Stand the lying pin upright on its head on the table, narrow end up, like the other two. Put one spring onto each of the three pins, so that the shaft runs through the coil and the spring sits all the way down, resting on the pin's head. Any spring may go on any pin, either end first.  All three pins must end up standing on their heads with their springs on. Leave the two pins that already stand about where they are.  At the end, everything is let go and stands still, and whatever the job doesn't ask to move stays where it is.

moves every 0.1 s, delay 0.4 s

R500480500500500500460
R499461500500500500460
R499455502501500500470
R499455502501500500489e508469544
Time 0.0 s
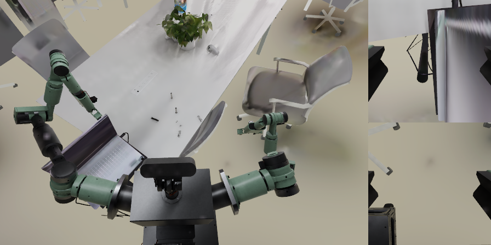C560 R601799401500596527600500503077e621780341 L381731391501600500576499435074e333704376

R499454502501500501505e525459541
R499473502e523472522 Le500500500
R500494502e513490504 Le500500500
Re508497499 Le500500500
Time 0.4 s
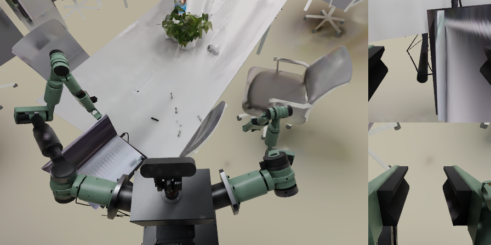C560 R601784400500596526600499503031e622773354 L381731391501600500576499435074e333704376

Re508496499 Le500500500
Re509496499 Le500500500
Re509496499 Le500500500
Re511494499 Le500500500
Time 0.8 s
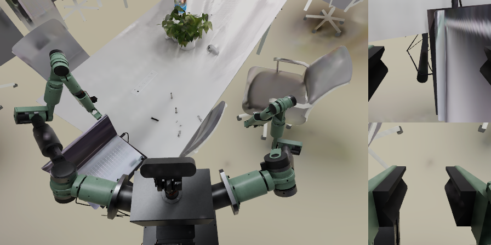C560 R601774401499596527600500503034e629763363 L381731391501600500576499435074e333704376

Re513493499 Le500500500
Re514492499 Le500500500
R500480499
R500480499
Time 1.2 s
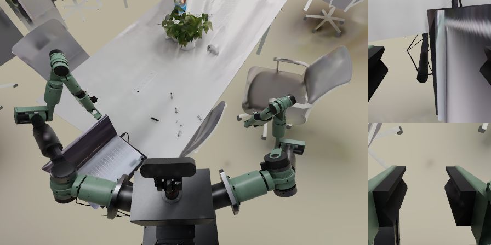C560 R601775401499596528600500503034e632761363 L381731391501600500576499435074e333704376

R499494502
hold
hold
hold
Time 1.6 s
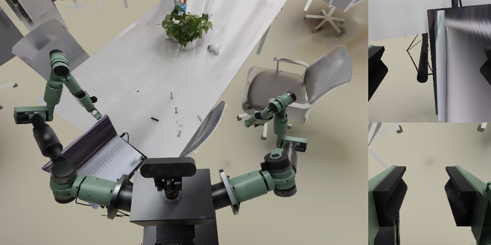C560 R601771401499596527600500503034e634758365 L381731391501600500576499435074e333704376

R497500500500502501500e502497502
R489499503500505503500e495499505
R479499507499508506500e487500509
R470499509499511509500e482500512
R463498510498513510500e477500513
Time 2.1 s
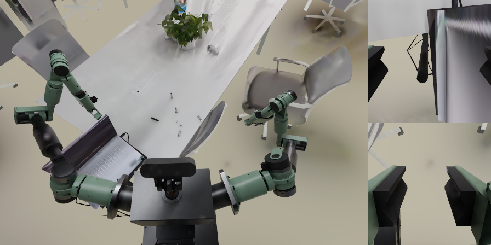C560 R600770401499596528600500502034e633757366 L381731391501600500576499435074e333704376

R458496511497515511500e473499516
R454494511497516512500e471498515
R453494509497515511500e471497514
R456493507496514510500e472497513
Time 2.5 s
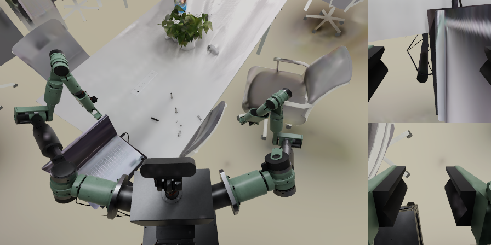C560 R591770403493596526599510487034e627757370 L381731391501600500576499435074e333704376

R460493505496513509500e474496512
R466494504496511508500e479496509
R474495502497508506500e484496507
R484497501498504503500e491497504
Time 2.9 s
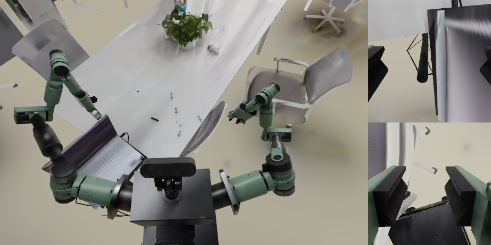C560 R571767407483596524589525462034e615756376 L381731391501600500576499435074e333704376

R494499500e497498502
hold
hold
hold
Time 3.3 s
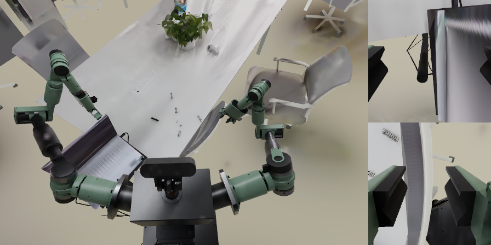C560 R558765408477595521580531448034e606755379 L381731391501600500576499435074e333704376

hold
R496501502500502501500e499500500
R486502507499505504500e494502499
R473504513497509508500e487504499
R460506518495514511500e481506498
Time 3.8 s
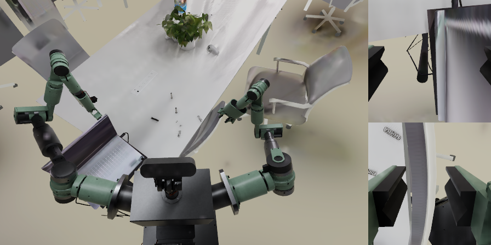C560 R557765408477595521579531448034e604755379 L381731391501600500576499435074e333704376

R450509523493517513500e475508497
R442512526491520514500e470509495
R436516528490523515500e467510493
R432521528489524515500e465510491
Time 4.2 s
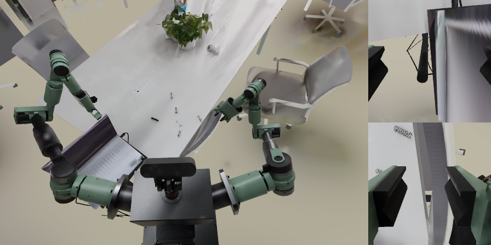C560 R548766412471593521570536438034e601756379 L381731391501600500576499435074e333704376

R430525527488525514500e463509489
R430529524488525512500e461508488
R431532520488525511500e462508486
R434535516489524510500e463507484
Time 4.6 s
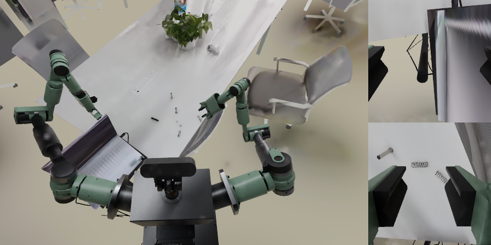C560 R522772423458588520536536414034e588760376 L381731391501600500576499435074e333704376

R438536511490522509500e466506483
R443534506491519508500e468504484
R450531502492517506500e471503485
R457528499494514505500e476502486
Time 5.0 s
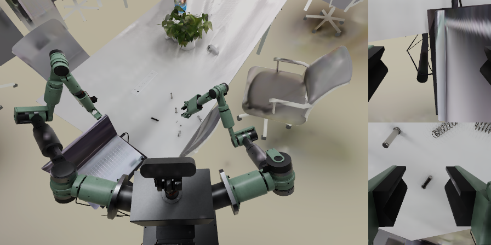C560 R492785433450584522493521403034e572764370 L381731391501600500576499435074e333704376

R465523497496511504500e481502488
R475516496497508503500e486501491
R486509497498504502500e492500495
R494503499e497500498
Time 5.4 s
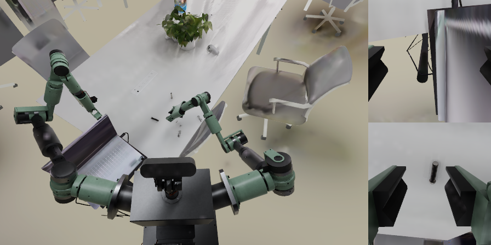C560 R469799435448582525463505407034e559766363 L381731391501600500576499435074e333704376

hold
hold
hold
hold
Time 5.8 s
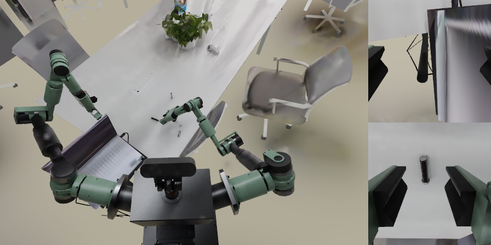C560 R460805433448581527454500411034e554766359 L381731391501600500576499435074e333704376

R497503502e498498501
R489508508500499500500e494493505
R480514512500497500500e489486509
R476516515500497501500e486482511
R477518513500498501500e486481510
R482516510500498500500e488484508
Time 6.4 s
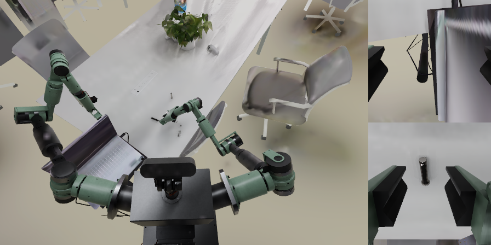C560 R459807434448581527454500411034e553765359 L381731391501600500576499435074e333704376

R489510506e491488506
R496503502e496495502
hold
hold
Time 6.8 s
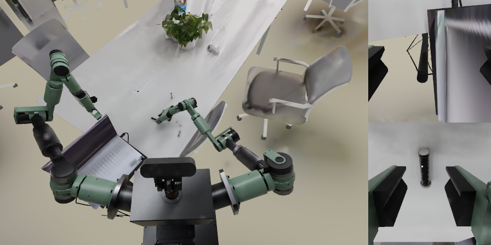C560 R450815440447581525457500410034e548759363 L381731391501600500576499435074e333704376

hold
hold
R498504501
R496508503
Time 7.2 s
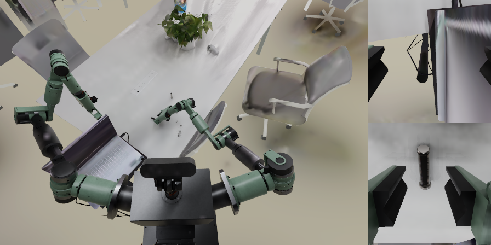C560 R448816441446581525458499409034e546756364 L381731391501600500576499435074e333704376

R496508503
R497506503
R498504502
R498503501
R498502501
hold
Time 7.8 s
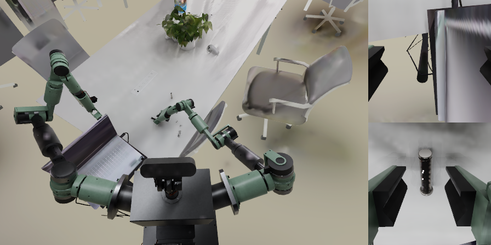C560 R447819442447581525458500409034e545755365 L381731391501600500576499435074e333704376

R500500501500500499494
R500500500500500499494
R500500500500500500488
R500501500500500500488
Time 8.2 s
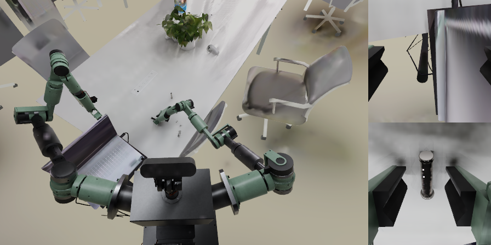C560 R446821442447581525458500409034e544754365 L381731391501600500576499435074e333704376

R500500500500500500488
R500500500500500500490
R500500500500500500492
R500500500500500500493
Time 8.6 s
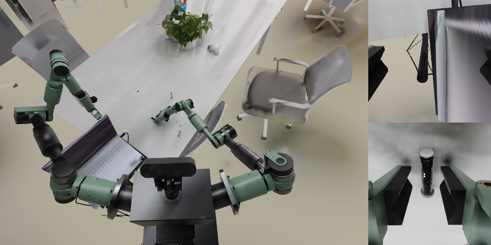C560 R446820442447581525458500409022e544753365 L381731391501600500576499435074e333704376

R500500500500500500495
R500500500500500500495
R500495500500500500504
R500490500
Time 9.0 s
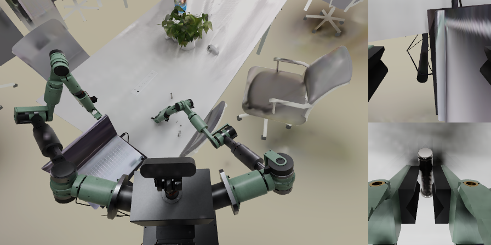C560 R446820442447581525458500409011e544753365 L381731391501600500576499435074e333704376

R500479500
R500471500
R500466501
R500464501
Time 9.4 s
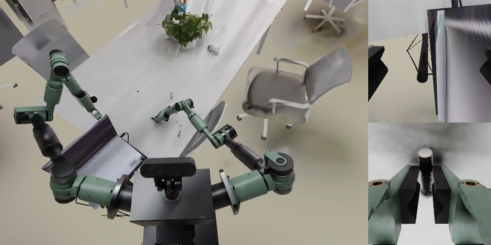C560 R445819442447581524458500409011e544753365 L381731391501600500576499435074e333704376

R500479501
R500495500
hold
hold
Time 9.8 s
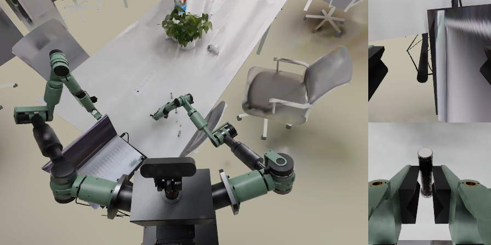C560 R445807441447581524458499409011e544752367 L381731391501600500576499435074e333704376

hold
hold
R501500501501499499500e500500500
R503501502504497497500e501501500
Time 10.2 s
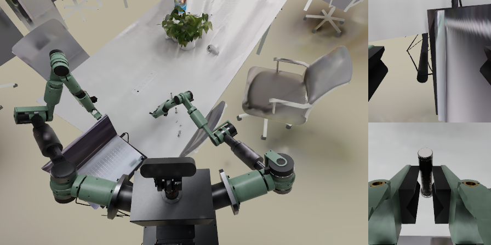C560 R445803442447581525458500409011e544751367 L381731391501600500576499435074e333704376

R504503504508493495500e502503500
R507505507512489492500e503504499
R509507508515487489500e504505499
R510507509518485487500e505506499
R511506510520482484500e505506499
R511506510521479482500e505506499
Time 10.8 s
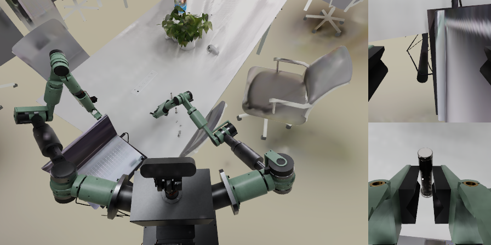C560 R446804443449582528466510407011e544751367 L381731391501600500576499435074e333704376

R510505509522477480500e507507499
R510505508523476479500e508508499
R509503507523475477500e508509498
R507503505523475476500e508508498
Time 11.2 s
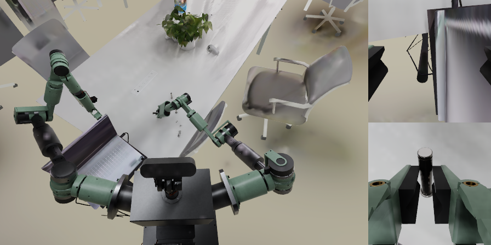C560 R451807447458582539496542409011e546754367 L381731391501600500576499435074e333704376

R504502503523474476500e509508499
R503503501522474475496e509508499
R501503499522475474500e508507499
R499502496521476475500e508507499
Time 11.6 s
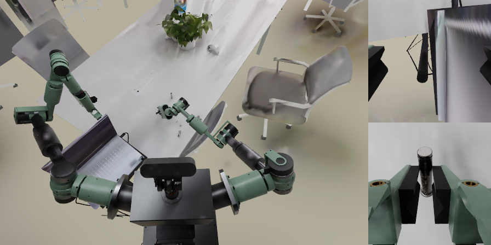C560 R454808451466577554545564437007e549757366 L381731391501600500576499435074e333704376

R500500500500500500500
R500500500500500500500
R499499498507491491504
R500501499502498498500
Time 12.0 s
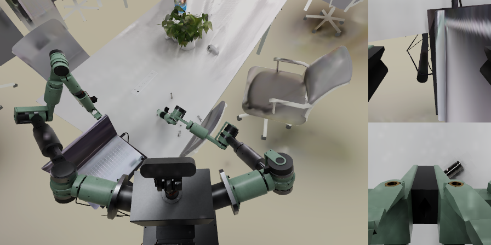C560 R455809451469568567584553486000e553760366 L381731391501600500576499435074e333704376

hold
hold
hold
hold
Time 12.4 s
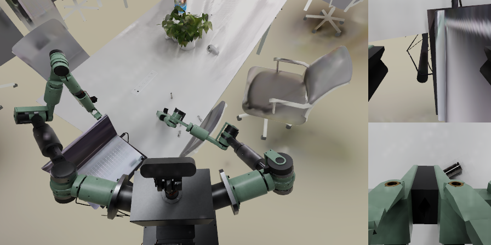C560 R455810450469567568587549492000e554761366 L381731391501600500576499435074e333704376

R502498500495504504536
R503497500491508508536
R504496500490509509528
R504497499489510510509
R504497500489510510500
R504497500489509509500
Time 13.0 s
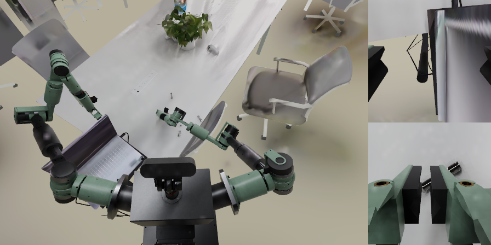C560 R455809450469568566584552486017e554761366 L381731391501600500576499435074e333704376

R504497500489509509500
R504497500489510510500
R504498499489510510500e498500498
R504498499490509510500
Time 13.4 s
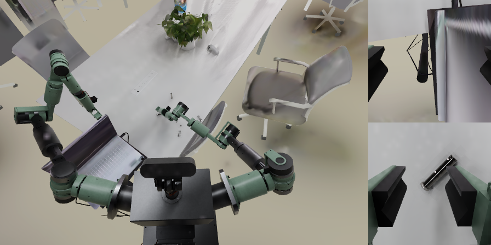C560 R457808450468575558572559464035e553759367 L381731391501600500576499435074e333704376

R504499500489510510500
R504499500489510509500
R504499500489509509500
R504499499489509510500
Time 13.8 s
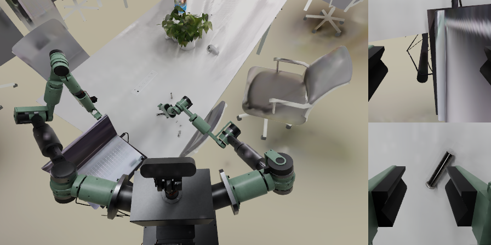C560 R459806450465579551556561444035e552758367 L381731391501600500576499435074e333704376

R504500499489510510500
R504500500489510510500
R504501500489510510500
R504501500490509509500
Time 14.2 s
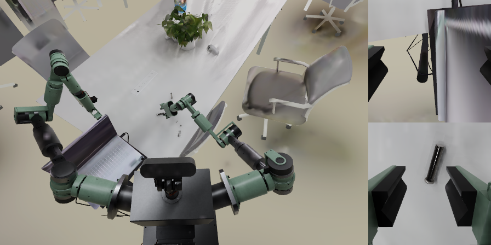C560 R460806450460582542538556427035e553758368 L381731391501600500576499435074e333704376

R504501499490509509500
R504502499489510510500
R504503500490509509500
R503502500491508508500
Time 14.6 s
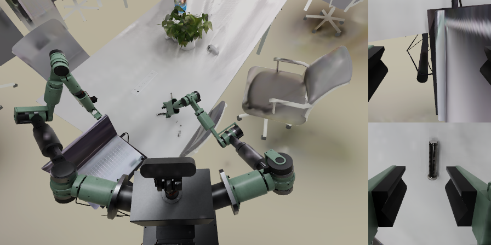C560 R462806450454582535518547414035e554758368 L381731391501600500576499435074e333704376

R502502499493506506500e508502503
R502502499494505505500e508502503
R503501500494505505500
R502501501495505506500
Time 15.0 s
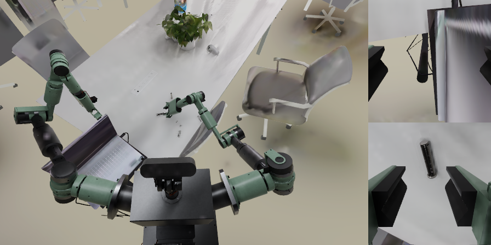C560 R464806450447580529500533406035e556759368 L381731391501600500576499435074e333704376

R502502500496504505500
R502502500495504504500
R502501500495504504500
R502501500496504504500
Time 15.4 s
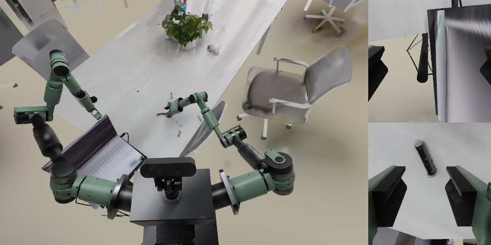C560 R464807449443578525489524403035e558760368 L381731391501600500576499435074e333704376

R501502500495504504500
R501502500496503503500
R502501500496504503500
R501500500496504504500
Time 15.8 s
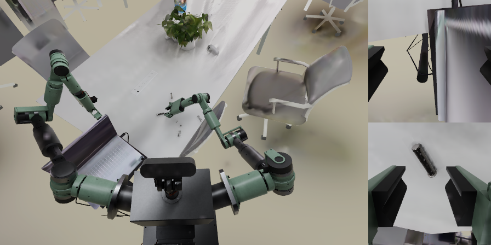C560 R465808449440576523482515403035e559761368 L381731391501600500576499435074e333704376

R501501499496504505500e508503500
R502502500495504505500e508503501
R503502500496503503500
R501500500498502501500
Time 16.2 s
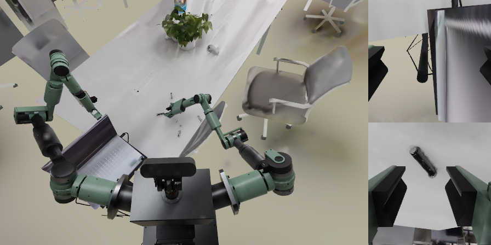C560 R466808449437575522475508403035e560762367 L381731391501600500576499435074e333704376

hold
hold
hold
R494504503e497496502
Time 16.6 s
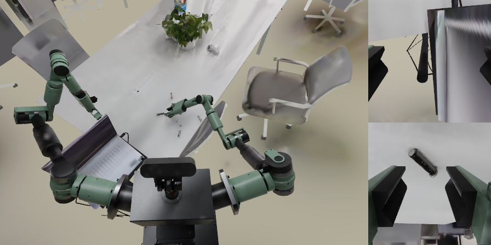C560 R467809449434572521470500405035e562763367 L381731391501600500576499435074e333704376

R483511510500500501500e489487507
R476515513e483481510
R480512508e485483508
R491504503e493492504
R498500500
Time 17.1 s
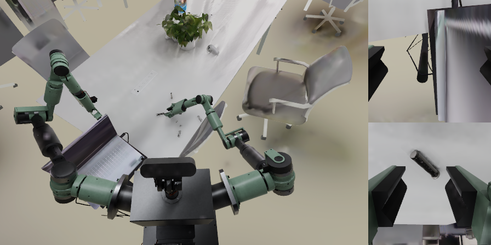C560 R465811451434572521469500405035e561761368 L381731391501600500576499435074e333704376

hold
hold
hold
R498502501500500500509
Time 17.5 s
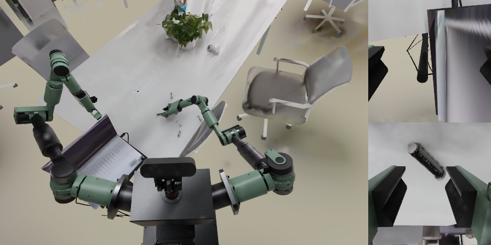C560 R459815454434572521469500405035e556756370 L381731391501600500576499435074e333704376

R497504501500500500509
R497504501500500500506
R498503501
R498502501
R498503501
R498503501
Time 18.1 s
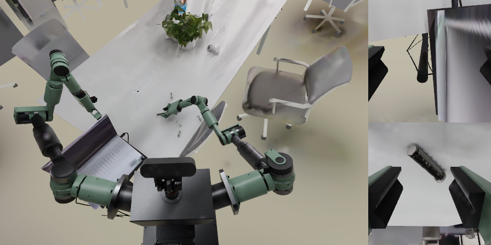C560 R458816454434572521469500405042e556756370 L381731391501600500576499435074e333704376

R498502501500500499500
R498502501
hold
R499501500
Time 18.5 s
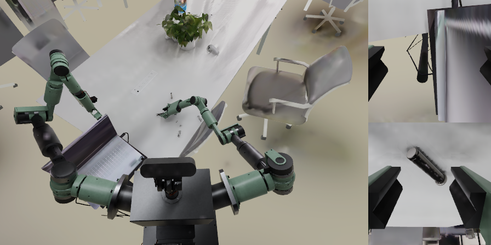C560 R457817454434572521469500405042e555755371 L381731391501600500576499435074e333704376

R499502501
R499502501
R499501500
R499501501
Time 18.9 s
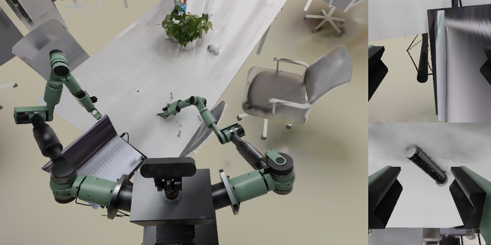C560 R457818454434572521469500405042e554754371 L381731391501600500576499435074e333704376

R499502501500501500500
R498501500
R498502500
R499502501
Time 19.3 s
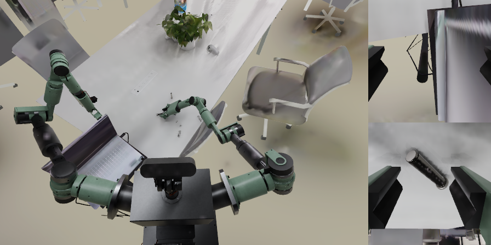C560 R456819455435573521469500405042e554753372 L381731391501600500576499435074e333704376

hold
R499501500
hold
R499500500500500499493
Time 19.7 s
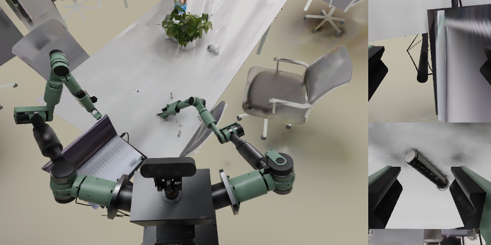C560 R456820455435573522468500405042e553753372 L381731391501600500576499435074e333704376

R500500501500500499493
R500499501500500500486
R500499500500500500486
R500500500500500500486
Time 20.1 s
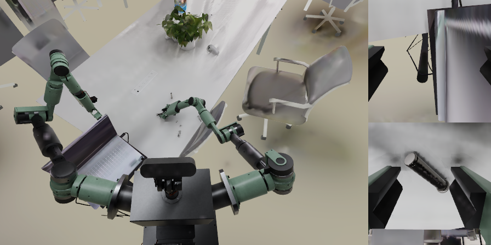C560 R455820455435573522468500405042e553752372 L381731391501600500576499435074e333704376

R499500500500500500486
R500500500500500500489
R500500500500500500491
R500500500500500500492
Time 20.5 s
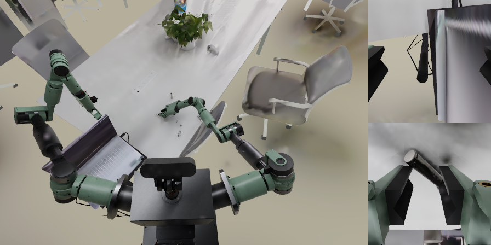C560 R455820455435573521468500405021e553752372 L381731391501600500576499435074e333704376

R500500500500500500495
R500500500500500500495
hold
hold
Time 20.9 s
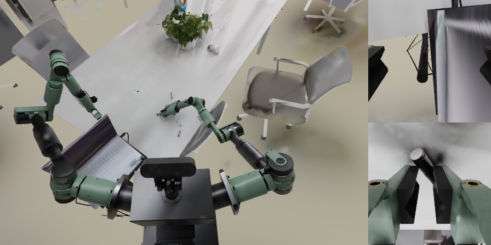C560 R455820455435573522468500405012e553752372 L381731391501600500576499435074e333704376

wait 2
R501499499500505500490
R502499498500510500490
R502501496500513500490
R503501496500516500490
R503501496501516499490
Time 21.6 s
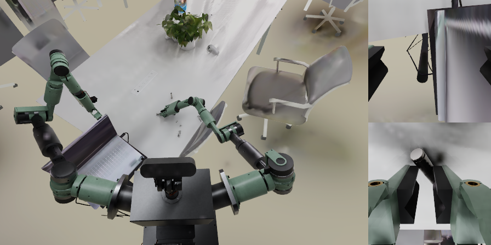C560 R455819455435573523466500406012e553753371 L381731391501600500576499435074e333704376

R504502496501516499490
R503502496500512500490
R502502497500508500490
R501502499500505500526
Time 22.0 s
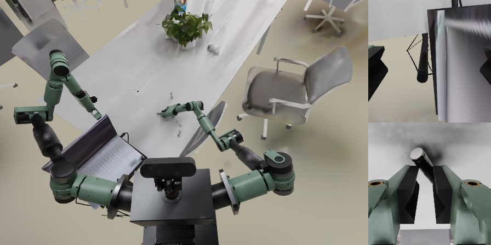C560 R457819454442573536446499416012e553762363 L381731391501600500576499435074e333704376

R500501499501501499526
R500500500500500499522
R500500500500500500506
hold
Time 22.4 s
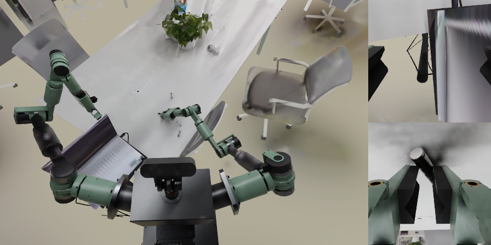C560 R458820453449573545433499426013e551766356 L381731391501600500576499435074e333704376

hold
hold
R501498499499493499500
R503496497499486499500
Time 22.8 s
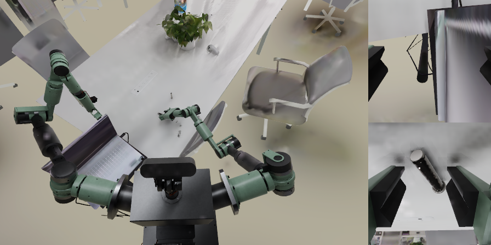C560 R458820453450573546432500426036e551766356 L381731391501600500576499435074e333704376

R505495498499485499500e508492515
R505495498498485498500
R504494498498486499500
R504494499499486499500
R503496500499490499500
R502497501499495500500
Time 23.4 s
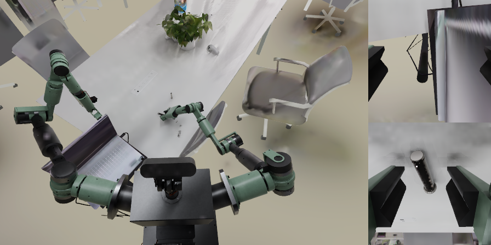C560 R459819451444575534449501414036e553764361 L381731391501600500576499435074e333704376

hold
hold
hold
hold
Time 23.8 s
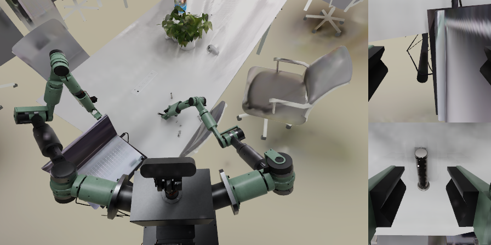C560 R460817451440577522465500406036e555758368 L381731391501600500576499435074e333704376

R499501501
R498503501
R498503502
R497502501
R497501501500501500500
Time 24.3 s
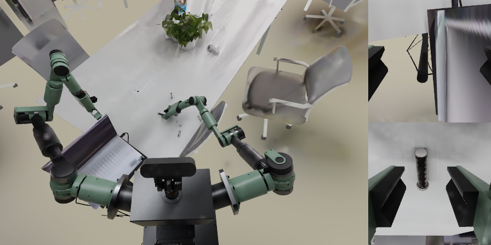C560 R460817451440577521466499406036e555757369 L381731391501600500576499435074e333704376

R498501501
R499502501
R498502501
R498501501
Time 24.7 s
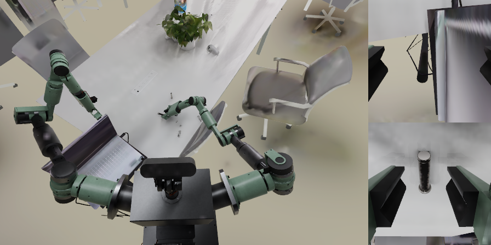C560 R460818451440577522466499406036e554756369 L381731391501600500576499435074e333704376

R499501501
R498502501
R498501501
R498501500
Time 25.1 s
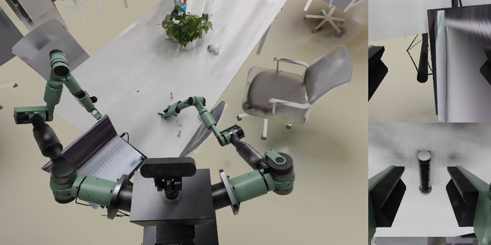C560 R459819452440577522465499406036e554756369 L381731391501600500576499435074e333704376

hold
R499501501501501500500
R499501501
R498501501
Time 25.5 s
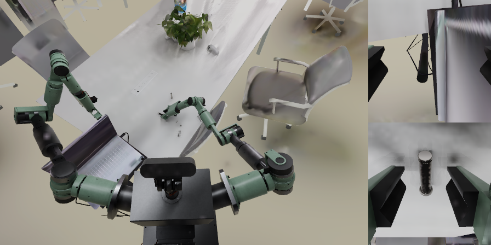C560 R458820452440577522465499406036e553755370 L381731391501600500576499435074e333704376

R498502501
hold
hold
hold
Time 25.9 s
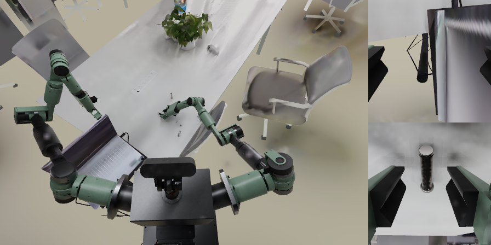C560 R458820453440576523464500407036e553755369 L381731391501600500576499435074e333704376

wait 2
R500500500500500500493
R500500500500500500493
R500500500500500500486
R500500500500500500486
R500500500500500500486
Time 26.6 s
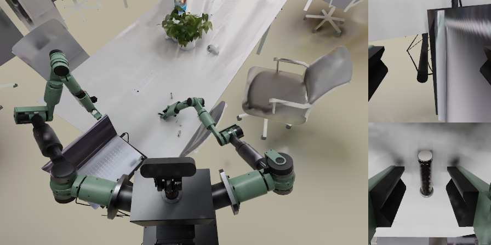C560 R458821453440577523464500407036e553755369 L381731391501600500576499435074e333704376

R500500500500500500489
R500500500500500500492
R500500500500500500493
R501500500500500500495
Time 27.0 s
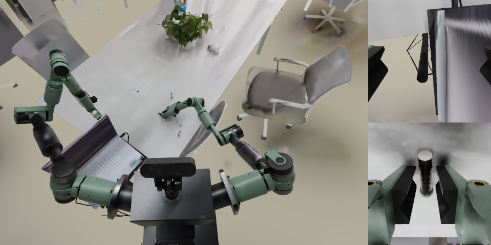C560 R457821453440577523464500407015e553755369 L381731391501600500576499435074e333704376

R500500500500500500495
R500496500
R500491500
R500482500
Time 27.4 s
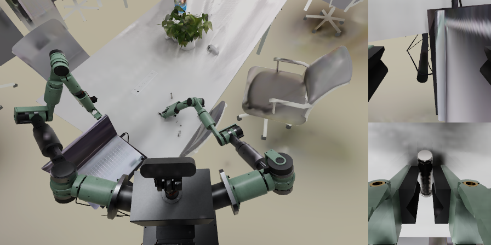C560 R457821453440577523464500407011e553755369 L381731391501600500576499435074e333704376

R500474500
R500470500
R501470501
R501483501
R500496500
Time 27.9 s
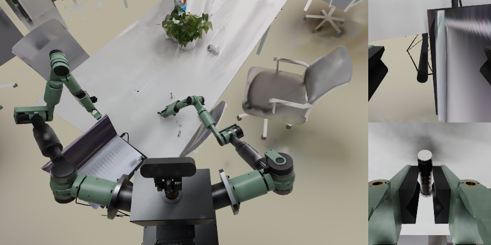C560 R457815452440577523464500407011e553755370 L381731391501600500576499435074e333704376

hold
hold
R501501500501499499490e500499501
R502503500505495495490e500500500
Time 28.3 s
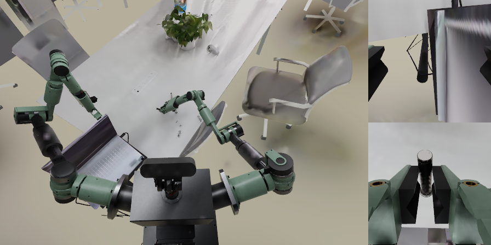C560 R457805453440576523464500407011e553753371 L381731391501600500576499435074e333704376

R503505499511490490490e499501499
R504508499517485486490e500503498
R504508499521480482490e500504498
R504509498523476479490e500503498
R503507498525473476490e500504498
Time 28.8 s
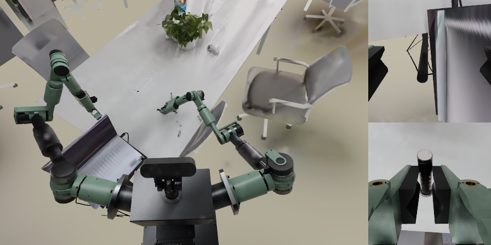C560 R458807452443578524470507405011e553754371 L381731391501600500576499435074e333704376

R503506498527471473490e501505498
R501504497528469472490e502506498
R499503495528468471490e502506498
R497502493527467470490e502505498
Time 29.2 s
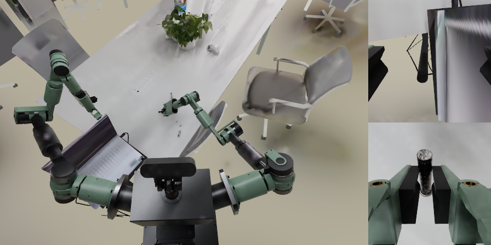C560 R460810452456583535509543410011e553755370 L381731391501600500576499435074e333704376

R495500492526468469490e502504499
R493500490524470470490e501503499
R492500488522472472490e503503499
R492499488520475475490e504503500
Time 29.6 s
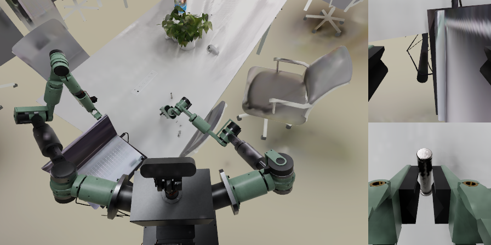C560 R460812451469579553567557453011e554757369 L381731391501600500576499435074e333704376

R492500488517478478490e504503500
R493500490514482482490e503502500
R495501492510487487490e502501500
R498501495506493493490e501501500
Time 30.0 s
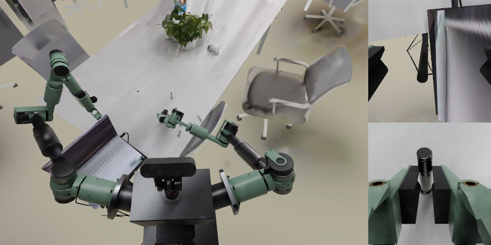C560 R457812446474569568596528509011e554759369 L381731391501600500576499435074e333704376

R499500498502498498490e500500500
hold
hold
hold
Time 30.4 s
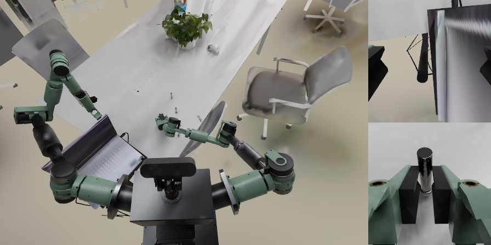C560 R455812442472562574594501534011e555760368 L381731391501600500576499435074e333704376

hold
R500501499
R500502500
R500502500e497510488
Re497512486
R500503499
R500503500
R500503500
R500503500e498506492
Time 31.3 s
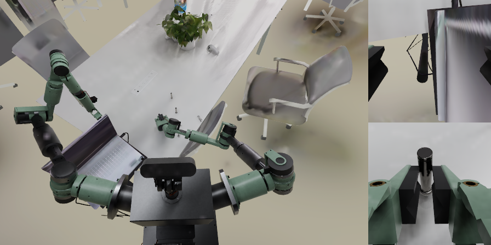C560 R455812442472561574593499536011e555761367 L381731391501600500576499435074e333704376

R500502500e498507491
R501503499
hold
R500502500
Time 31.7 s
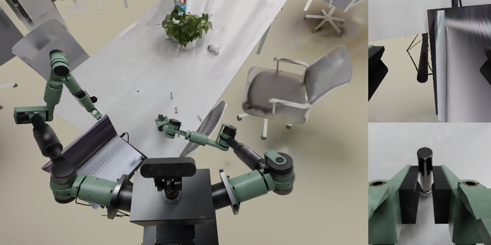C560 R455813442472561574593500536011e555763365 L381731391501600500576499435074e333704376

R500502500
R500502500
R500502500e497505493
R500503500e498505492
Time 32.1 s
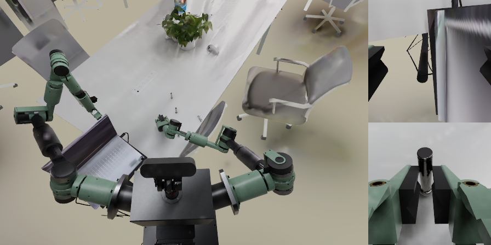C560 R455814442472561574593500536011e554765363 L381731391501600500576499435074e333704376

R500504500
R500503500
R500500500
R500500500
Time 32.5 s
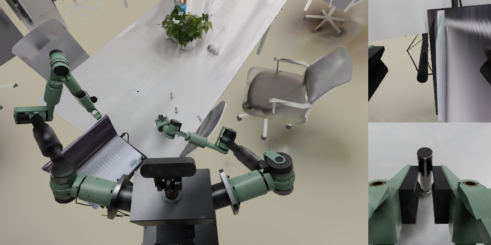C560 R455815442472561574593499536011e554766361 L381731391501600500576499435074e333704376

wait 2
R500501500500500500526
R500500500500500500526
R500500500500500500522
R500500500500500500506
hold
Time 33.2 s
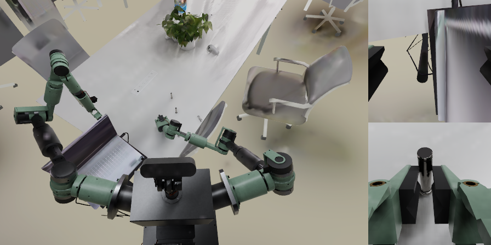C560 R454815442472561574593500536012e554766361 L381731391501600500576499435074e333704376

hold
hold
R502495495
R504491490
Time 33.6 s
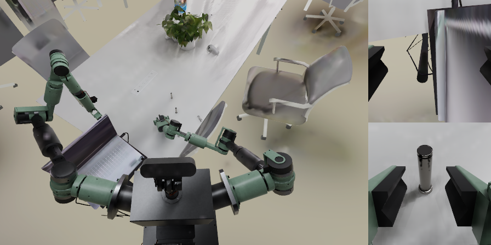C560 R454815442472561574593500536035e554766361 L381731391501600500576499435074e333704376

R506482485
R507475481
R506470483
R506469486
R503483493
R500496499
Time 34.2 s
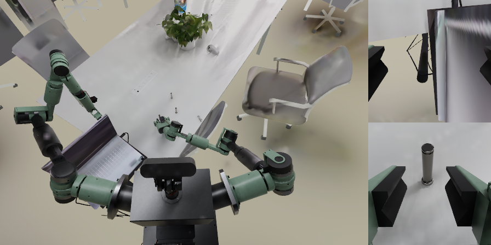C560 R456810436472561574593500536035e556767360 L381731391501600500576499435074e333704376

hold
hold
hold
R508502504499501499500e502500502
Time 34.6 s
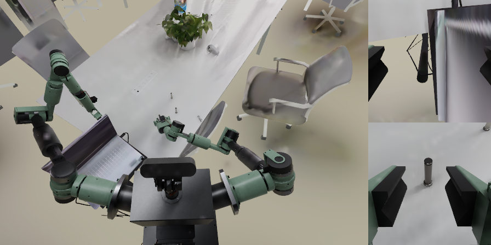C560 R458800432471561574593500536035e557767361 L381731391501600500576499435074e333704376

R527508513495503495500e508498506
R550514522490505490500e513496511
R568518525485505488500e520494515
R579517522481505488500e525493518
R583513515479503490500e528491519
R579506507477500493500e530490519
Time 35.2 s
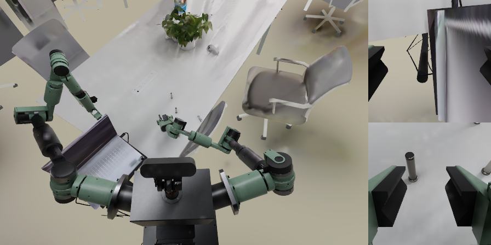C560 R466803435477567571594496534035e559766363 L381731391501600500576499435074e333704376

R572498500477498496500e529488518
R560491494480495499500e528488516
R546488492483494502500e525489513
R533487493488496503500e519491509
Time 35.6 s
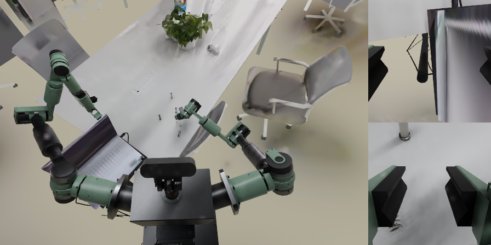C560 R499809444494587549593488533035e569763371 L381731391501600500576499435074e333704376

R518491495494497502500e511495505
R507496499e504498502
hold
hold
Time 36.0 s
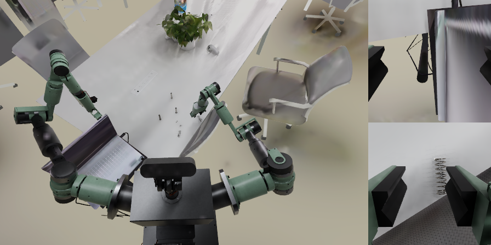C560 R523806442493597522590497543035e580758377 L381731391501600500576499435074e333704376

hold
hold
R500512503500499501500e502503498
R502535509500496501500e505509493
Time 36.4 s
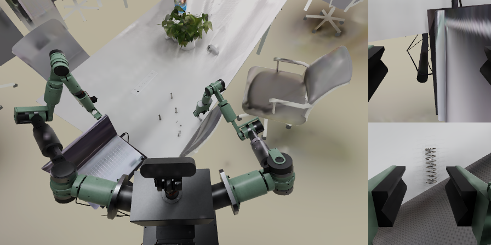C560 R526804441492598518589499545035e582758378 L381731391501600500576499435074e333704376

R504539509500495500500e505510492
R502519504e502505496
R500504501
hold
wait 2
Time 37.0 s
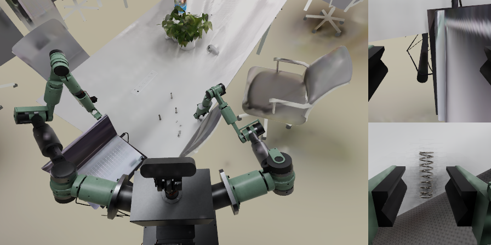C560 R527816444490598518587500549035e584760376 L381731391501600500576499435074e333704376

R500502500
R500505500
R500506500
R500505500
R500505500
R499504501
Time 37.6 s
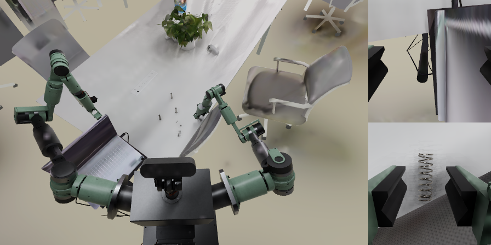C560 R527816445490598518587500549035e584761376 L381731391501600500576499435074e333704376

R499504500e494503497
R500503500e493503496
R500503500
R499502500
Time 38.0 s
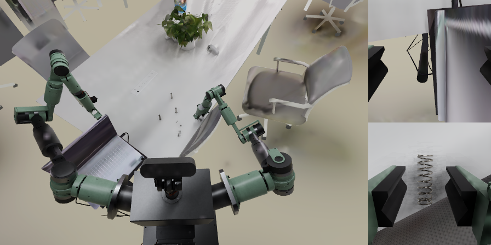C560 R527818445490598518587500549035e584761375 L381731391501600500576499435074e333704376

R500503500
R500502500
R500502500
hold
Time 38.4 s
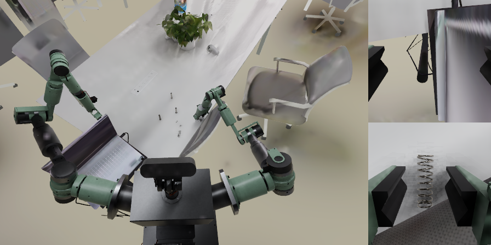C560 R526819445490598518587500549035e583762374 L381731391501600500576499435074e333704376

hold
R500501500500500500494
R500501500500500500494
R500500500500500500488
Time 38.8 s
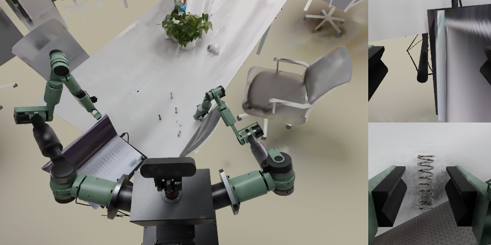C560 R526820445490598518587500549035e582763374 L381731391501600500576499435074e333704376

R500500500500500500488
R500500500500500500488
R500500500500500500489
R500500500500500500491
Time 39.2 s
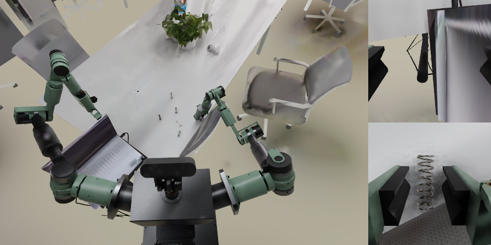C560 R526820445490598518587500549027e582763374 L381731391501600500576499435074e333704376

R500500500500500500492
R500500500500500500495
R500500500500500500495
R500497500500500500504
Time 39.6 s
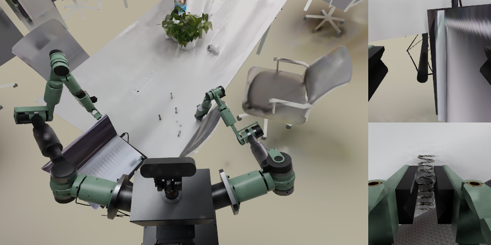C560 R526820445490598518587500549014e582763374 L381731391501600500576499435074e333704376

R500493500
R500495500e494500499
Re494501498
hold
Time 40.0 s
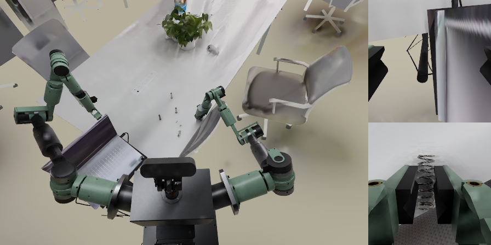C560 R526820445490598518587500549014e582763374 L381731391501600500576499435074e333704376

hold
hold
R497498502500507500500
R494496504500515500500
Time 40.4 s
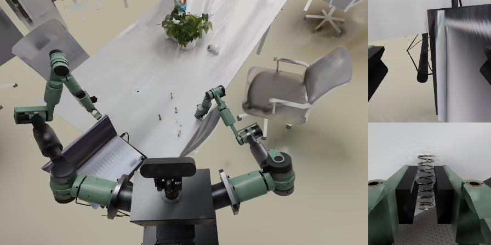C560 R526819445490598518587500549014e581762374 L381731391501600500576499435074e333704376

R492497505500517500500
R491497505500517500500
R491499505500517500500
R491500505500517500500
R491501505500517500500
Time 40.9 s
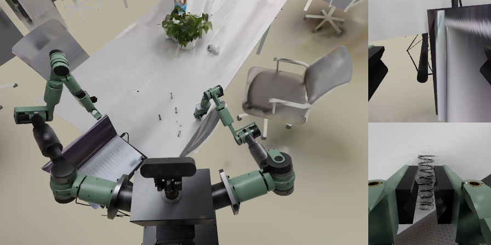C560 R525818446493598519593500536014e578762374 L381731391501600500576499435074e333704376

R491503505500517500500
R491504505500517500500e477492499
R491504504500516500500e477490499
R493504502500512500500
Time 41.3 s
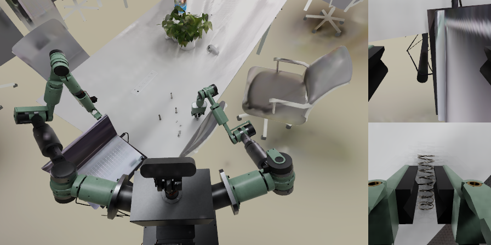C560 R522818448498598521600500509014e570759374 L381731391501600500576499435074e333704376

R495503502500508499500
R497502501500504500500
R499502501
R500502500500500500523
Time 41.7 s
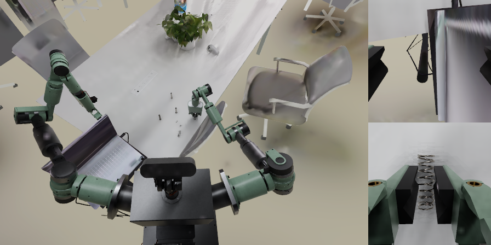C560 R518820450503598520599500483014e562756374 L381731391501600500576499435074e333704376

R500500500500500500523
R500500500500500500517
hold
hold
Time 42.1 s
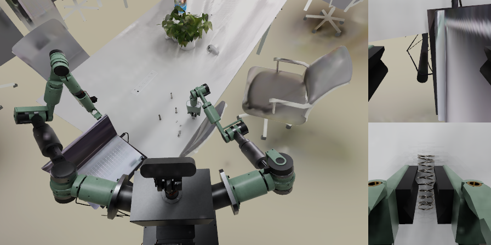C560 R517820451505598521598500478016e560754374 L381731391501600500576499435074e333704376

hold
hold
R500493500
R500486500
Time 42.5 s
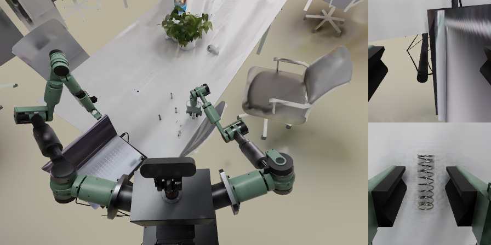C560 R517820451505598521598500478035e560754374 L381731391501600500576499435074e333704376

R501476500
R500467500
R499480501
R500495500
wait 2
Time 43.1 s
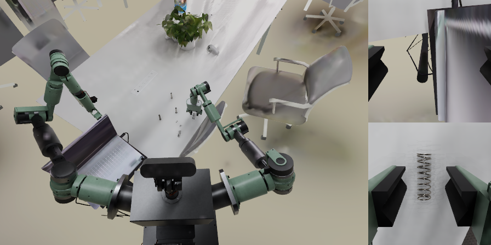C560 R517813450505598520598500478035e559753375 L381731391501600500576499435074e333704376

hold
hold
Re499498501
R500499501500497499500e500499501
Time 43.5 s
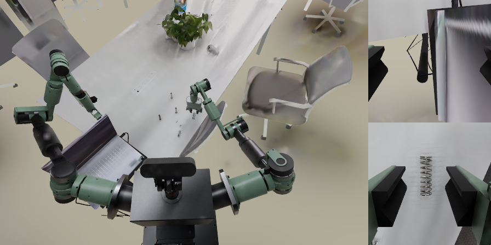C560 R517809450505598520597500478035e559751376 L381731391501600500576499435074e333704376

R500499502501494498500e500499501
R501498502501492497500e501501500
R502497502501489496500e502501500
R502496503502487495500e503502500
R502496503503485494500e504503500
R501495503503483494500e504503500
R501494503503481493500e504502500
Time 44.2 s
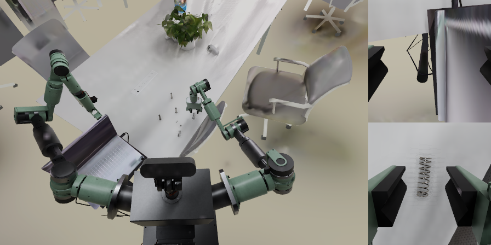C560 R517809451506597522599497489035e559751376 L381731391501600500576499435074e333704376

R502495502502480491500e504503500
R501495502502478490500e504502500
R500495502503476490500e505504500
R501495502502476489500e506504500
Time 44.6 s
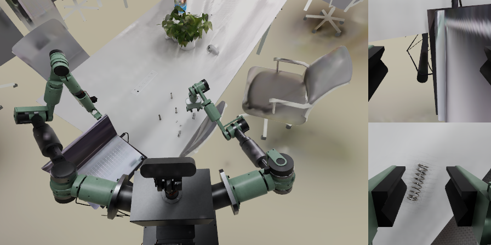C560 R517807452508596528598487514035e561752376 L381731391501600500576499435074e333704376

R500496500502475487500e505503500
R499496499502474487500e506504500
R499497499501473486500e506503500
R499497498501472485500e506503500
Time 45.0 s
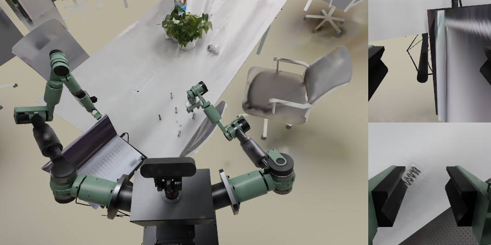C560 R518805453512593535584472547035e563754376 L381731391501600500576499435074e333704376

R498497497501472484500e507503500
R498498496500473484500e506503500
R497499495500473484500e506503500
R497500494500473483500e507503500
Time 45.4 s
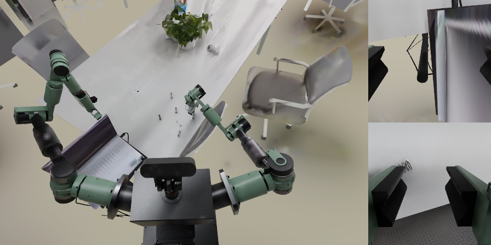C560 R517803453514589544550455575035e565755376 L381731391501600500576499435074e333704376

R498501493499473482500e507503500
R497501492499474482500e507503500
R497502492499475483500e507503500
R497503491499475483500e508504499
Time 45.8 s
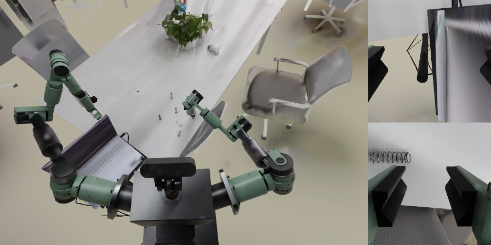C560 R516802451516584551501448586035e568756376 L381731391501600500576499435074e333704376

R498504491499476483500e508503499
R498504491499477484500e507503500
R498504491499479484500e506502500
R499505491498481485500e505501500
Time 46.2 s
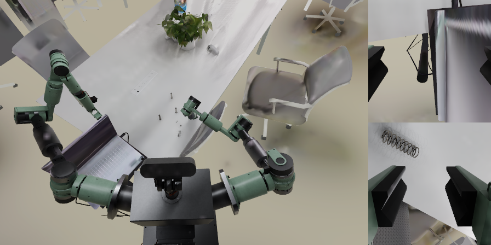C560 R515803447517580557453456576035e571758377 L381731391501600500576499435074e333704376

R499505491498482486500e505502500
R499504492499483487500e505502500
R499504492499486489500e504502500
R500504493499488490500e503501500
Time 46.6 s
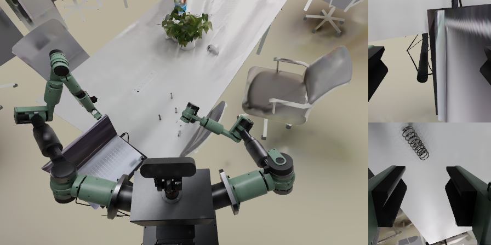C560 R514805443516577562420473554035e574759376 L381731391501600500576499435074e333704376

R500504494499489492500e503501500
R500503495499492494500e503501500
R500502497499495495500e500500500
R499501498500497497500e500500500
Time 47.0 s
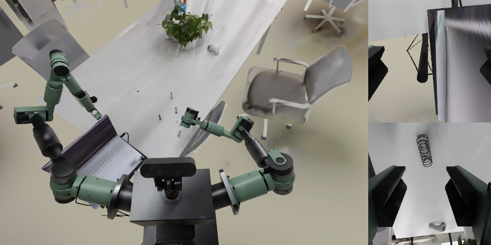C560 R514806440515575564406491533035e576759377 L381731391501600500576499435074e333704376

Re501500500
hold
hold
hold
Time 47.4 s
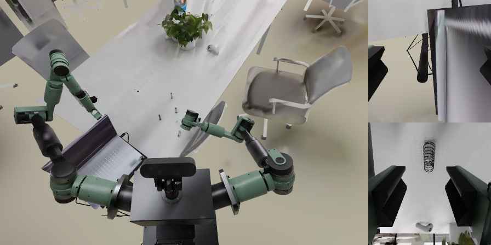C560 R515808438515574565403500522035e577760376 L381731391501600500576499435074e333704376

hold
R500509510e501501500
R502527527e502503498
R504530528e502503498
R503515513e501502499
R501503503
hold
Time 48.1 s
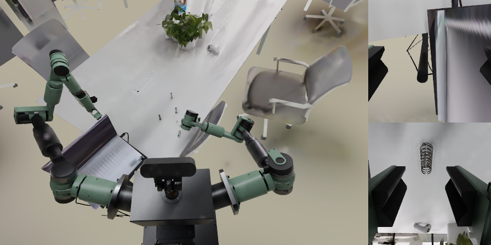C560 R514811441515574565402500522035e577760376 L381731391501600500576499435074e333704376

hold
hold
R501503502
R501505503
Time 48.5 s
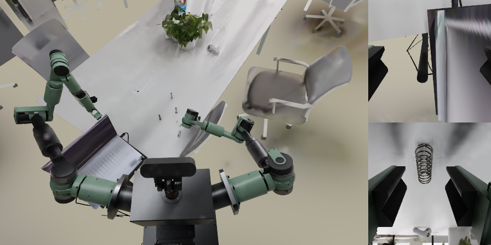C560 R515817447515574565402501522035e578761376 L381731391501600500576499435074e333704376

R502505503
R502505504e497510490
R501504503e495512488
R501504501500501501500
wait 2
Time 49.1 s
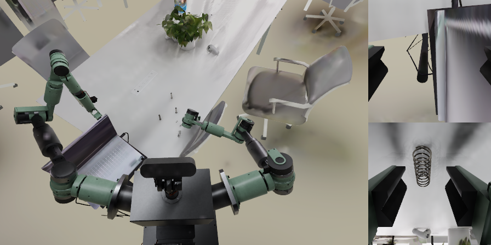C560 R516819448515574565402501521035e578761375 L381731391501600500576499435074e333704376

R500500501500501500494e496505494
R500500500500501500494e496505494
R500501499500500500488
R500500501500500500488
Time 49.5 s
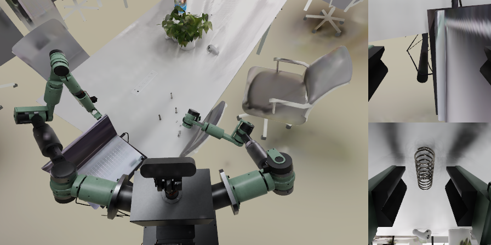C560 R516820449515574565402500522035e577764372 L381731391501600500576499435074e333704376

R501500500500500500488
R500500500500500500489
R500500500500500500491
R500500500500500500492
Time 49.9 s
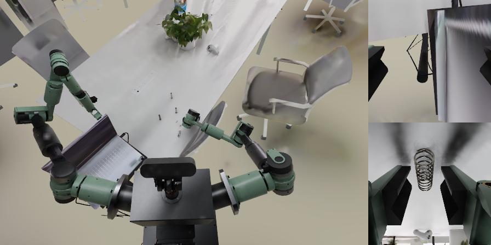C560 R516820448515574565403500522023e576765371 L381731391501600500576499435074e333704376

R500500500500500500495
R500500500500500500495
R500495500500500500504
R500490500
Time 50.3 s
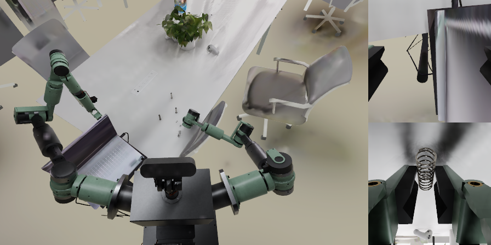C560 R516820449515574565403500522014e576765371 L381731391501600500576499435074e333704376

R500480500
R500470500
R500465501e493496502
R500464501e491497501
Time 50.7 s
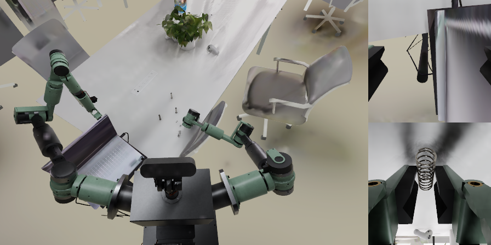C560 R516819448515574565403500522014e576765371 L381731391501600500576499435074e333704376

R499480500
R500496500
hold
hold
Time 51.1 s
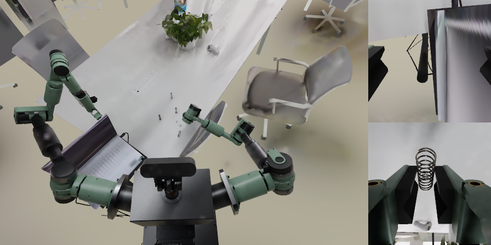C560 R516806449515574565402501522014e575763373 L381731391501600500576499435074e333704376

hold
R499500500499501502500e500500500
R496501501499505508500e500501499
R491501502499510516500e501502498
R488501504497514523500e502503497
R487500506496518527500e502503497
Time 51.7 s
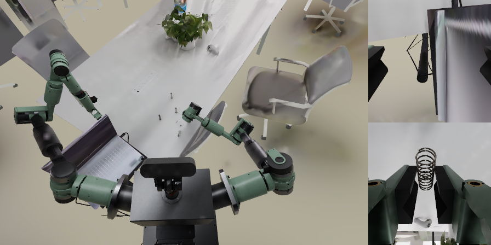C560 R516802449515574565403500522014e574762374 L381731391501600500576499435074e333704376

R486497507495521530500e503503496
R486494509495521531500e504504496
R489492510494521530500e504504496
R492491511494520528500e503503496
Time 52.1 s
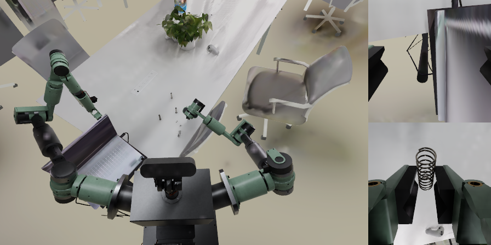C560 R511803450504579561412475540014e575763373 L381731391501600500576499435074e333704376

R493491511495518524500e503503497
R496493508496513517500e502501498
R498495505497507510500e501501499
R499498502499503504500e500500500
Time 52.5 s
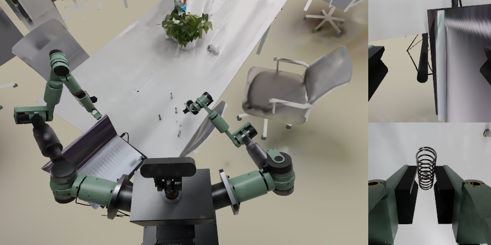C560 R505800454486583555448447567014e576764371 L381731391501600500576499435074e333704376

hold
hold
hold
hold
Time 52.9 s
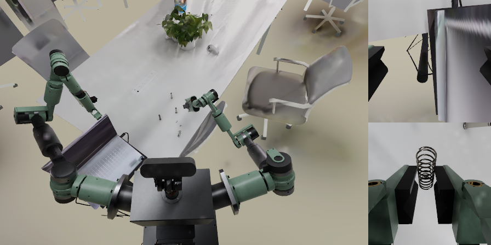C560 R504797457477582553473442577014e577765370 L381731391501600500576499435074e333704376

R498500500499502502500e500500500
R493500500497505508500e499501499
R485500500495509515500e498503496
R480500500492514521500e497505494
R476498500490517524500e496505493
R475497500488519527500e496506492
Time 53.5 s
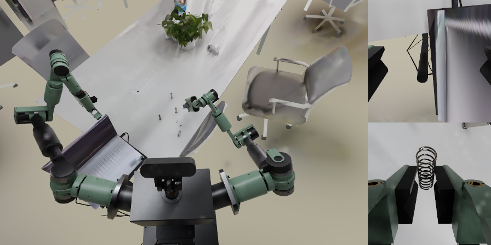C560 R503797457475581553477442578014e577765370 L381731391501600500576499435074e333704376

R476495501487519528500e496507491
R479494503486519527500e496506491
R482493504486518525500e496506492
R486493504488515521500e497505493
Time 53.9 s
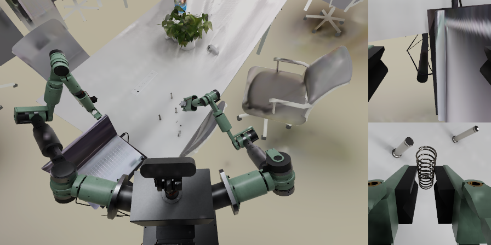C560 R494796457461578549515453587014e576767368 L381731391501600500576499435074e333704376

R490495503491512516500e498504494
R495497502495507510500e499503496
R498499500498502504500e500501498
hold
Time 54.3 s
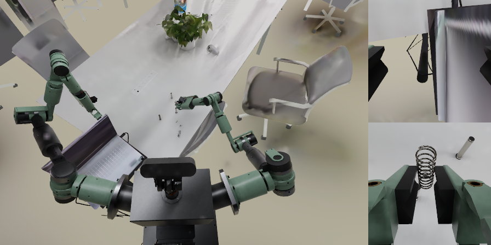C560 R485793458445570546553486584014e574769364 L381731391501600500576499435074e333704376

hold
hold
hold
R503506498e502503497
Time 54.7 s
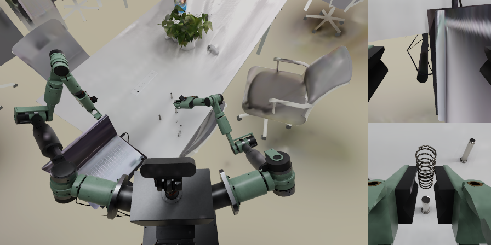C560 R483792459441566546561499579014e574771363 L381731391501600500576499435074e333704376

R507517495500500499500e507508491
R508520494e508509490
R505510497e504505495
R502502499
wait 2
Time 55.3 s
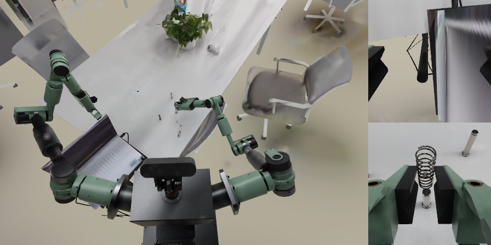C560 R485797457441567546561499579014e575772361 L381731391501600500576499435074e333704376

hold
hold
R499501500
R499501501
R499502501
R499502501
R499502501
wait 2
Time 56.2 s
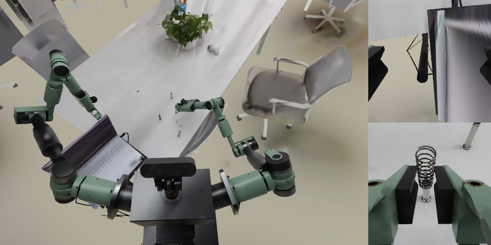C560 R486799457442567546561499579014e576774360 L381731391501600500576499435074e333704376

hold
hold
hold
R499501500
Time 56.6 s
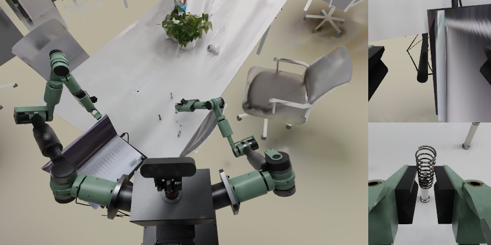C560 R486800457442567546561499579014e576774360 L381731391501600500576499435074e333704376

R499502500
R499502500
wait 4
R500501500
R500502500
R499502500
R499502500
hold
R499502500
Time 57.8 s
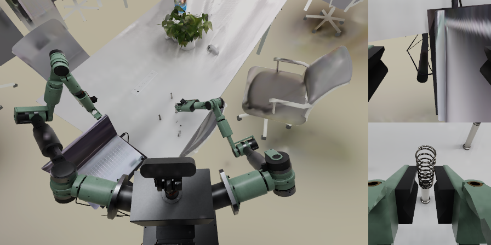C560 R485800457442567546561499579014e576774360 L381731391501600500576499435074e333704376

R499503500
R499502500
R499502501
R499502500
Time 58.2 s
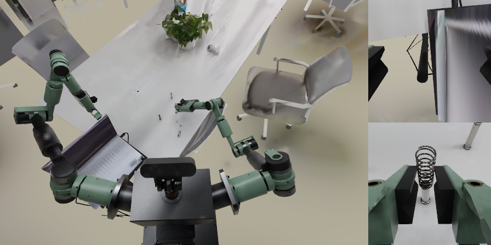C560 R485801458441567546561499579014e576774359 L381731391501600500576499435074e333704376

R500502500
R500502500
R500502500
R500503500
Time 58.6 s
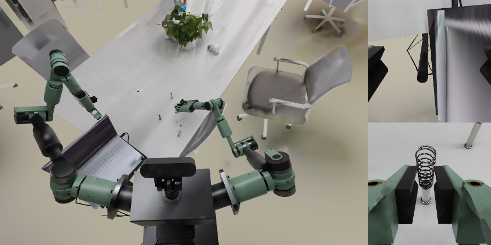C560 R485802458441567546561499579014e575774359 L381731391501600500576499435074e333704376

R500503500
R500502500
R500502499
hold
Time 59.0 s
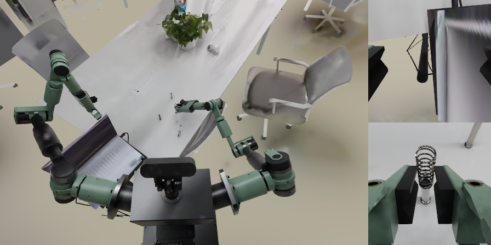C560 R485802458442567546561498579014e575774359 L381731391501600500576499435074e333704376

hold
hold
hold
R500503500
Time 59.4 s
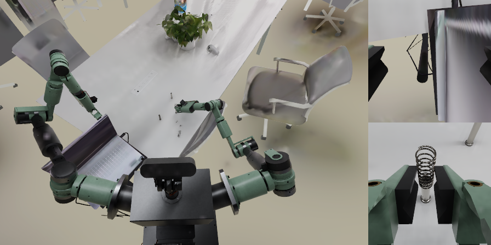C560 R485803458442567546561499579014e576774359 L381731391501600500576499435074e333704376

R500506500
R500511500
R500513500
R500513499
R500513499
R500512500
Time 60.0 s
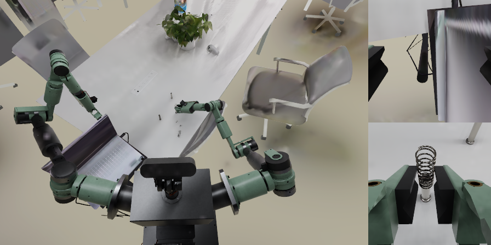C560 R485805458442567546561498579014e576775358 L381731391501600500576499435074e333704376

R500510500
R500508499
R500506499
R500504500
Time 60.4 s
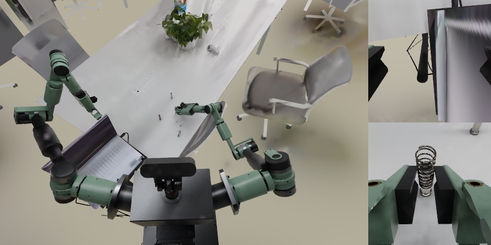C560 R485811458442567546561498579014e576776356 L381731391501600500576499435074e333704376

R501503500
R500502500500500500522
R500501500500500500522
R500500500500500500517
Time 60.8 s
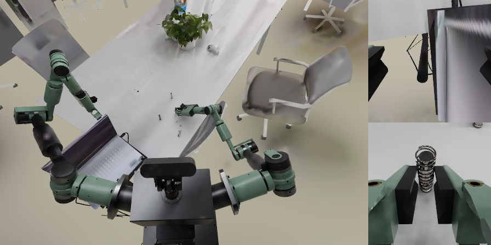C560 R485814458442567546561498579014e576776356 L381731391501600500576499435074e333704376

hold
hold
hold
hold
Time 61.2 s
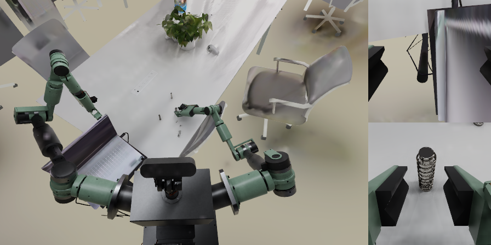C560 R485815458442567546561498579033e576777355 L381731391501600500576499435074e333704376

R504495497
R508491493
R513482490
R517475487
R515471488
R512469491
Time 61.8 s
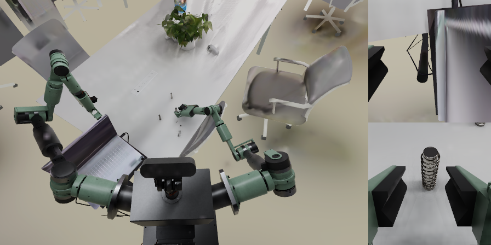C560 R485813456441567546561499580035e577777355 L381731391501600500576499435074e333704376

R507482496
R502496500
hold
hold
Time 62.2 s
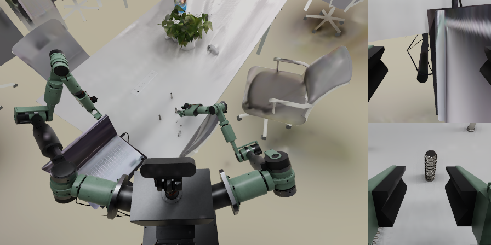C560 R491803451441567546561499580035e581778354 L381731391501600500576499435074e333704376

R498502497500498498500e499499501
R491505489502493494500e496498502
R482509479505488489500e492498503
R476512470507482484500e488496504
R474515463508477479500e484494506
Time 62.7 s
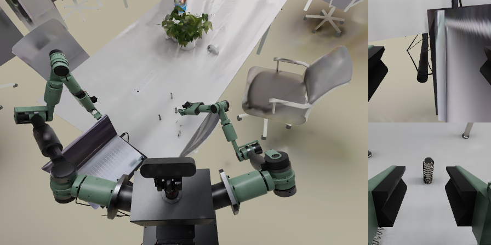C560 R492799450441567546560498580035e581778355 L381731391501600500576499435074e333704376

R475516458510474476500e481493507
R479516456512470473500e480493506
R485516456512468471500e479491507
R491513458513467470500e478490507
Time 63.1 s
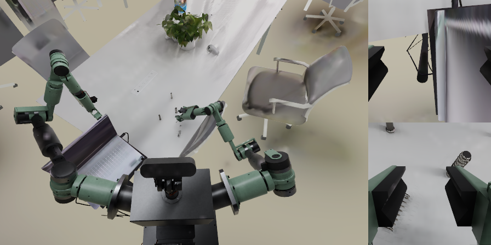C560 R486805440446575539539481590035e578777356 L381731391501600500576499435074e333704376

R497509463514467468500e478490506
R503506469514468468500e478489507
R507501475514470469500e480489506
R511496480514472470500e481489505
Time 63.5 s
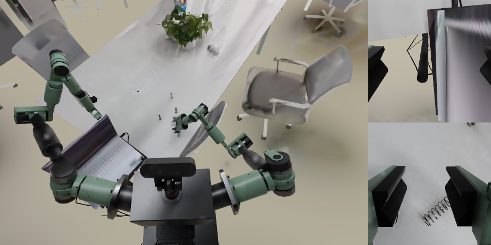C560 R479812420464587533481458589035e569773359 L381731391501600500576499435074e333704376

R513492485512475471500e482489505
R513490490511479474500e483489504
R512488493510483477500e486491503
R510488496508487481500e488492502
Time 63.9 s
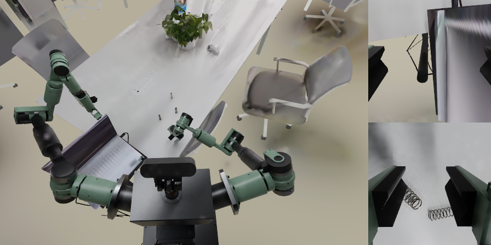C560 R482814407489590542424465555035e560769361 L381731391501600500576499435074e333704376

R506490498506491487500e492494502
R504494499503495493500e496497501
R501498499501498497500e499499500
hold
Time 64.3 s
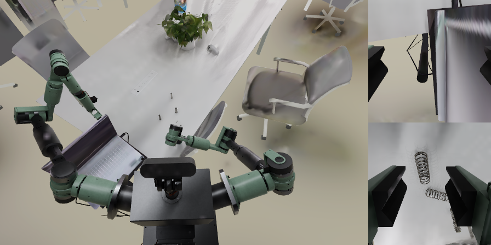C560 R488810403508582556403492524035e554765362 L381731391501600500576499435074e333704376

hold
hold
hold
R500509508e503502500
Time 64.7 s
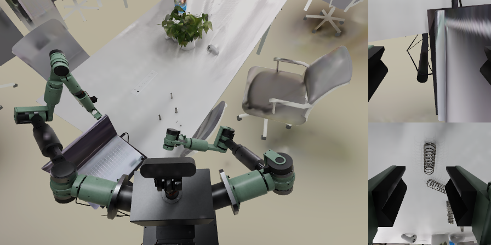C560 R489808403511579560401501517035e552764362 L381731391501600500576499435074e333704376

R501527523500501501500e508505499
R503530525500502501500e509506499
R503515511e504503499
R501503502
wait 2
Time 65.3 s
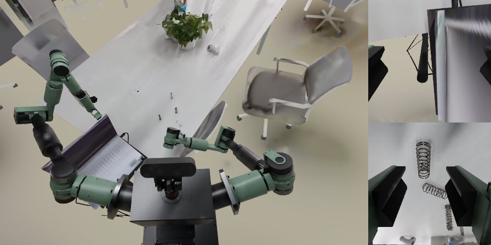C560 R488814409511579560402500518035e554764362 L381731391501600500576499435074e333704376

hold
R500503502
R501507504
R502507504
R502506504
R501505503e500506493
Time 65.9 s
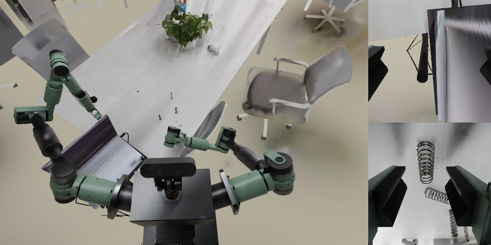C560 R489817411511579560402500519035e555765362 L381731391501600500576499435074e333704376

R500503502e499506492
R500502501
R501501500
R500501500500500500494
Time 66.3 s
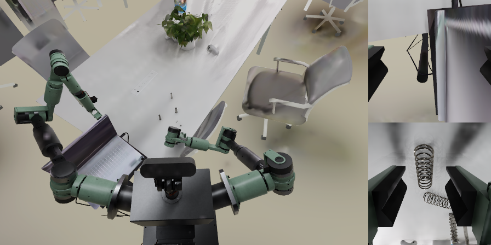C560 R489819413511579560402500518035e555766362 L381731391501600500576499435074e333704376

R500501500500500499494
R500500500500500500488
R500500500500500500488
R500500500500500500488
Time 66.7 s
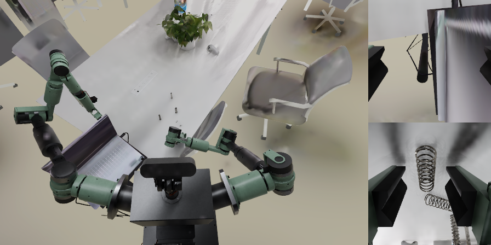C560 R490820413512579560402500519034e556767360 L381731391501600500576499435074e333704376

R500500500500500500489
R500500500500500500491
R500500500500500500492
R500500500500500500495
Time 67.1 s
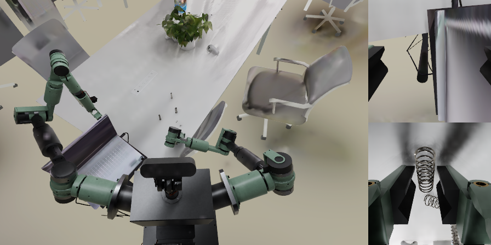C560 R489821413512579560402500519017e555767360 L381731391501600500576499435074e333704376

R500500500500500500495
R500495500500500500504
R500490500
R500480500
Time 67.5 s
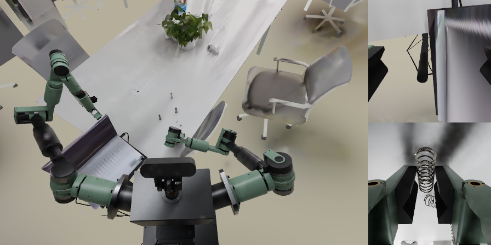C560 R490821413512579560402500519014e555767360 L381731391501600500576499435074e333704376

R500470500
R500465501
R500464501e491492504
R500479501e494497499
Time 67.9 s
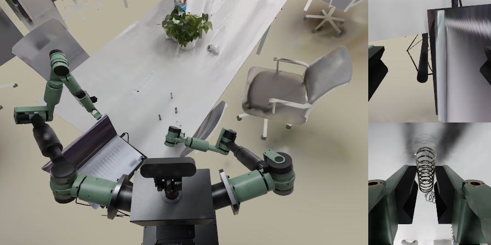C560 R490817412512579560402500519014e555766361 L381731391501600500576499435074e333704376

R499496500
hold
hold
hold
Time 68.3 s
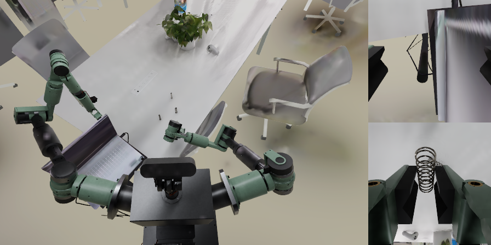C560 R490803413512579560402500519015e552762364 L381731391501600500576499435074e333704376

hold
R499499502500501501500e500500500
R494498508500504506500e499499500
R487496517500508513500e498498500
R482494525499513518500e497497500
R479493533498517523500e495496500
R477491539498520527500e495495501
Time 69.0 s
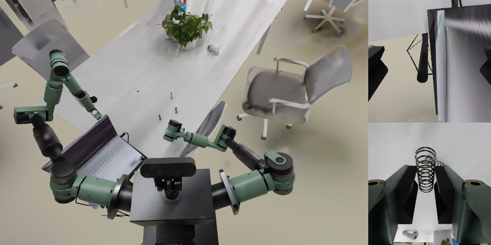C560 R489803414511579560402498520015e552762364 L381731391501600500576499435074e333704376

R478489546498523530500e495494501
R480489551497525532500e494494501
R483489554495527534500e494493502
R488489555494529535500e495492503
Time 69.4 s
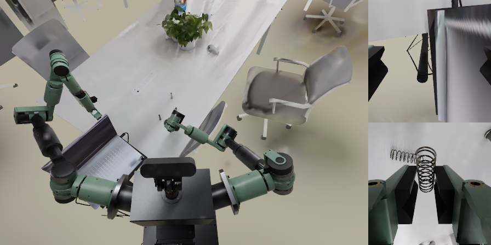C560 R480800425499582557414470542015e550761364 L381731391501600500576499435074e333704376

R493490556493530535500e495492503
R497492555493530535500e496492503
R501495552492529535500e497493503
R504498548492528533500e497493503
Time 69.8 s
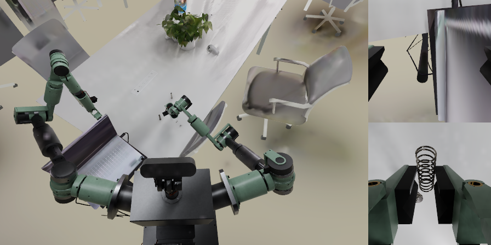C560 R471796448480581555463442572015e548758364 L381731391501600500576499435074e333704376

R506500543492527531500e498493503
R507502537492524529500e499494503
R508502532492521526500e499494504
R507503525493518522500e499495503
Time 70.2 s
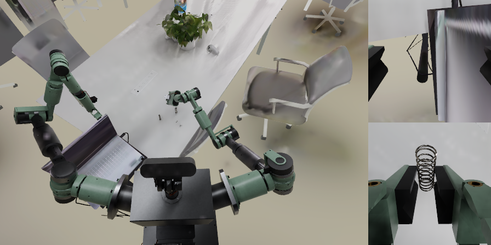C560 R470792472464573558531451581014e547755365 L381731391501600500576499435074e333704376

R506503519495515518500e500496502
R505503513496510513500e500497502
R502502507497505507500e500497502
R500501503499502502500e500499501
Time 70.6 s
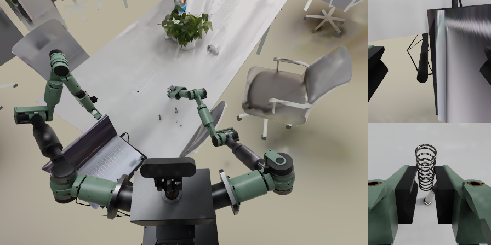C560 R472793487457564563573484567014e546752367 L381731391501600500576499435074e333704376

hold
hold
hold
hold
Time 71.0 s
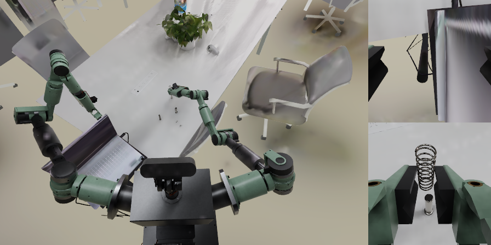C560 R473794492455561565582500557014e546751367 L381731391501600500576499435074e333704376

R502504498e501504497
R506514495e503510493
R507516495501500499500e503511493
R503509497e502505496
R500502499
hold
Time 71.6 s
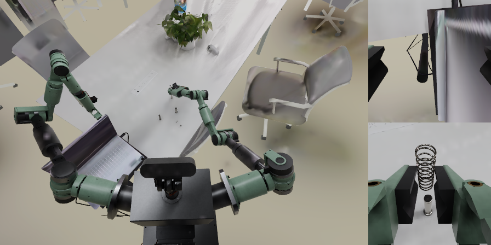C560 R474795492455561566583500556014e546752367 L381731391501600500576499435074e333704376

hold
hold
R500501501
R499502501
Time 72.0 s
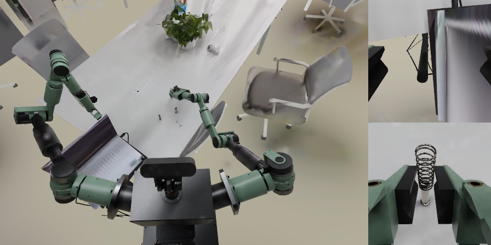C560 R476799490456561566582499557014e547755365 L381731391501600500576499435074e333704376

R499502501
R500502501
R499501501e507499506
R499502501e508500507
R501501502
hold
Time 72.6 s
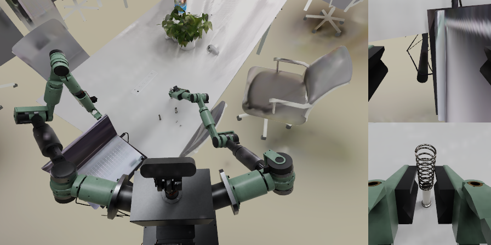C560 R475800491456561566582499557014e547754366 L381731391501600500576499435074e333704376

hold
hold
hold
R501501500
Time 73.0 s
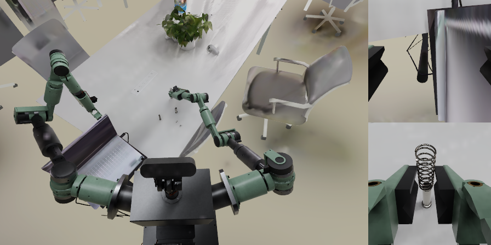C560 R475800491456561566582499557014e549755367 L381731391501600500576499435074e333704376

R501502500
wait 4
R500501499
R500502499499500500500
R500502499
hold
hold
hold
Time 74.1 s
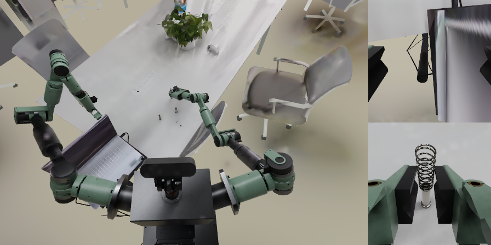C560 R475801491456561566582499557014e549755367 L381731391501600500576499435074e333704376

hold
R500500501
hold
hold
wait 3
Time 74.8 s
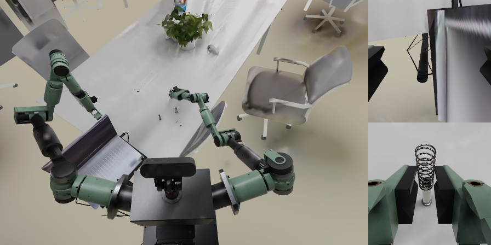C560 R475801491456562565582499557015e549754367 L381731391501600500576499435074e333704376

R500501501
R499500502
R499501502
R500502502
hold
R499502501
R499502501
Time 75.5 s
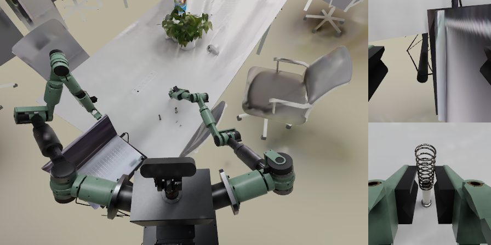C560 R475801491456561565582499557015e549754368 L381731391501600500576499435074e333704376

Re506500504
R500502501e507501504
R501503501
R500502500
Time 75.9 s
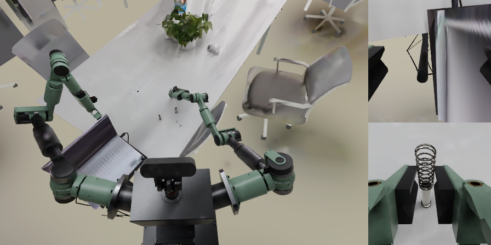C560 R474802492456561565582499557015e550753368 L381731391501600500576499435074e333704376

hold
R500502500
R500502500
R500503500
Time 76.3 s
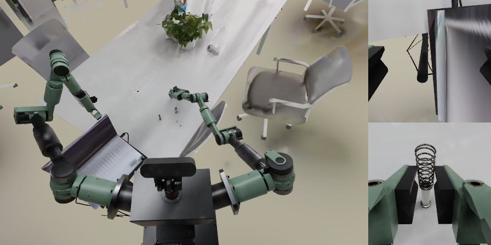C560 R474803492456561565582499557015e551753369 L381731391501600500576499435074e333704376

R500502500
hold
Re504501502
Re504501502
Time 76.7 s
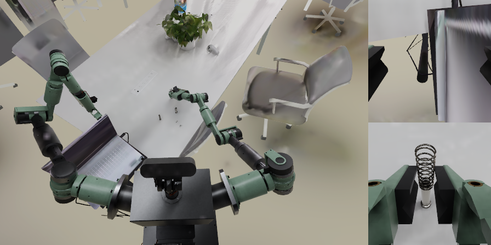C560 R474803492456561565582499557015e551753369 L381731391501600500576499435074e333704376

hold
hold
hold
hold
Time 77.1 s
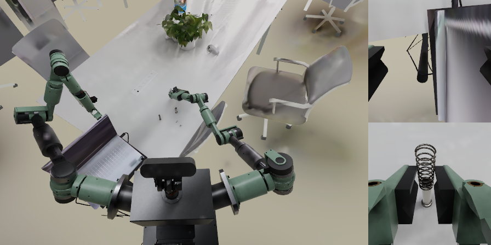C560 R474804492456561565582499557015e552754370 L381731391501600500576499435074e333704376

hold
hold
hold
R500504500
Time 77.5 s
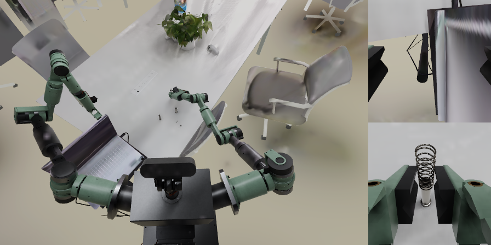C560 R474804492456561565582499557015e552754370 L381731391501600500576499435074e333704376

R500507500
R501510499
R501513499
R500513500
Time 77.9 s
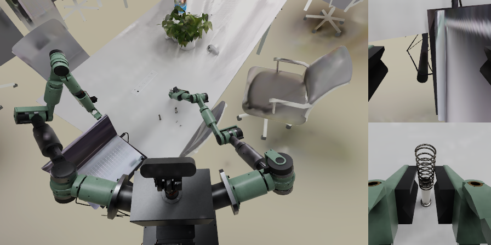C560 R474804492456561565582499557015e552754370 L381731391501600500576499435074e333704376

R500513500
R500512500
R500511500
R500508500
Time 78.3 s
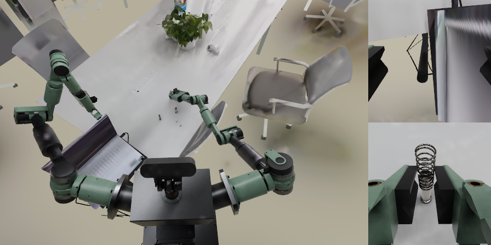C560 R474808492456561565582499557015e552754370 L381731391501600500576499435074e333704376

R500506500
R500504500
R500502500
R500501500500500500522
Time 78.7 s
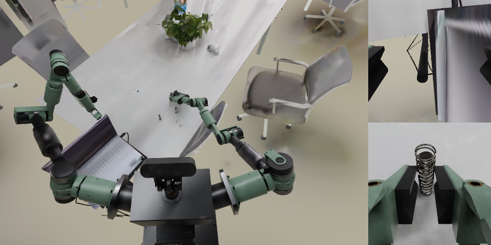C560 R475814492456562565582499557015e552754370 L381731391501600500576499435074e333704376

R501500500500500500522
R500500500500500500517
hold
hold
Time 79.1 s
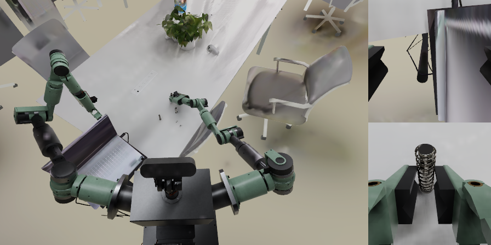C560 R475816491456562565582499557017e552753370 L381731391501600500576499435074e333704376

hold
hold
R503495496
R506490491
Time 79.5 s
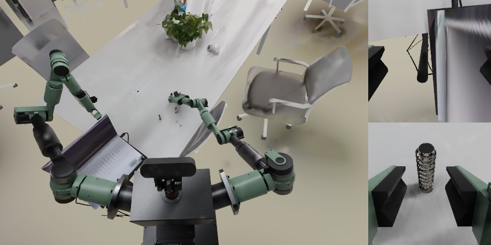C560 R475816491456562565582499557035e553754370 L381731391501600500576499435074e333704376

R509483486
R511477482
R510472484e512518489
R508470486e513512495
R505485492
R502497499
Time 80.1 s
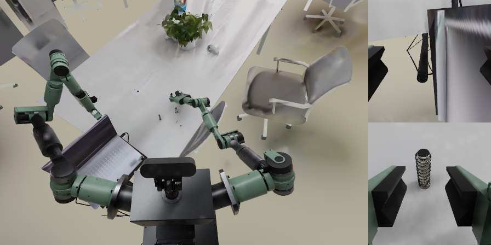C560 R478809488456561565583499556035e554760365 L381731391501600500576499435074e333704376

hold
hold
hold
R500500500501500499500e501501499
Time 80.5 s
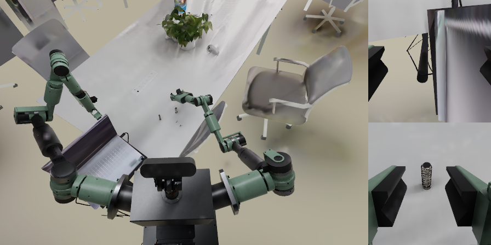C560 R480799483455561566582499557035e557764363 L381731391501600500576499435074e333704376

R500497500502498498500e502501500
R501492501504495495500e503500502
R501488501506494493500e505500503
R501486501508492491500e507500504
R501483500509490489500e509500505
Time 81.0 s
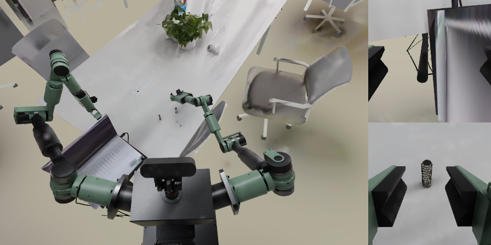C560 R480800483456561565582498557035e558764363 L381731391501600500576499435074e333704376

R500481499510488487500e510500506
R499480498512486485500e511500506
R498480495513485484500e513500506
R498480492514484482500e514500507
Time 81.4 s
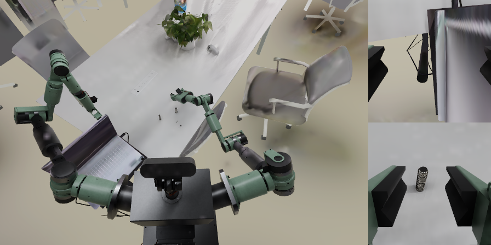C560 R481795483455560567574482565035e560765364 L381731391501600500576499435074e333704376

R497481490514483480500e515499508
R496484488515482479500e516498508
R495486485515480478500e517499508
R495490481515480477500e518498508
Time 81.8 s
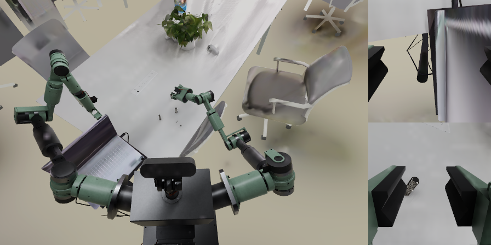C560 R480786481454557568550454573035e565764367 L381731391501600500576499435074e333704376

R496493478515479477500e519498508
R497498476515478475500e520497508
R497502474515478475500e520496508
R498507471515477475500e520497507
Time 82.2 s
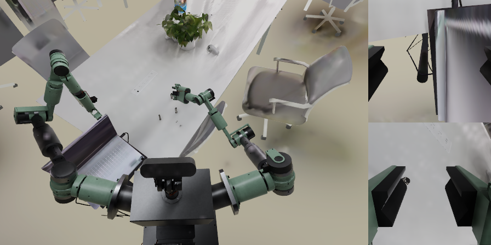C560 R478779475452556568508426567035e572763371 L381731391501600500576499435074e333704376

R501511470514477474500e520496506
R503515469513478474500e519495507
R505518469512478475500e520495506
R508521468511477476500e520495505
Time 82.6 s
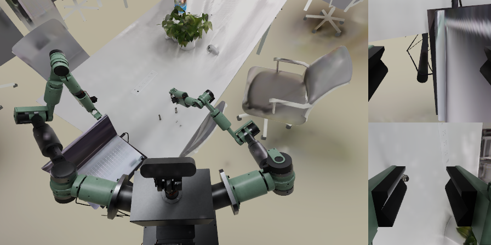C560 R477779464450558565459419541035e580762374 L381731391501600500576499435074e333704376

R511522468510478477500e520495505
R513524470509479478500e518495504
R514525471508480479500e516495504
R516524472507482480500e516495504
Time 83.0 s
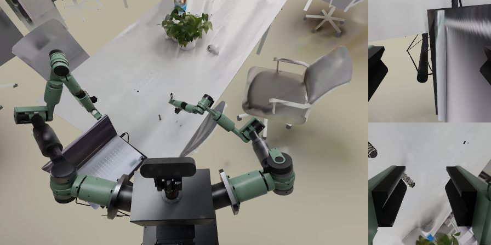C560 R479786450452564560422438503035e588760377 L381731391501600500576499435074e333704376

R516522475506483482500e514495503
R516521477505484484500e514496502
R516519480504486487500e512496502
R515516483503489489500e511497501
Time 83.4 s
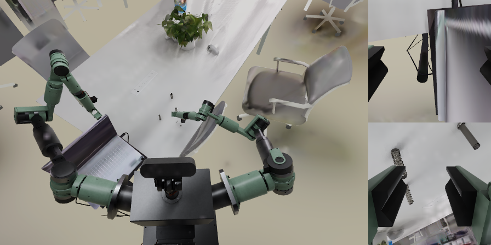C560 R485796437456571554411469468035e596758379 L381731391501600500576499435074e333704376

R512513487502491491500e507497501
R508510490501493493500e505498501
R505506494501497496500e502499501
R502502498e501500500
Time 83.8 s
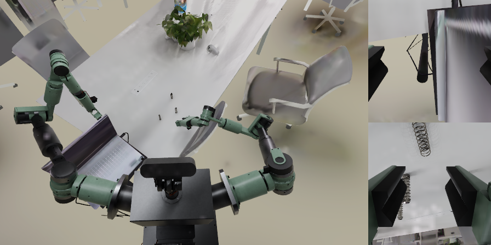C560 R492804428460577550416492446035e601756380 L381731391501600500576499435074e333704376

hold
hold
hold
hold
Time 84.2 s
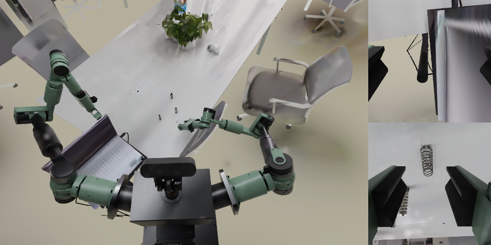C560 R495808424463579549421500439035e602756381 L381731391501600500576499435074e333704376

R495506504499499500500e498501500
R485520514499497500500e492503499
R480529521500496500500e488504499
R485524516500497501500e491503499
R494510506e496502499
R499502501
hold
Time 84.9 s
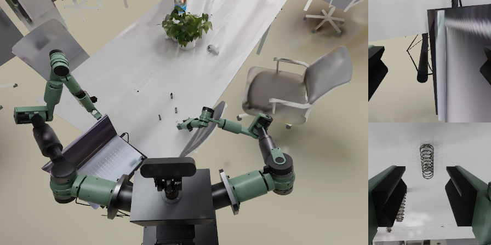C560 R492813429462579548423500437035e601756380 L381731391501600500576499435074e333704376

hold
hold
R499503502
R498506504
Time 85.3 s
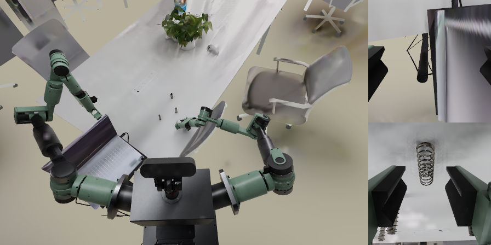C560 R489817432460579547424500435035e599757380 L381731391501600500576499435074e333704376

R498506504e493512490
R498506503e493514489
R499505502
R500504502
R500502501
hold
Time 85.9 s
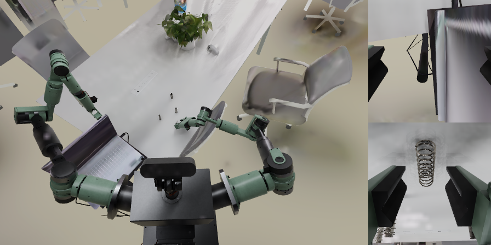C560 R488819433460579547424500435035e598759378 L381731391501600500576499435074e333704376

R499500500500500499494
R499500500500500499494
R500501500500500500488e499504497
R500500501500500500488e500504497
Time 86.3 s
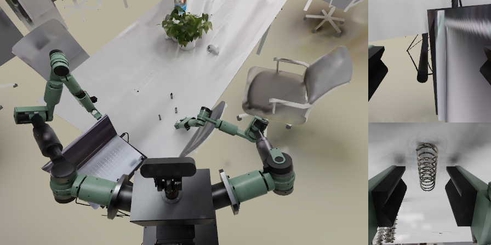C560 R488820434460579547424500435035e597761377 L381731391501600500576499435074e333704376

R500500500500500500488
R500500500500500500489
R500500500500500500491
R500500500500500500492
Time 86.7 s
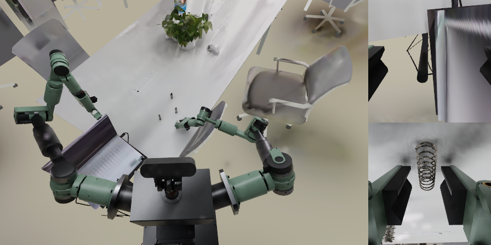C560 R488820434460579547424500435023e596761377 L381731391501600500576499435074e333704376

R500500500500500500495
R500500500500500500495
R500495500500500500504
R500490500
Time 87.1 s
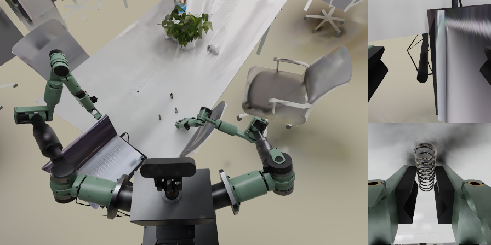C560 R488821434460579547424500435014e596761377 L381731391501600500576499435074e333704376

R500479500
R500470500
R500465501
R500464501
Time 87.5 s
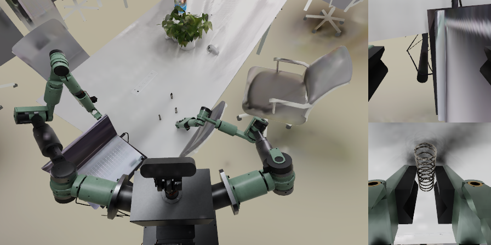C560 R488820434461579547424500435014e596761377 L381731391501600500576499435074e333704376

R500479501
R500495501e498502498
Re498505496
hold
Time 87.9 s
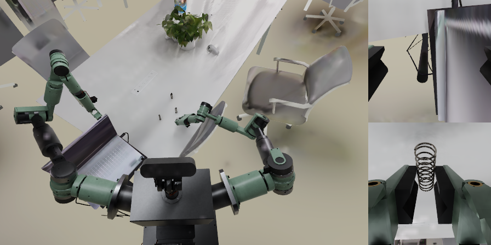C560 R488807433461579546424500435014e595757380 L381731391501600500576499435074e333704376

hold
hold
R497498499499502502500e499501500
R491495499497505506500e497499501
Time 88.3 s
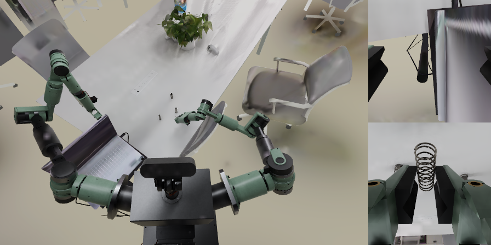C560 R488803434460579547424500435014e595756381 L381731391501600500576499435074e333704376

R483491500493509511500e495498502
R477488499490513516500e493497502
R472484499488515518500e492496503
R472482499487515518500e491496503
R473482499487515518500e492496503
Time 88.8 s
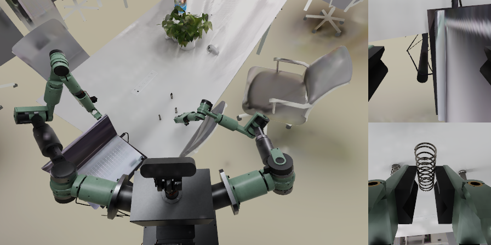C560 R485802433458578546420492440015e594755381 L381731391501600500576499435074e333704376

R476484498488513516500e493496503
R481486499490509512500e494497502
R489492499494505507500e496499501
R496497500498502503500e499500500
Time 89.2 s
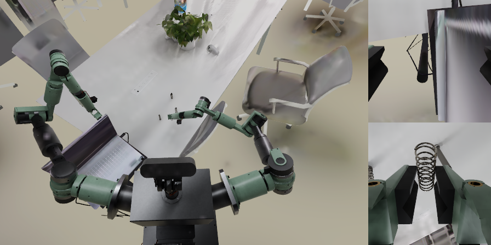C560 R474796433448574542415460465015e591754382 L381731391501600500576499435074e333704376

hold
hold
hold
hold
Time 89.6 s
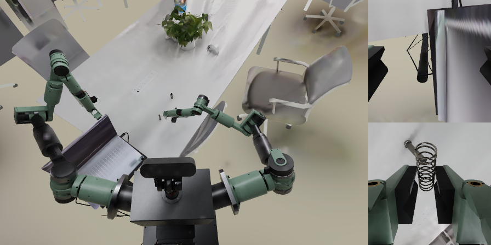C560 R467791432442571539419444481014e589753383 L381731391501600500576499435074e333704376

Re499500500
R499500500498503502500e499501499
R497500501494506504500e498501499
R495500502492508506500e497502499
R495501502490510508500e498503498
R494501503488512510500e498504497
R493501504486514511500e496505496
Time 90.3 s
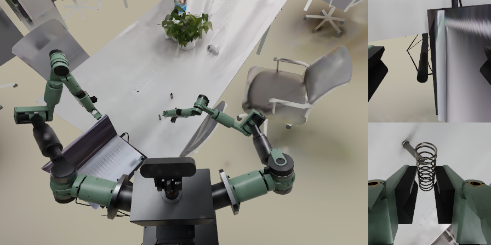C560 R466790432441571539420442486014e588753383 L381731391501600500576499435074e333704376

R493502504485516512500e495505496
R492502503483517513500e495505496
R492502504482517513500e495504496
R493502505481518513500e494505496
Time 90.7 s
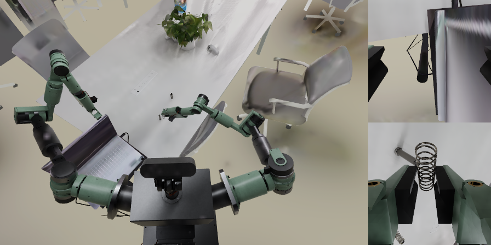C560 R464791434439570538428431511014e587754382 L381731391501600500576499435074e333704376

R493503505480519514500e494505495
R492503505479519515500e494505495
R493503506479519514500e494505495
R493503506479519513500e493505495
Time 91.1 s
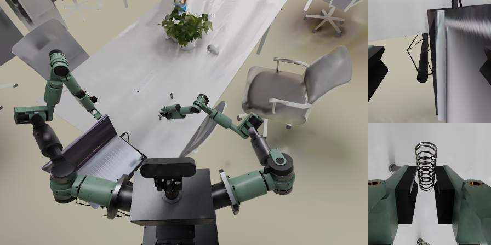C560 R461791435436568536450428548015e585756380 L381731391501600500576499435074e333704376

R494504505479518513500e494505495
R495504505480518513500e496505495
R495504505481517512500e496505495
R495504505483515511500e495504496
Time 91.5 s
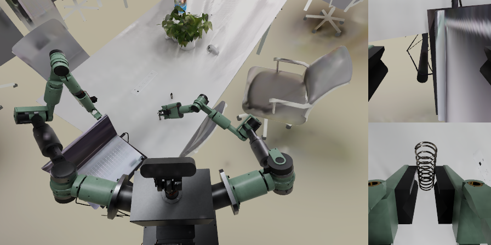C560 R457792438432565534485443580015e583758378 L381731391501600500576499435074e333704376

R496504505484514510500e496504496
R497504504485512509500e496503496
R497503503488510507500e497503497
R498503502490508506500e498502497
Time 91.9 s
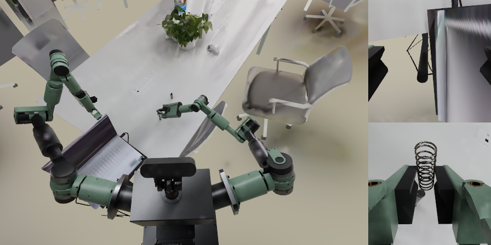C560 R455794440429563533518471594015e580760376 L381731391501600500576499435074e333704376

R499502502493506504500e499502498
R500501501496504502500e499501499
Re500501499
hold
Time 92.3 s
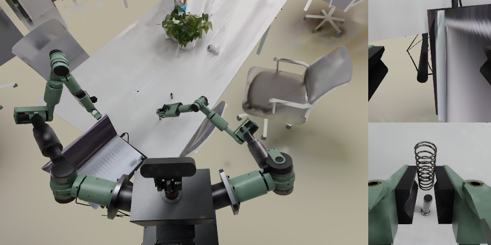C560 R454795442428561532537494593015e579762375 L381731391501600500576499435074e333704376

hold
hold
hold
R503504500e503502499
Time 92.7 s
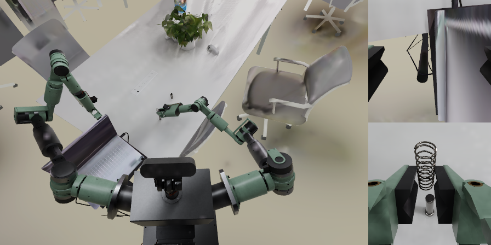C560 R454796442428561532541501591015e579762374 L381731391501600500576499435074e333704376

R509511500501499500500e508505496
R510513500e508506495
R505507500e504503498
hold
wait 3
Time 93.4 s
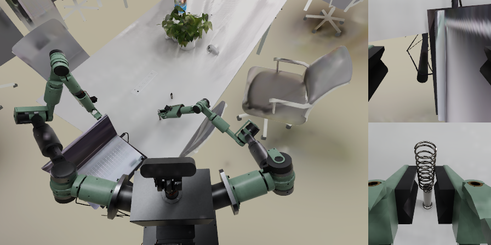C560 R456800442427561532540500591015e581764373 L381731391501600500576499435074e333704376

hold
R500501500
R499502501
R499502501
R499503501500500499500
R499502500e492504494
Re494505494
hold
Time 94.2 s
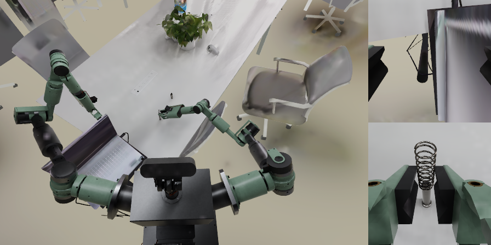C560 R456800443427561532541500591015e581764373 L381731391501600500576499435074e333704376

hold
hold
R500501500
R500502500
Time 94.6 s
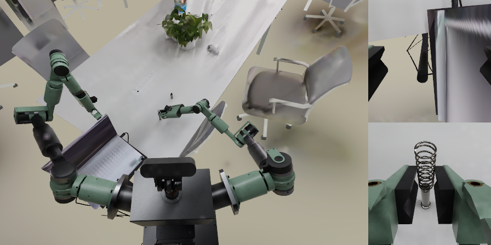C560 R456800443428561532541500591015e579765372 L381731391501600500576499435074e333704376

R500503499
R500503499
hold
Re496504495
Re496504495
hold
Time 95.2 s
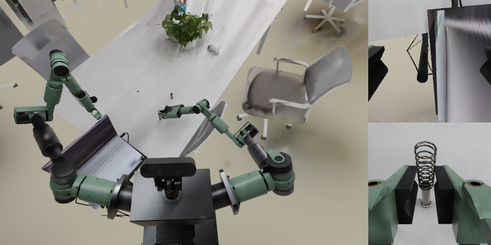C560 R456801443428561532541500591015e579765371 L381731391501600500576499435074e333704376

hold
hold
hold
hold
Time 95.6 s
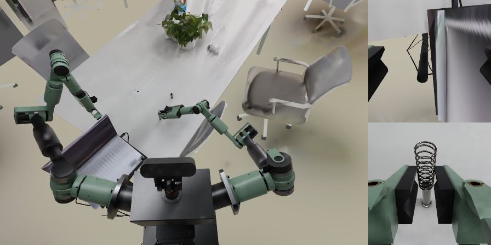C560 R456802442428561532540500591014e578766370 L381731391501600500576499435074e333704376

hold
hold
R499500500
R499501501
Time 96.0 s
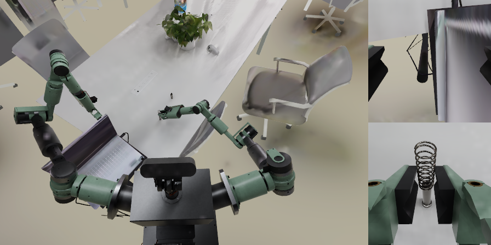C560 R456802442428561532541500591014e578766370 L381731391501600500576499435074e333704376

R499502501
R499502501
hold
R499502500e495503495
R499502500e494504494
R499502500
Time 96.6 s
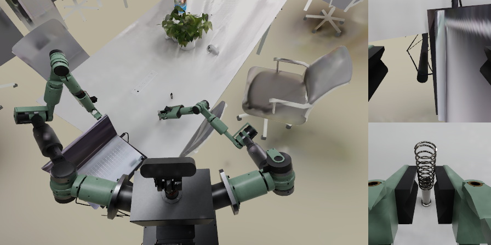C560 R456803443428561532541500591014e578766370 L381731391501600500576499435074e333704376

R499502500
R499502500
R500502500
hold
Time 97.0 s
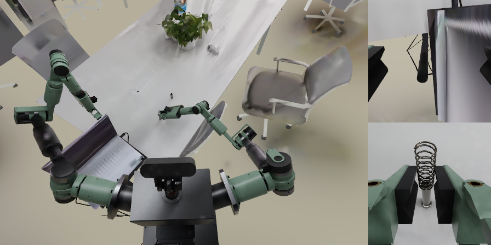C560 R455803443428561532540500591014e576767368 L381731391501600500576499435074e333704376

R500501500
R500502500
R500503499e496504495
R500502500e496504494
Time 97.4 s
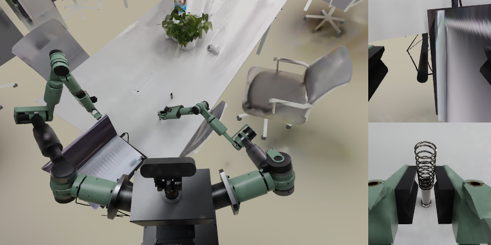C560 R455804443428561532541500591014e576767368 L381731391501600500576499435074e333704376

hold
hold
hold
hold
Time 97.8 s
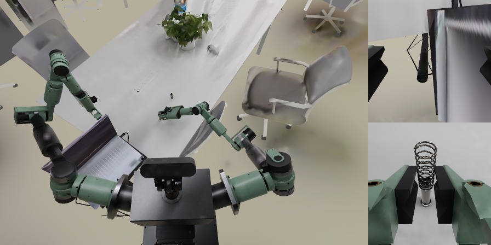C560 R455804443428561532540499591014e575768367 L381731391501600500576499435074e333704376

R500504500
R500507500
R500510499
R499512499
R500513500
R500513500
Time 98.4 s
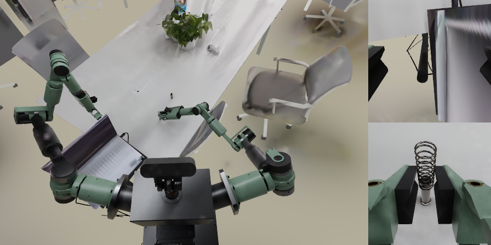C560 R455806443428561532541499591014e575769366 L381731391501600500576499435074e333704376

R500512499
R499510499
R499508500
R500506500
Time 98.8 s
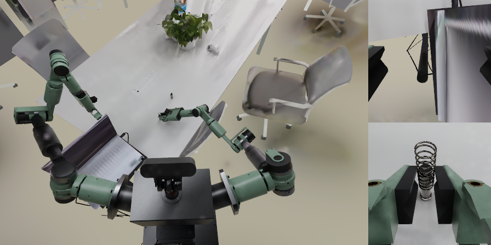C560 R455811443428561532541499591014e574770365 L381731391501600500576499435074e333704376

R500504500
R500503499
R500501499500500500522
R499500500500500500522
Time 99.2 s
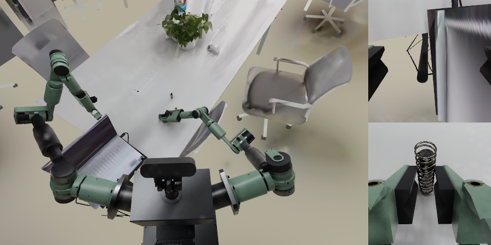C560 R455815443428561532541499591014e574771364 L381731391501600500576499435074e333704376

R500500501500500500517
hold
hold
hold
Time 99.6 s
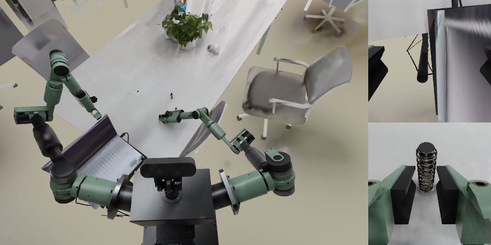C560 R455816443428561532541500591025e574771363 L381731391501600500576499435074e333704376

hold
R505496498
R509491495
R515482493
R519475492
R518471493
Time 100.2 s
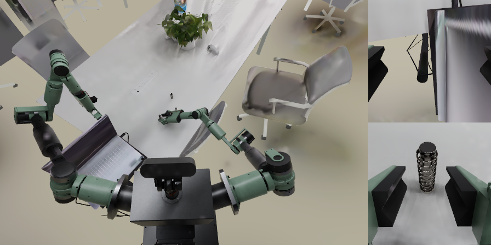C560 R455816442428561532540500591035e575771363 L381731391501600500576499435074e333704376

R515469494
R508482497
R503497500
hold
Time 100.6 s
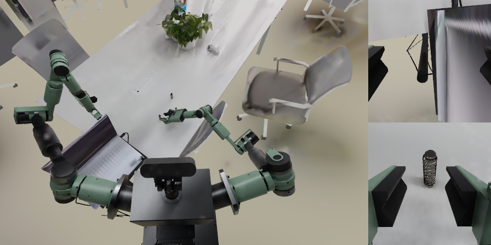C560 R461807439428561532540500592035e580772364 L381731391501600500576499435074e333704376

hold
hold
R499499494500500500540
R498498488500500500540
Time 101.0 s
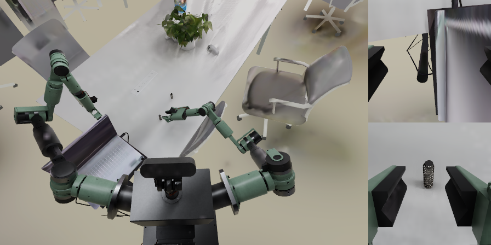C560 R464800438427561532540500592035e584772365 L381731391501600500576499435074e333704376

R498498487500500500529
R499498487500500500510
R499498488
R498499488
R498498487
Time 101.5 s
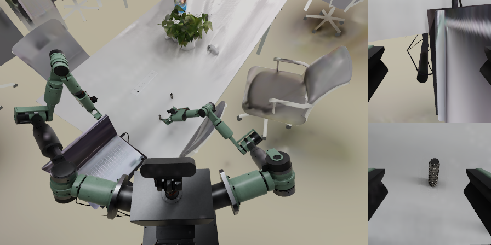C560 R464800435428561532541500591069e584773364 L381731391501600500576499435074e333704376

R498498486
R498498486
R498498486
R498498487
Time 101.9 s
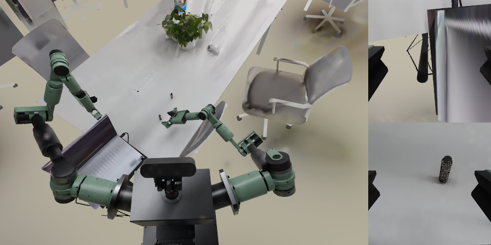C560 R464799430428561532541500591075e585774361 L381731391501600500576499435074e333704376

R498498489
R499498490
R499499490
R498499491
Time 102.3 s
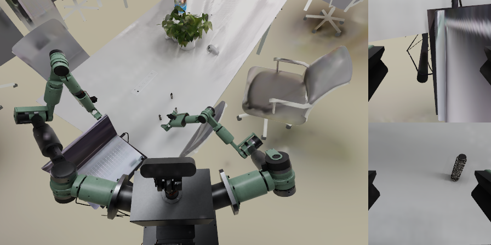C560 R463798424428561532541500591075e585776359 L381731391501600500576499435074e333704376

R498499492
R499499493
R499499493
R499499494
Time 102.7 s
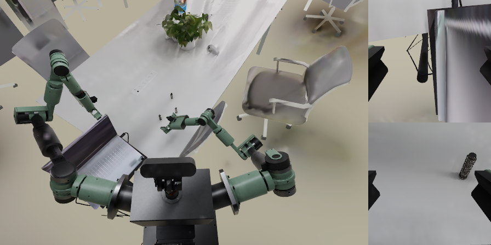C560 R463797420428561532541500591075e585778357 L381731391501600500576499435074e333704376

R499499495
R499499495
R499499495
R500499496
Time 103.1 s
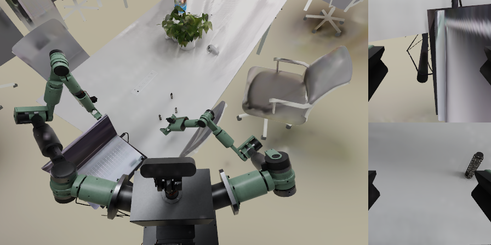C560 R462797416428561532541500591075e585778356 L381731391501600500576499435074e333704376

R500500497
R499500498
R499499497
R500499497
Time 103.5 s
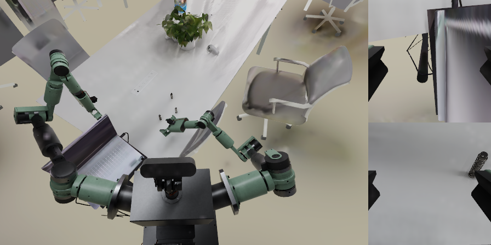C560 R462796414428561532541500591075e585779355 L381731391501600500576499435074e333704376

R500500498
R499500498
R499500497
R500500497
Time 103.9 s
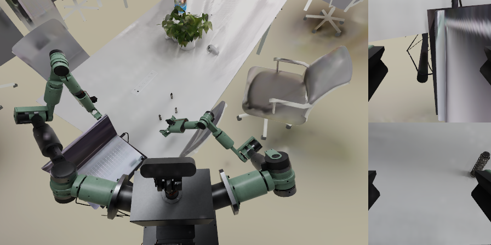C560 R462796413428561532541500591075e585779354 L381731391501600500576499435074e333704376

R500500498
R500499498
R500499498
R499500498
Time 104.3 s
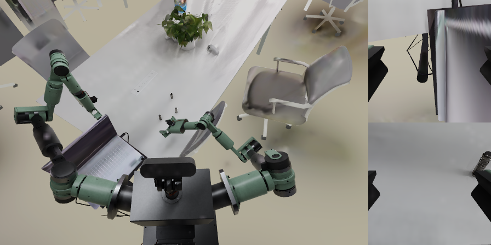C560 R462796412428561532541500591075e585779354 L381731391501600500576499435074e333704376

R499500497
R500500497
hold
hold
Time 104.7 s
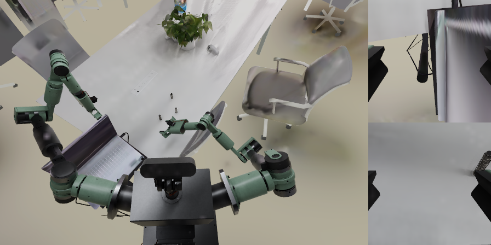C560 R462796411428561532541500591075e585780354 L381731391501600500576499435074e333704376

hold
hold
hold
hold
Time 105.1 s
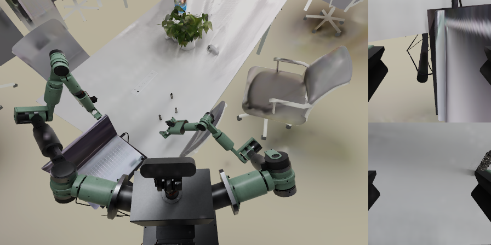C560 R462796411428561532541500591075e585780353 L381731391501600500576499435074e333704376

hold
hold
hold
hold
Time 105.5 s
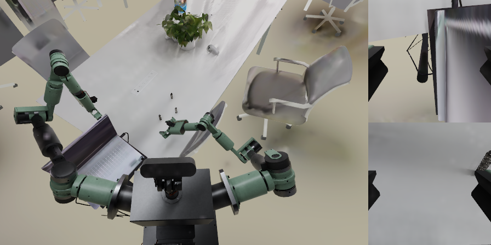C560 R462796411428561532541500591075e585780353 L381731391501600500576499435074e333704376

hold
hold
hold
hold
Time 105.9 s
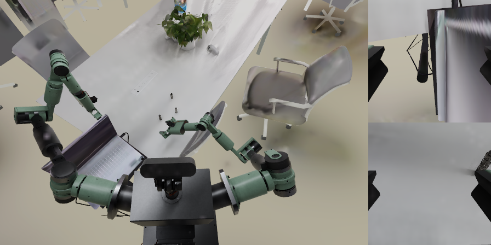C560 R462796411428561532541500591075e585780353 L381731391501600500576499435074e333704376

done
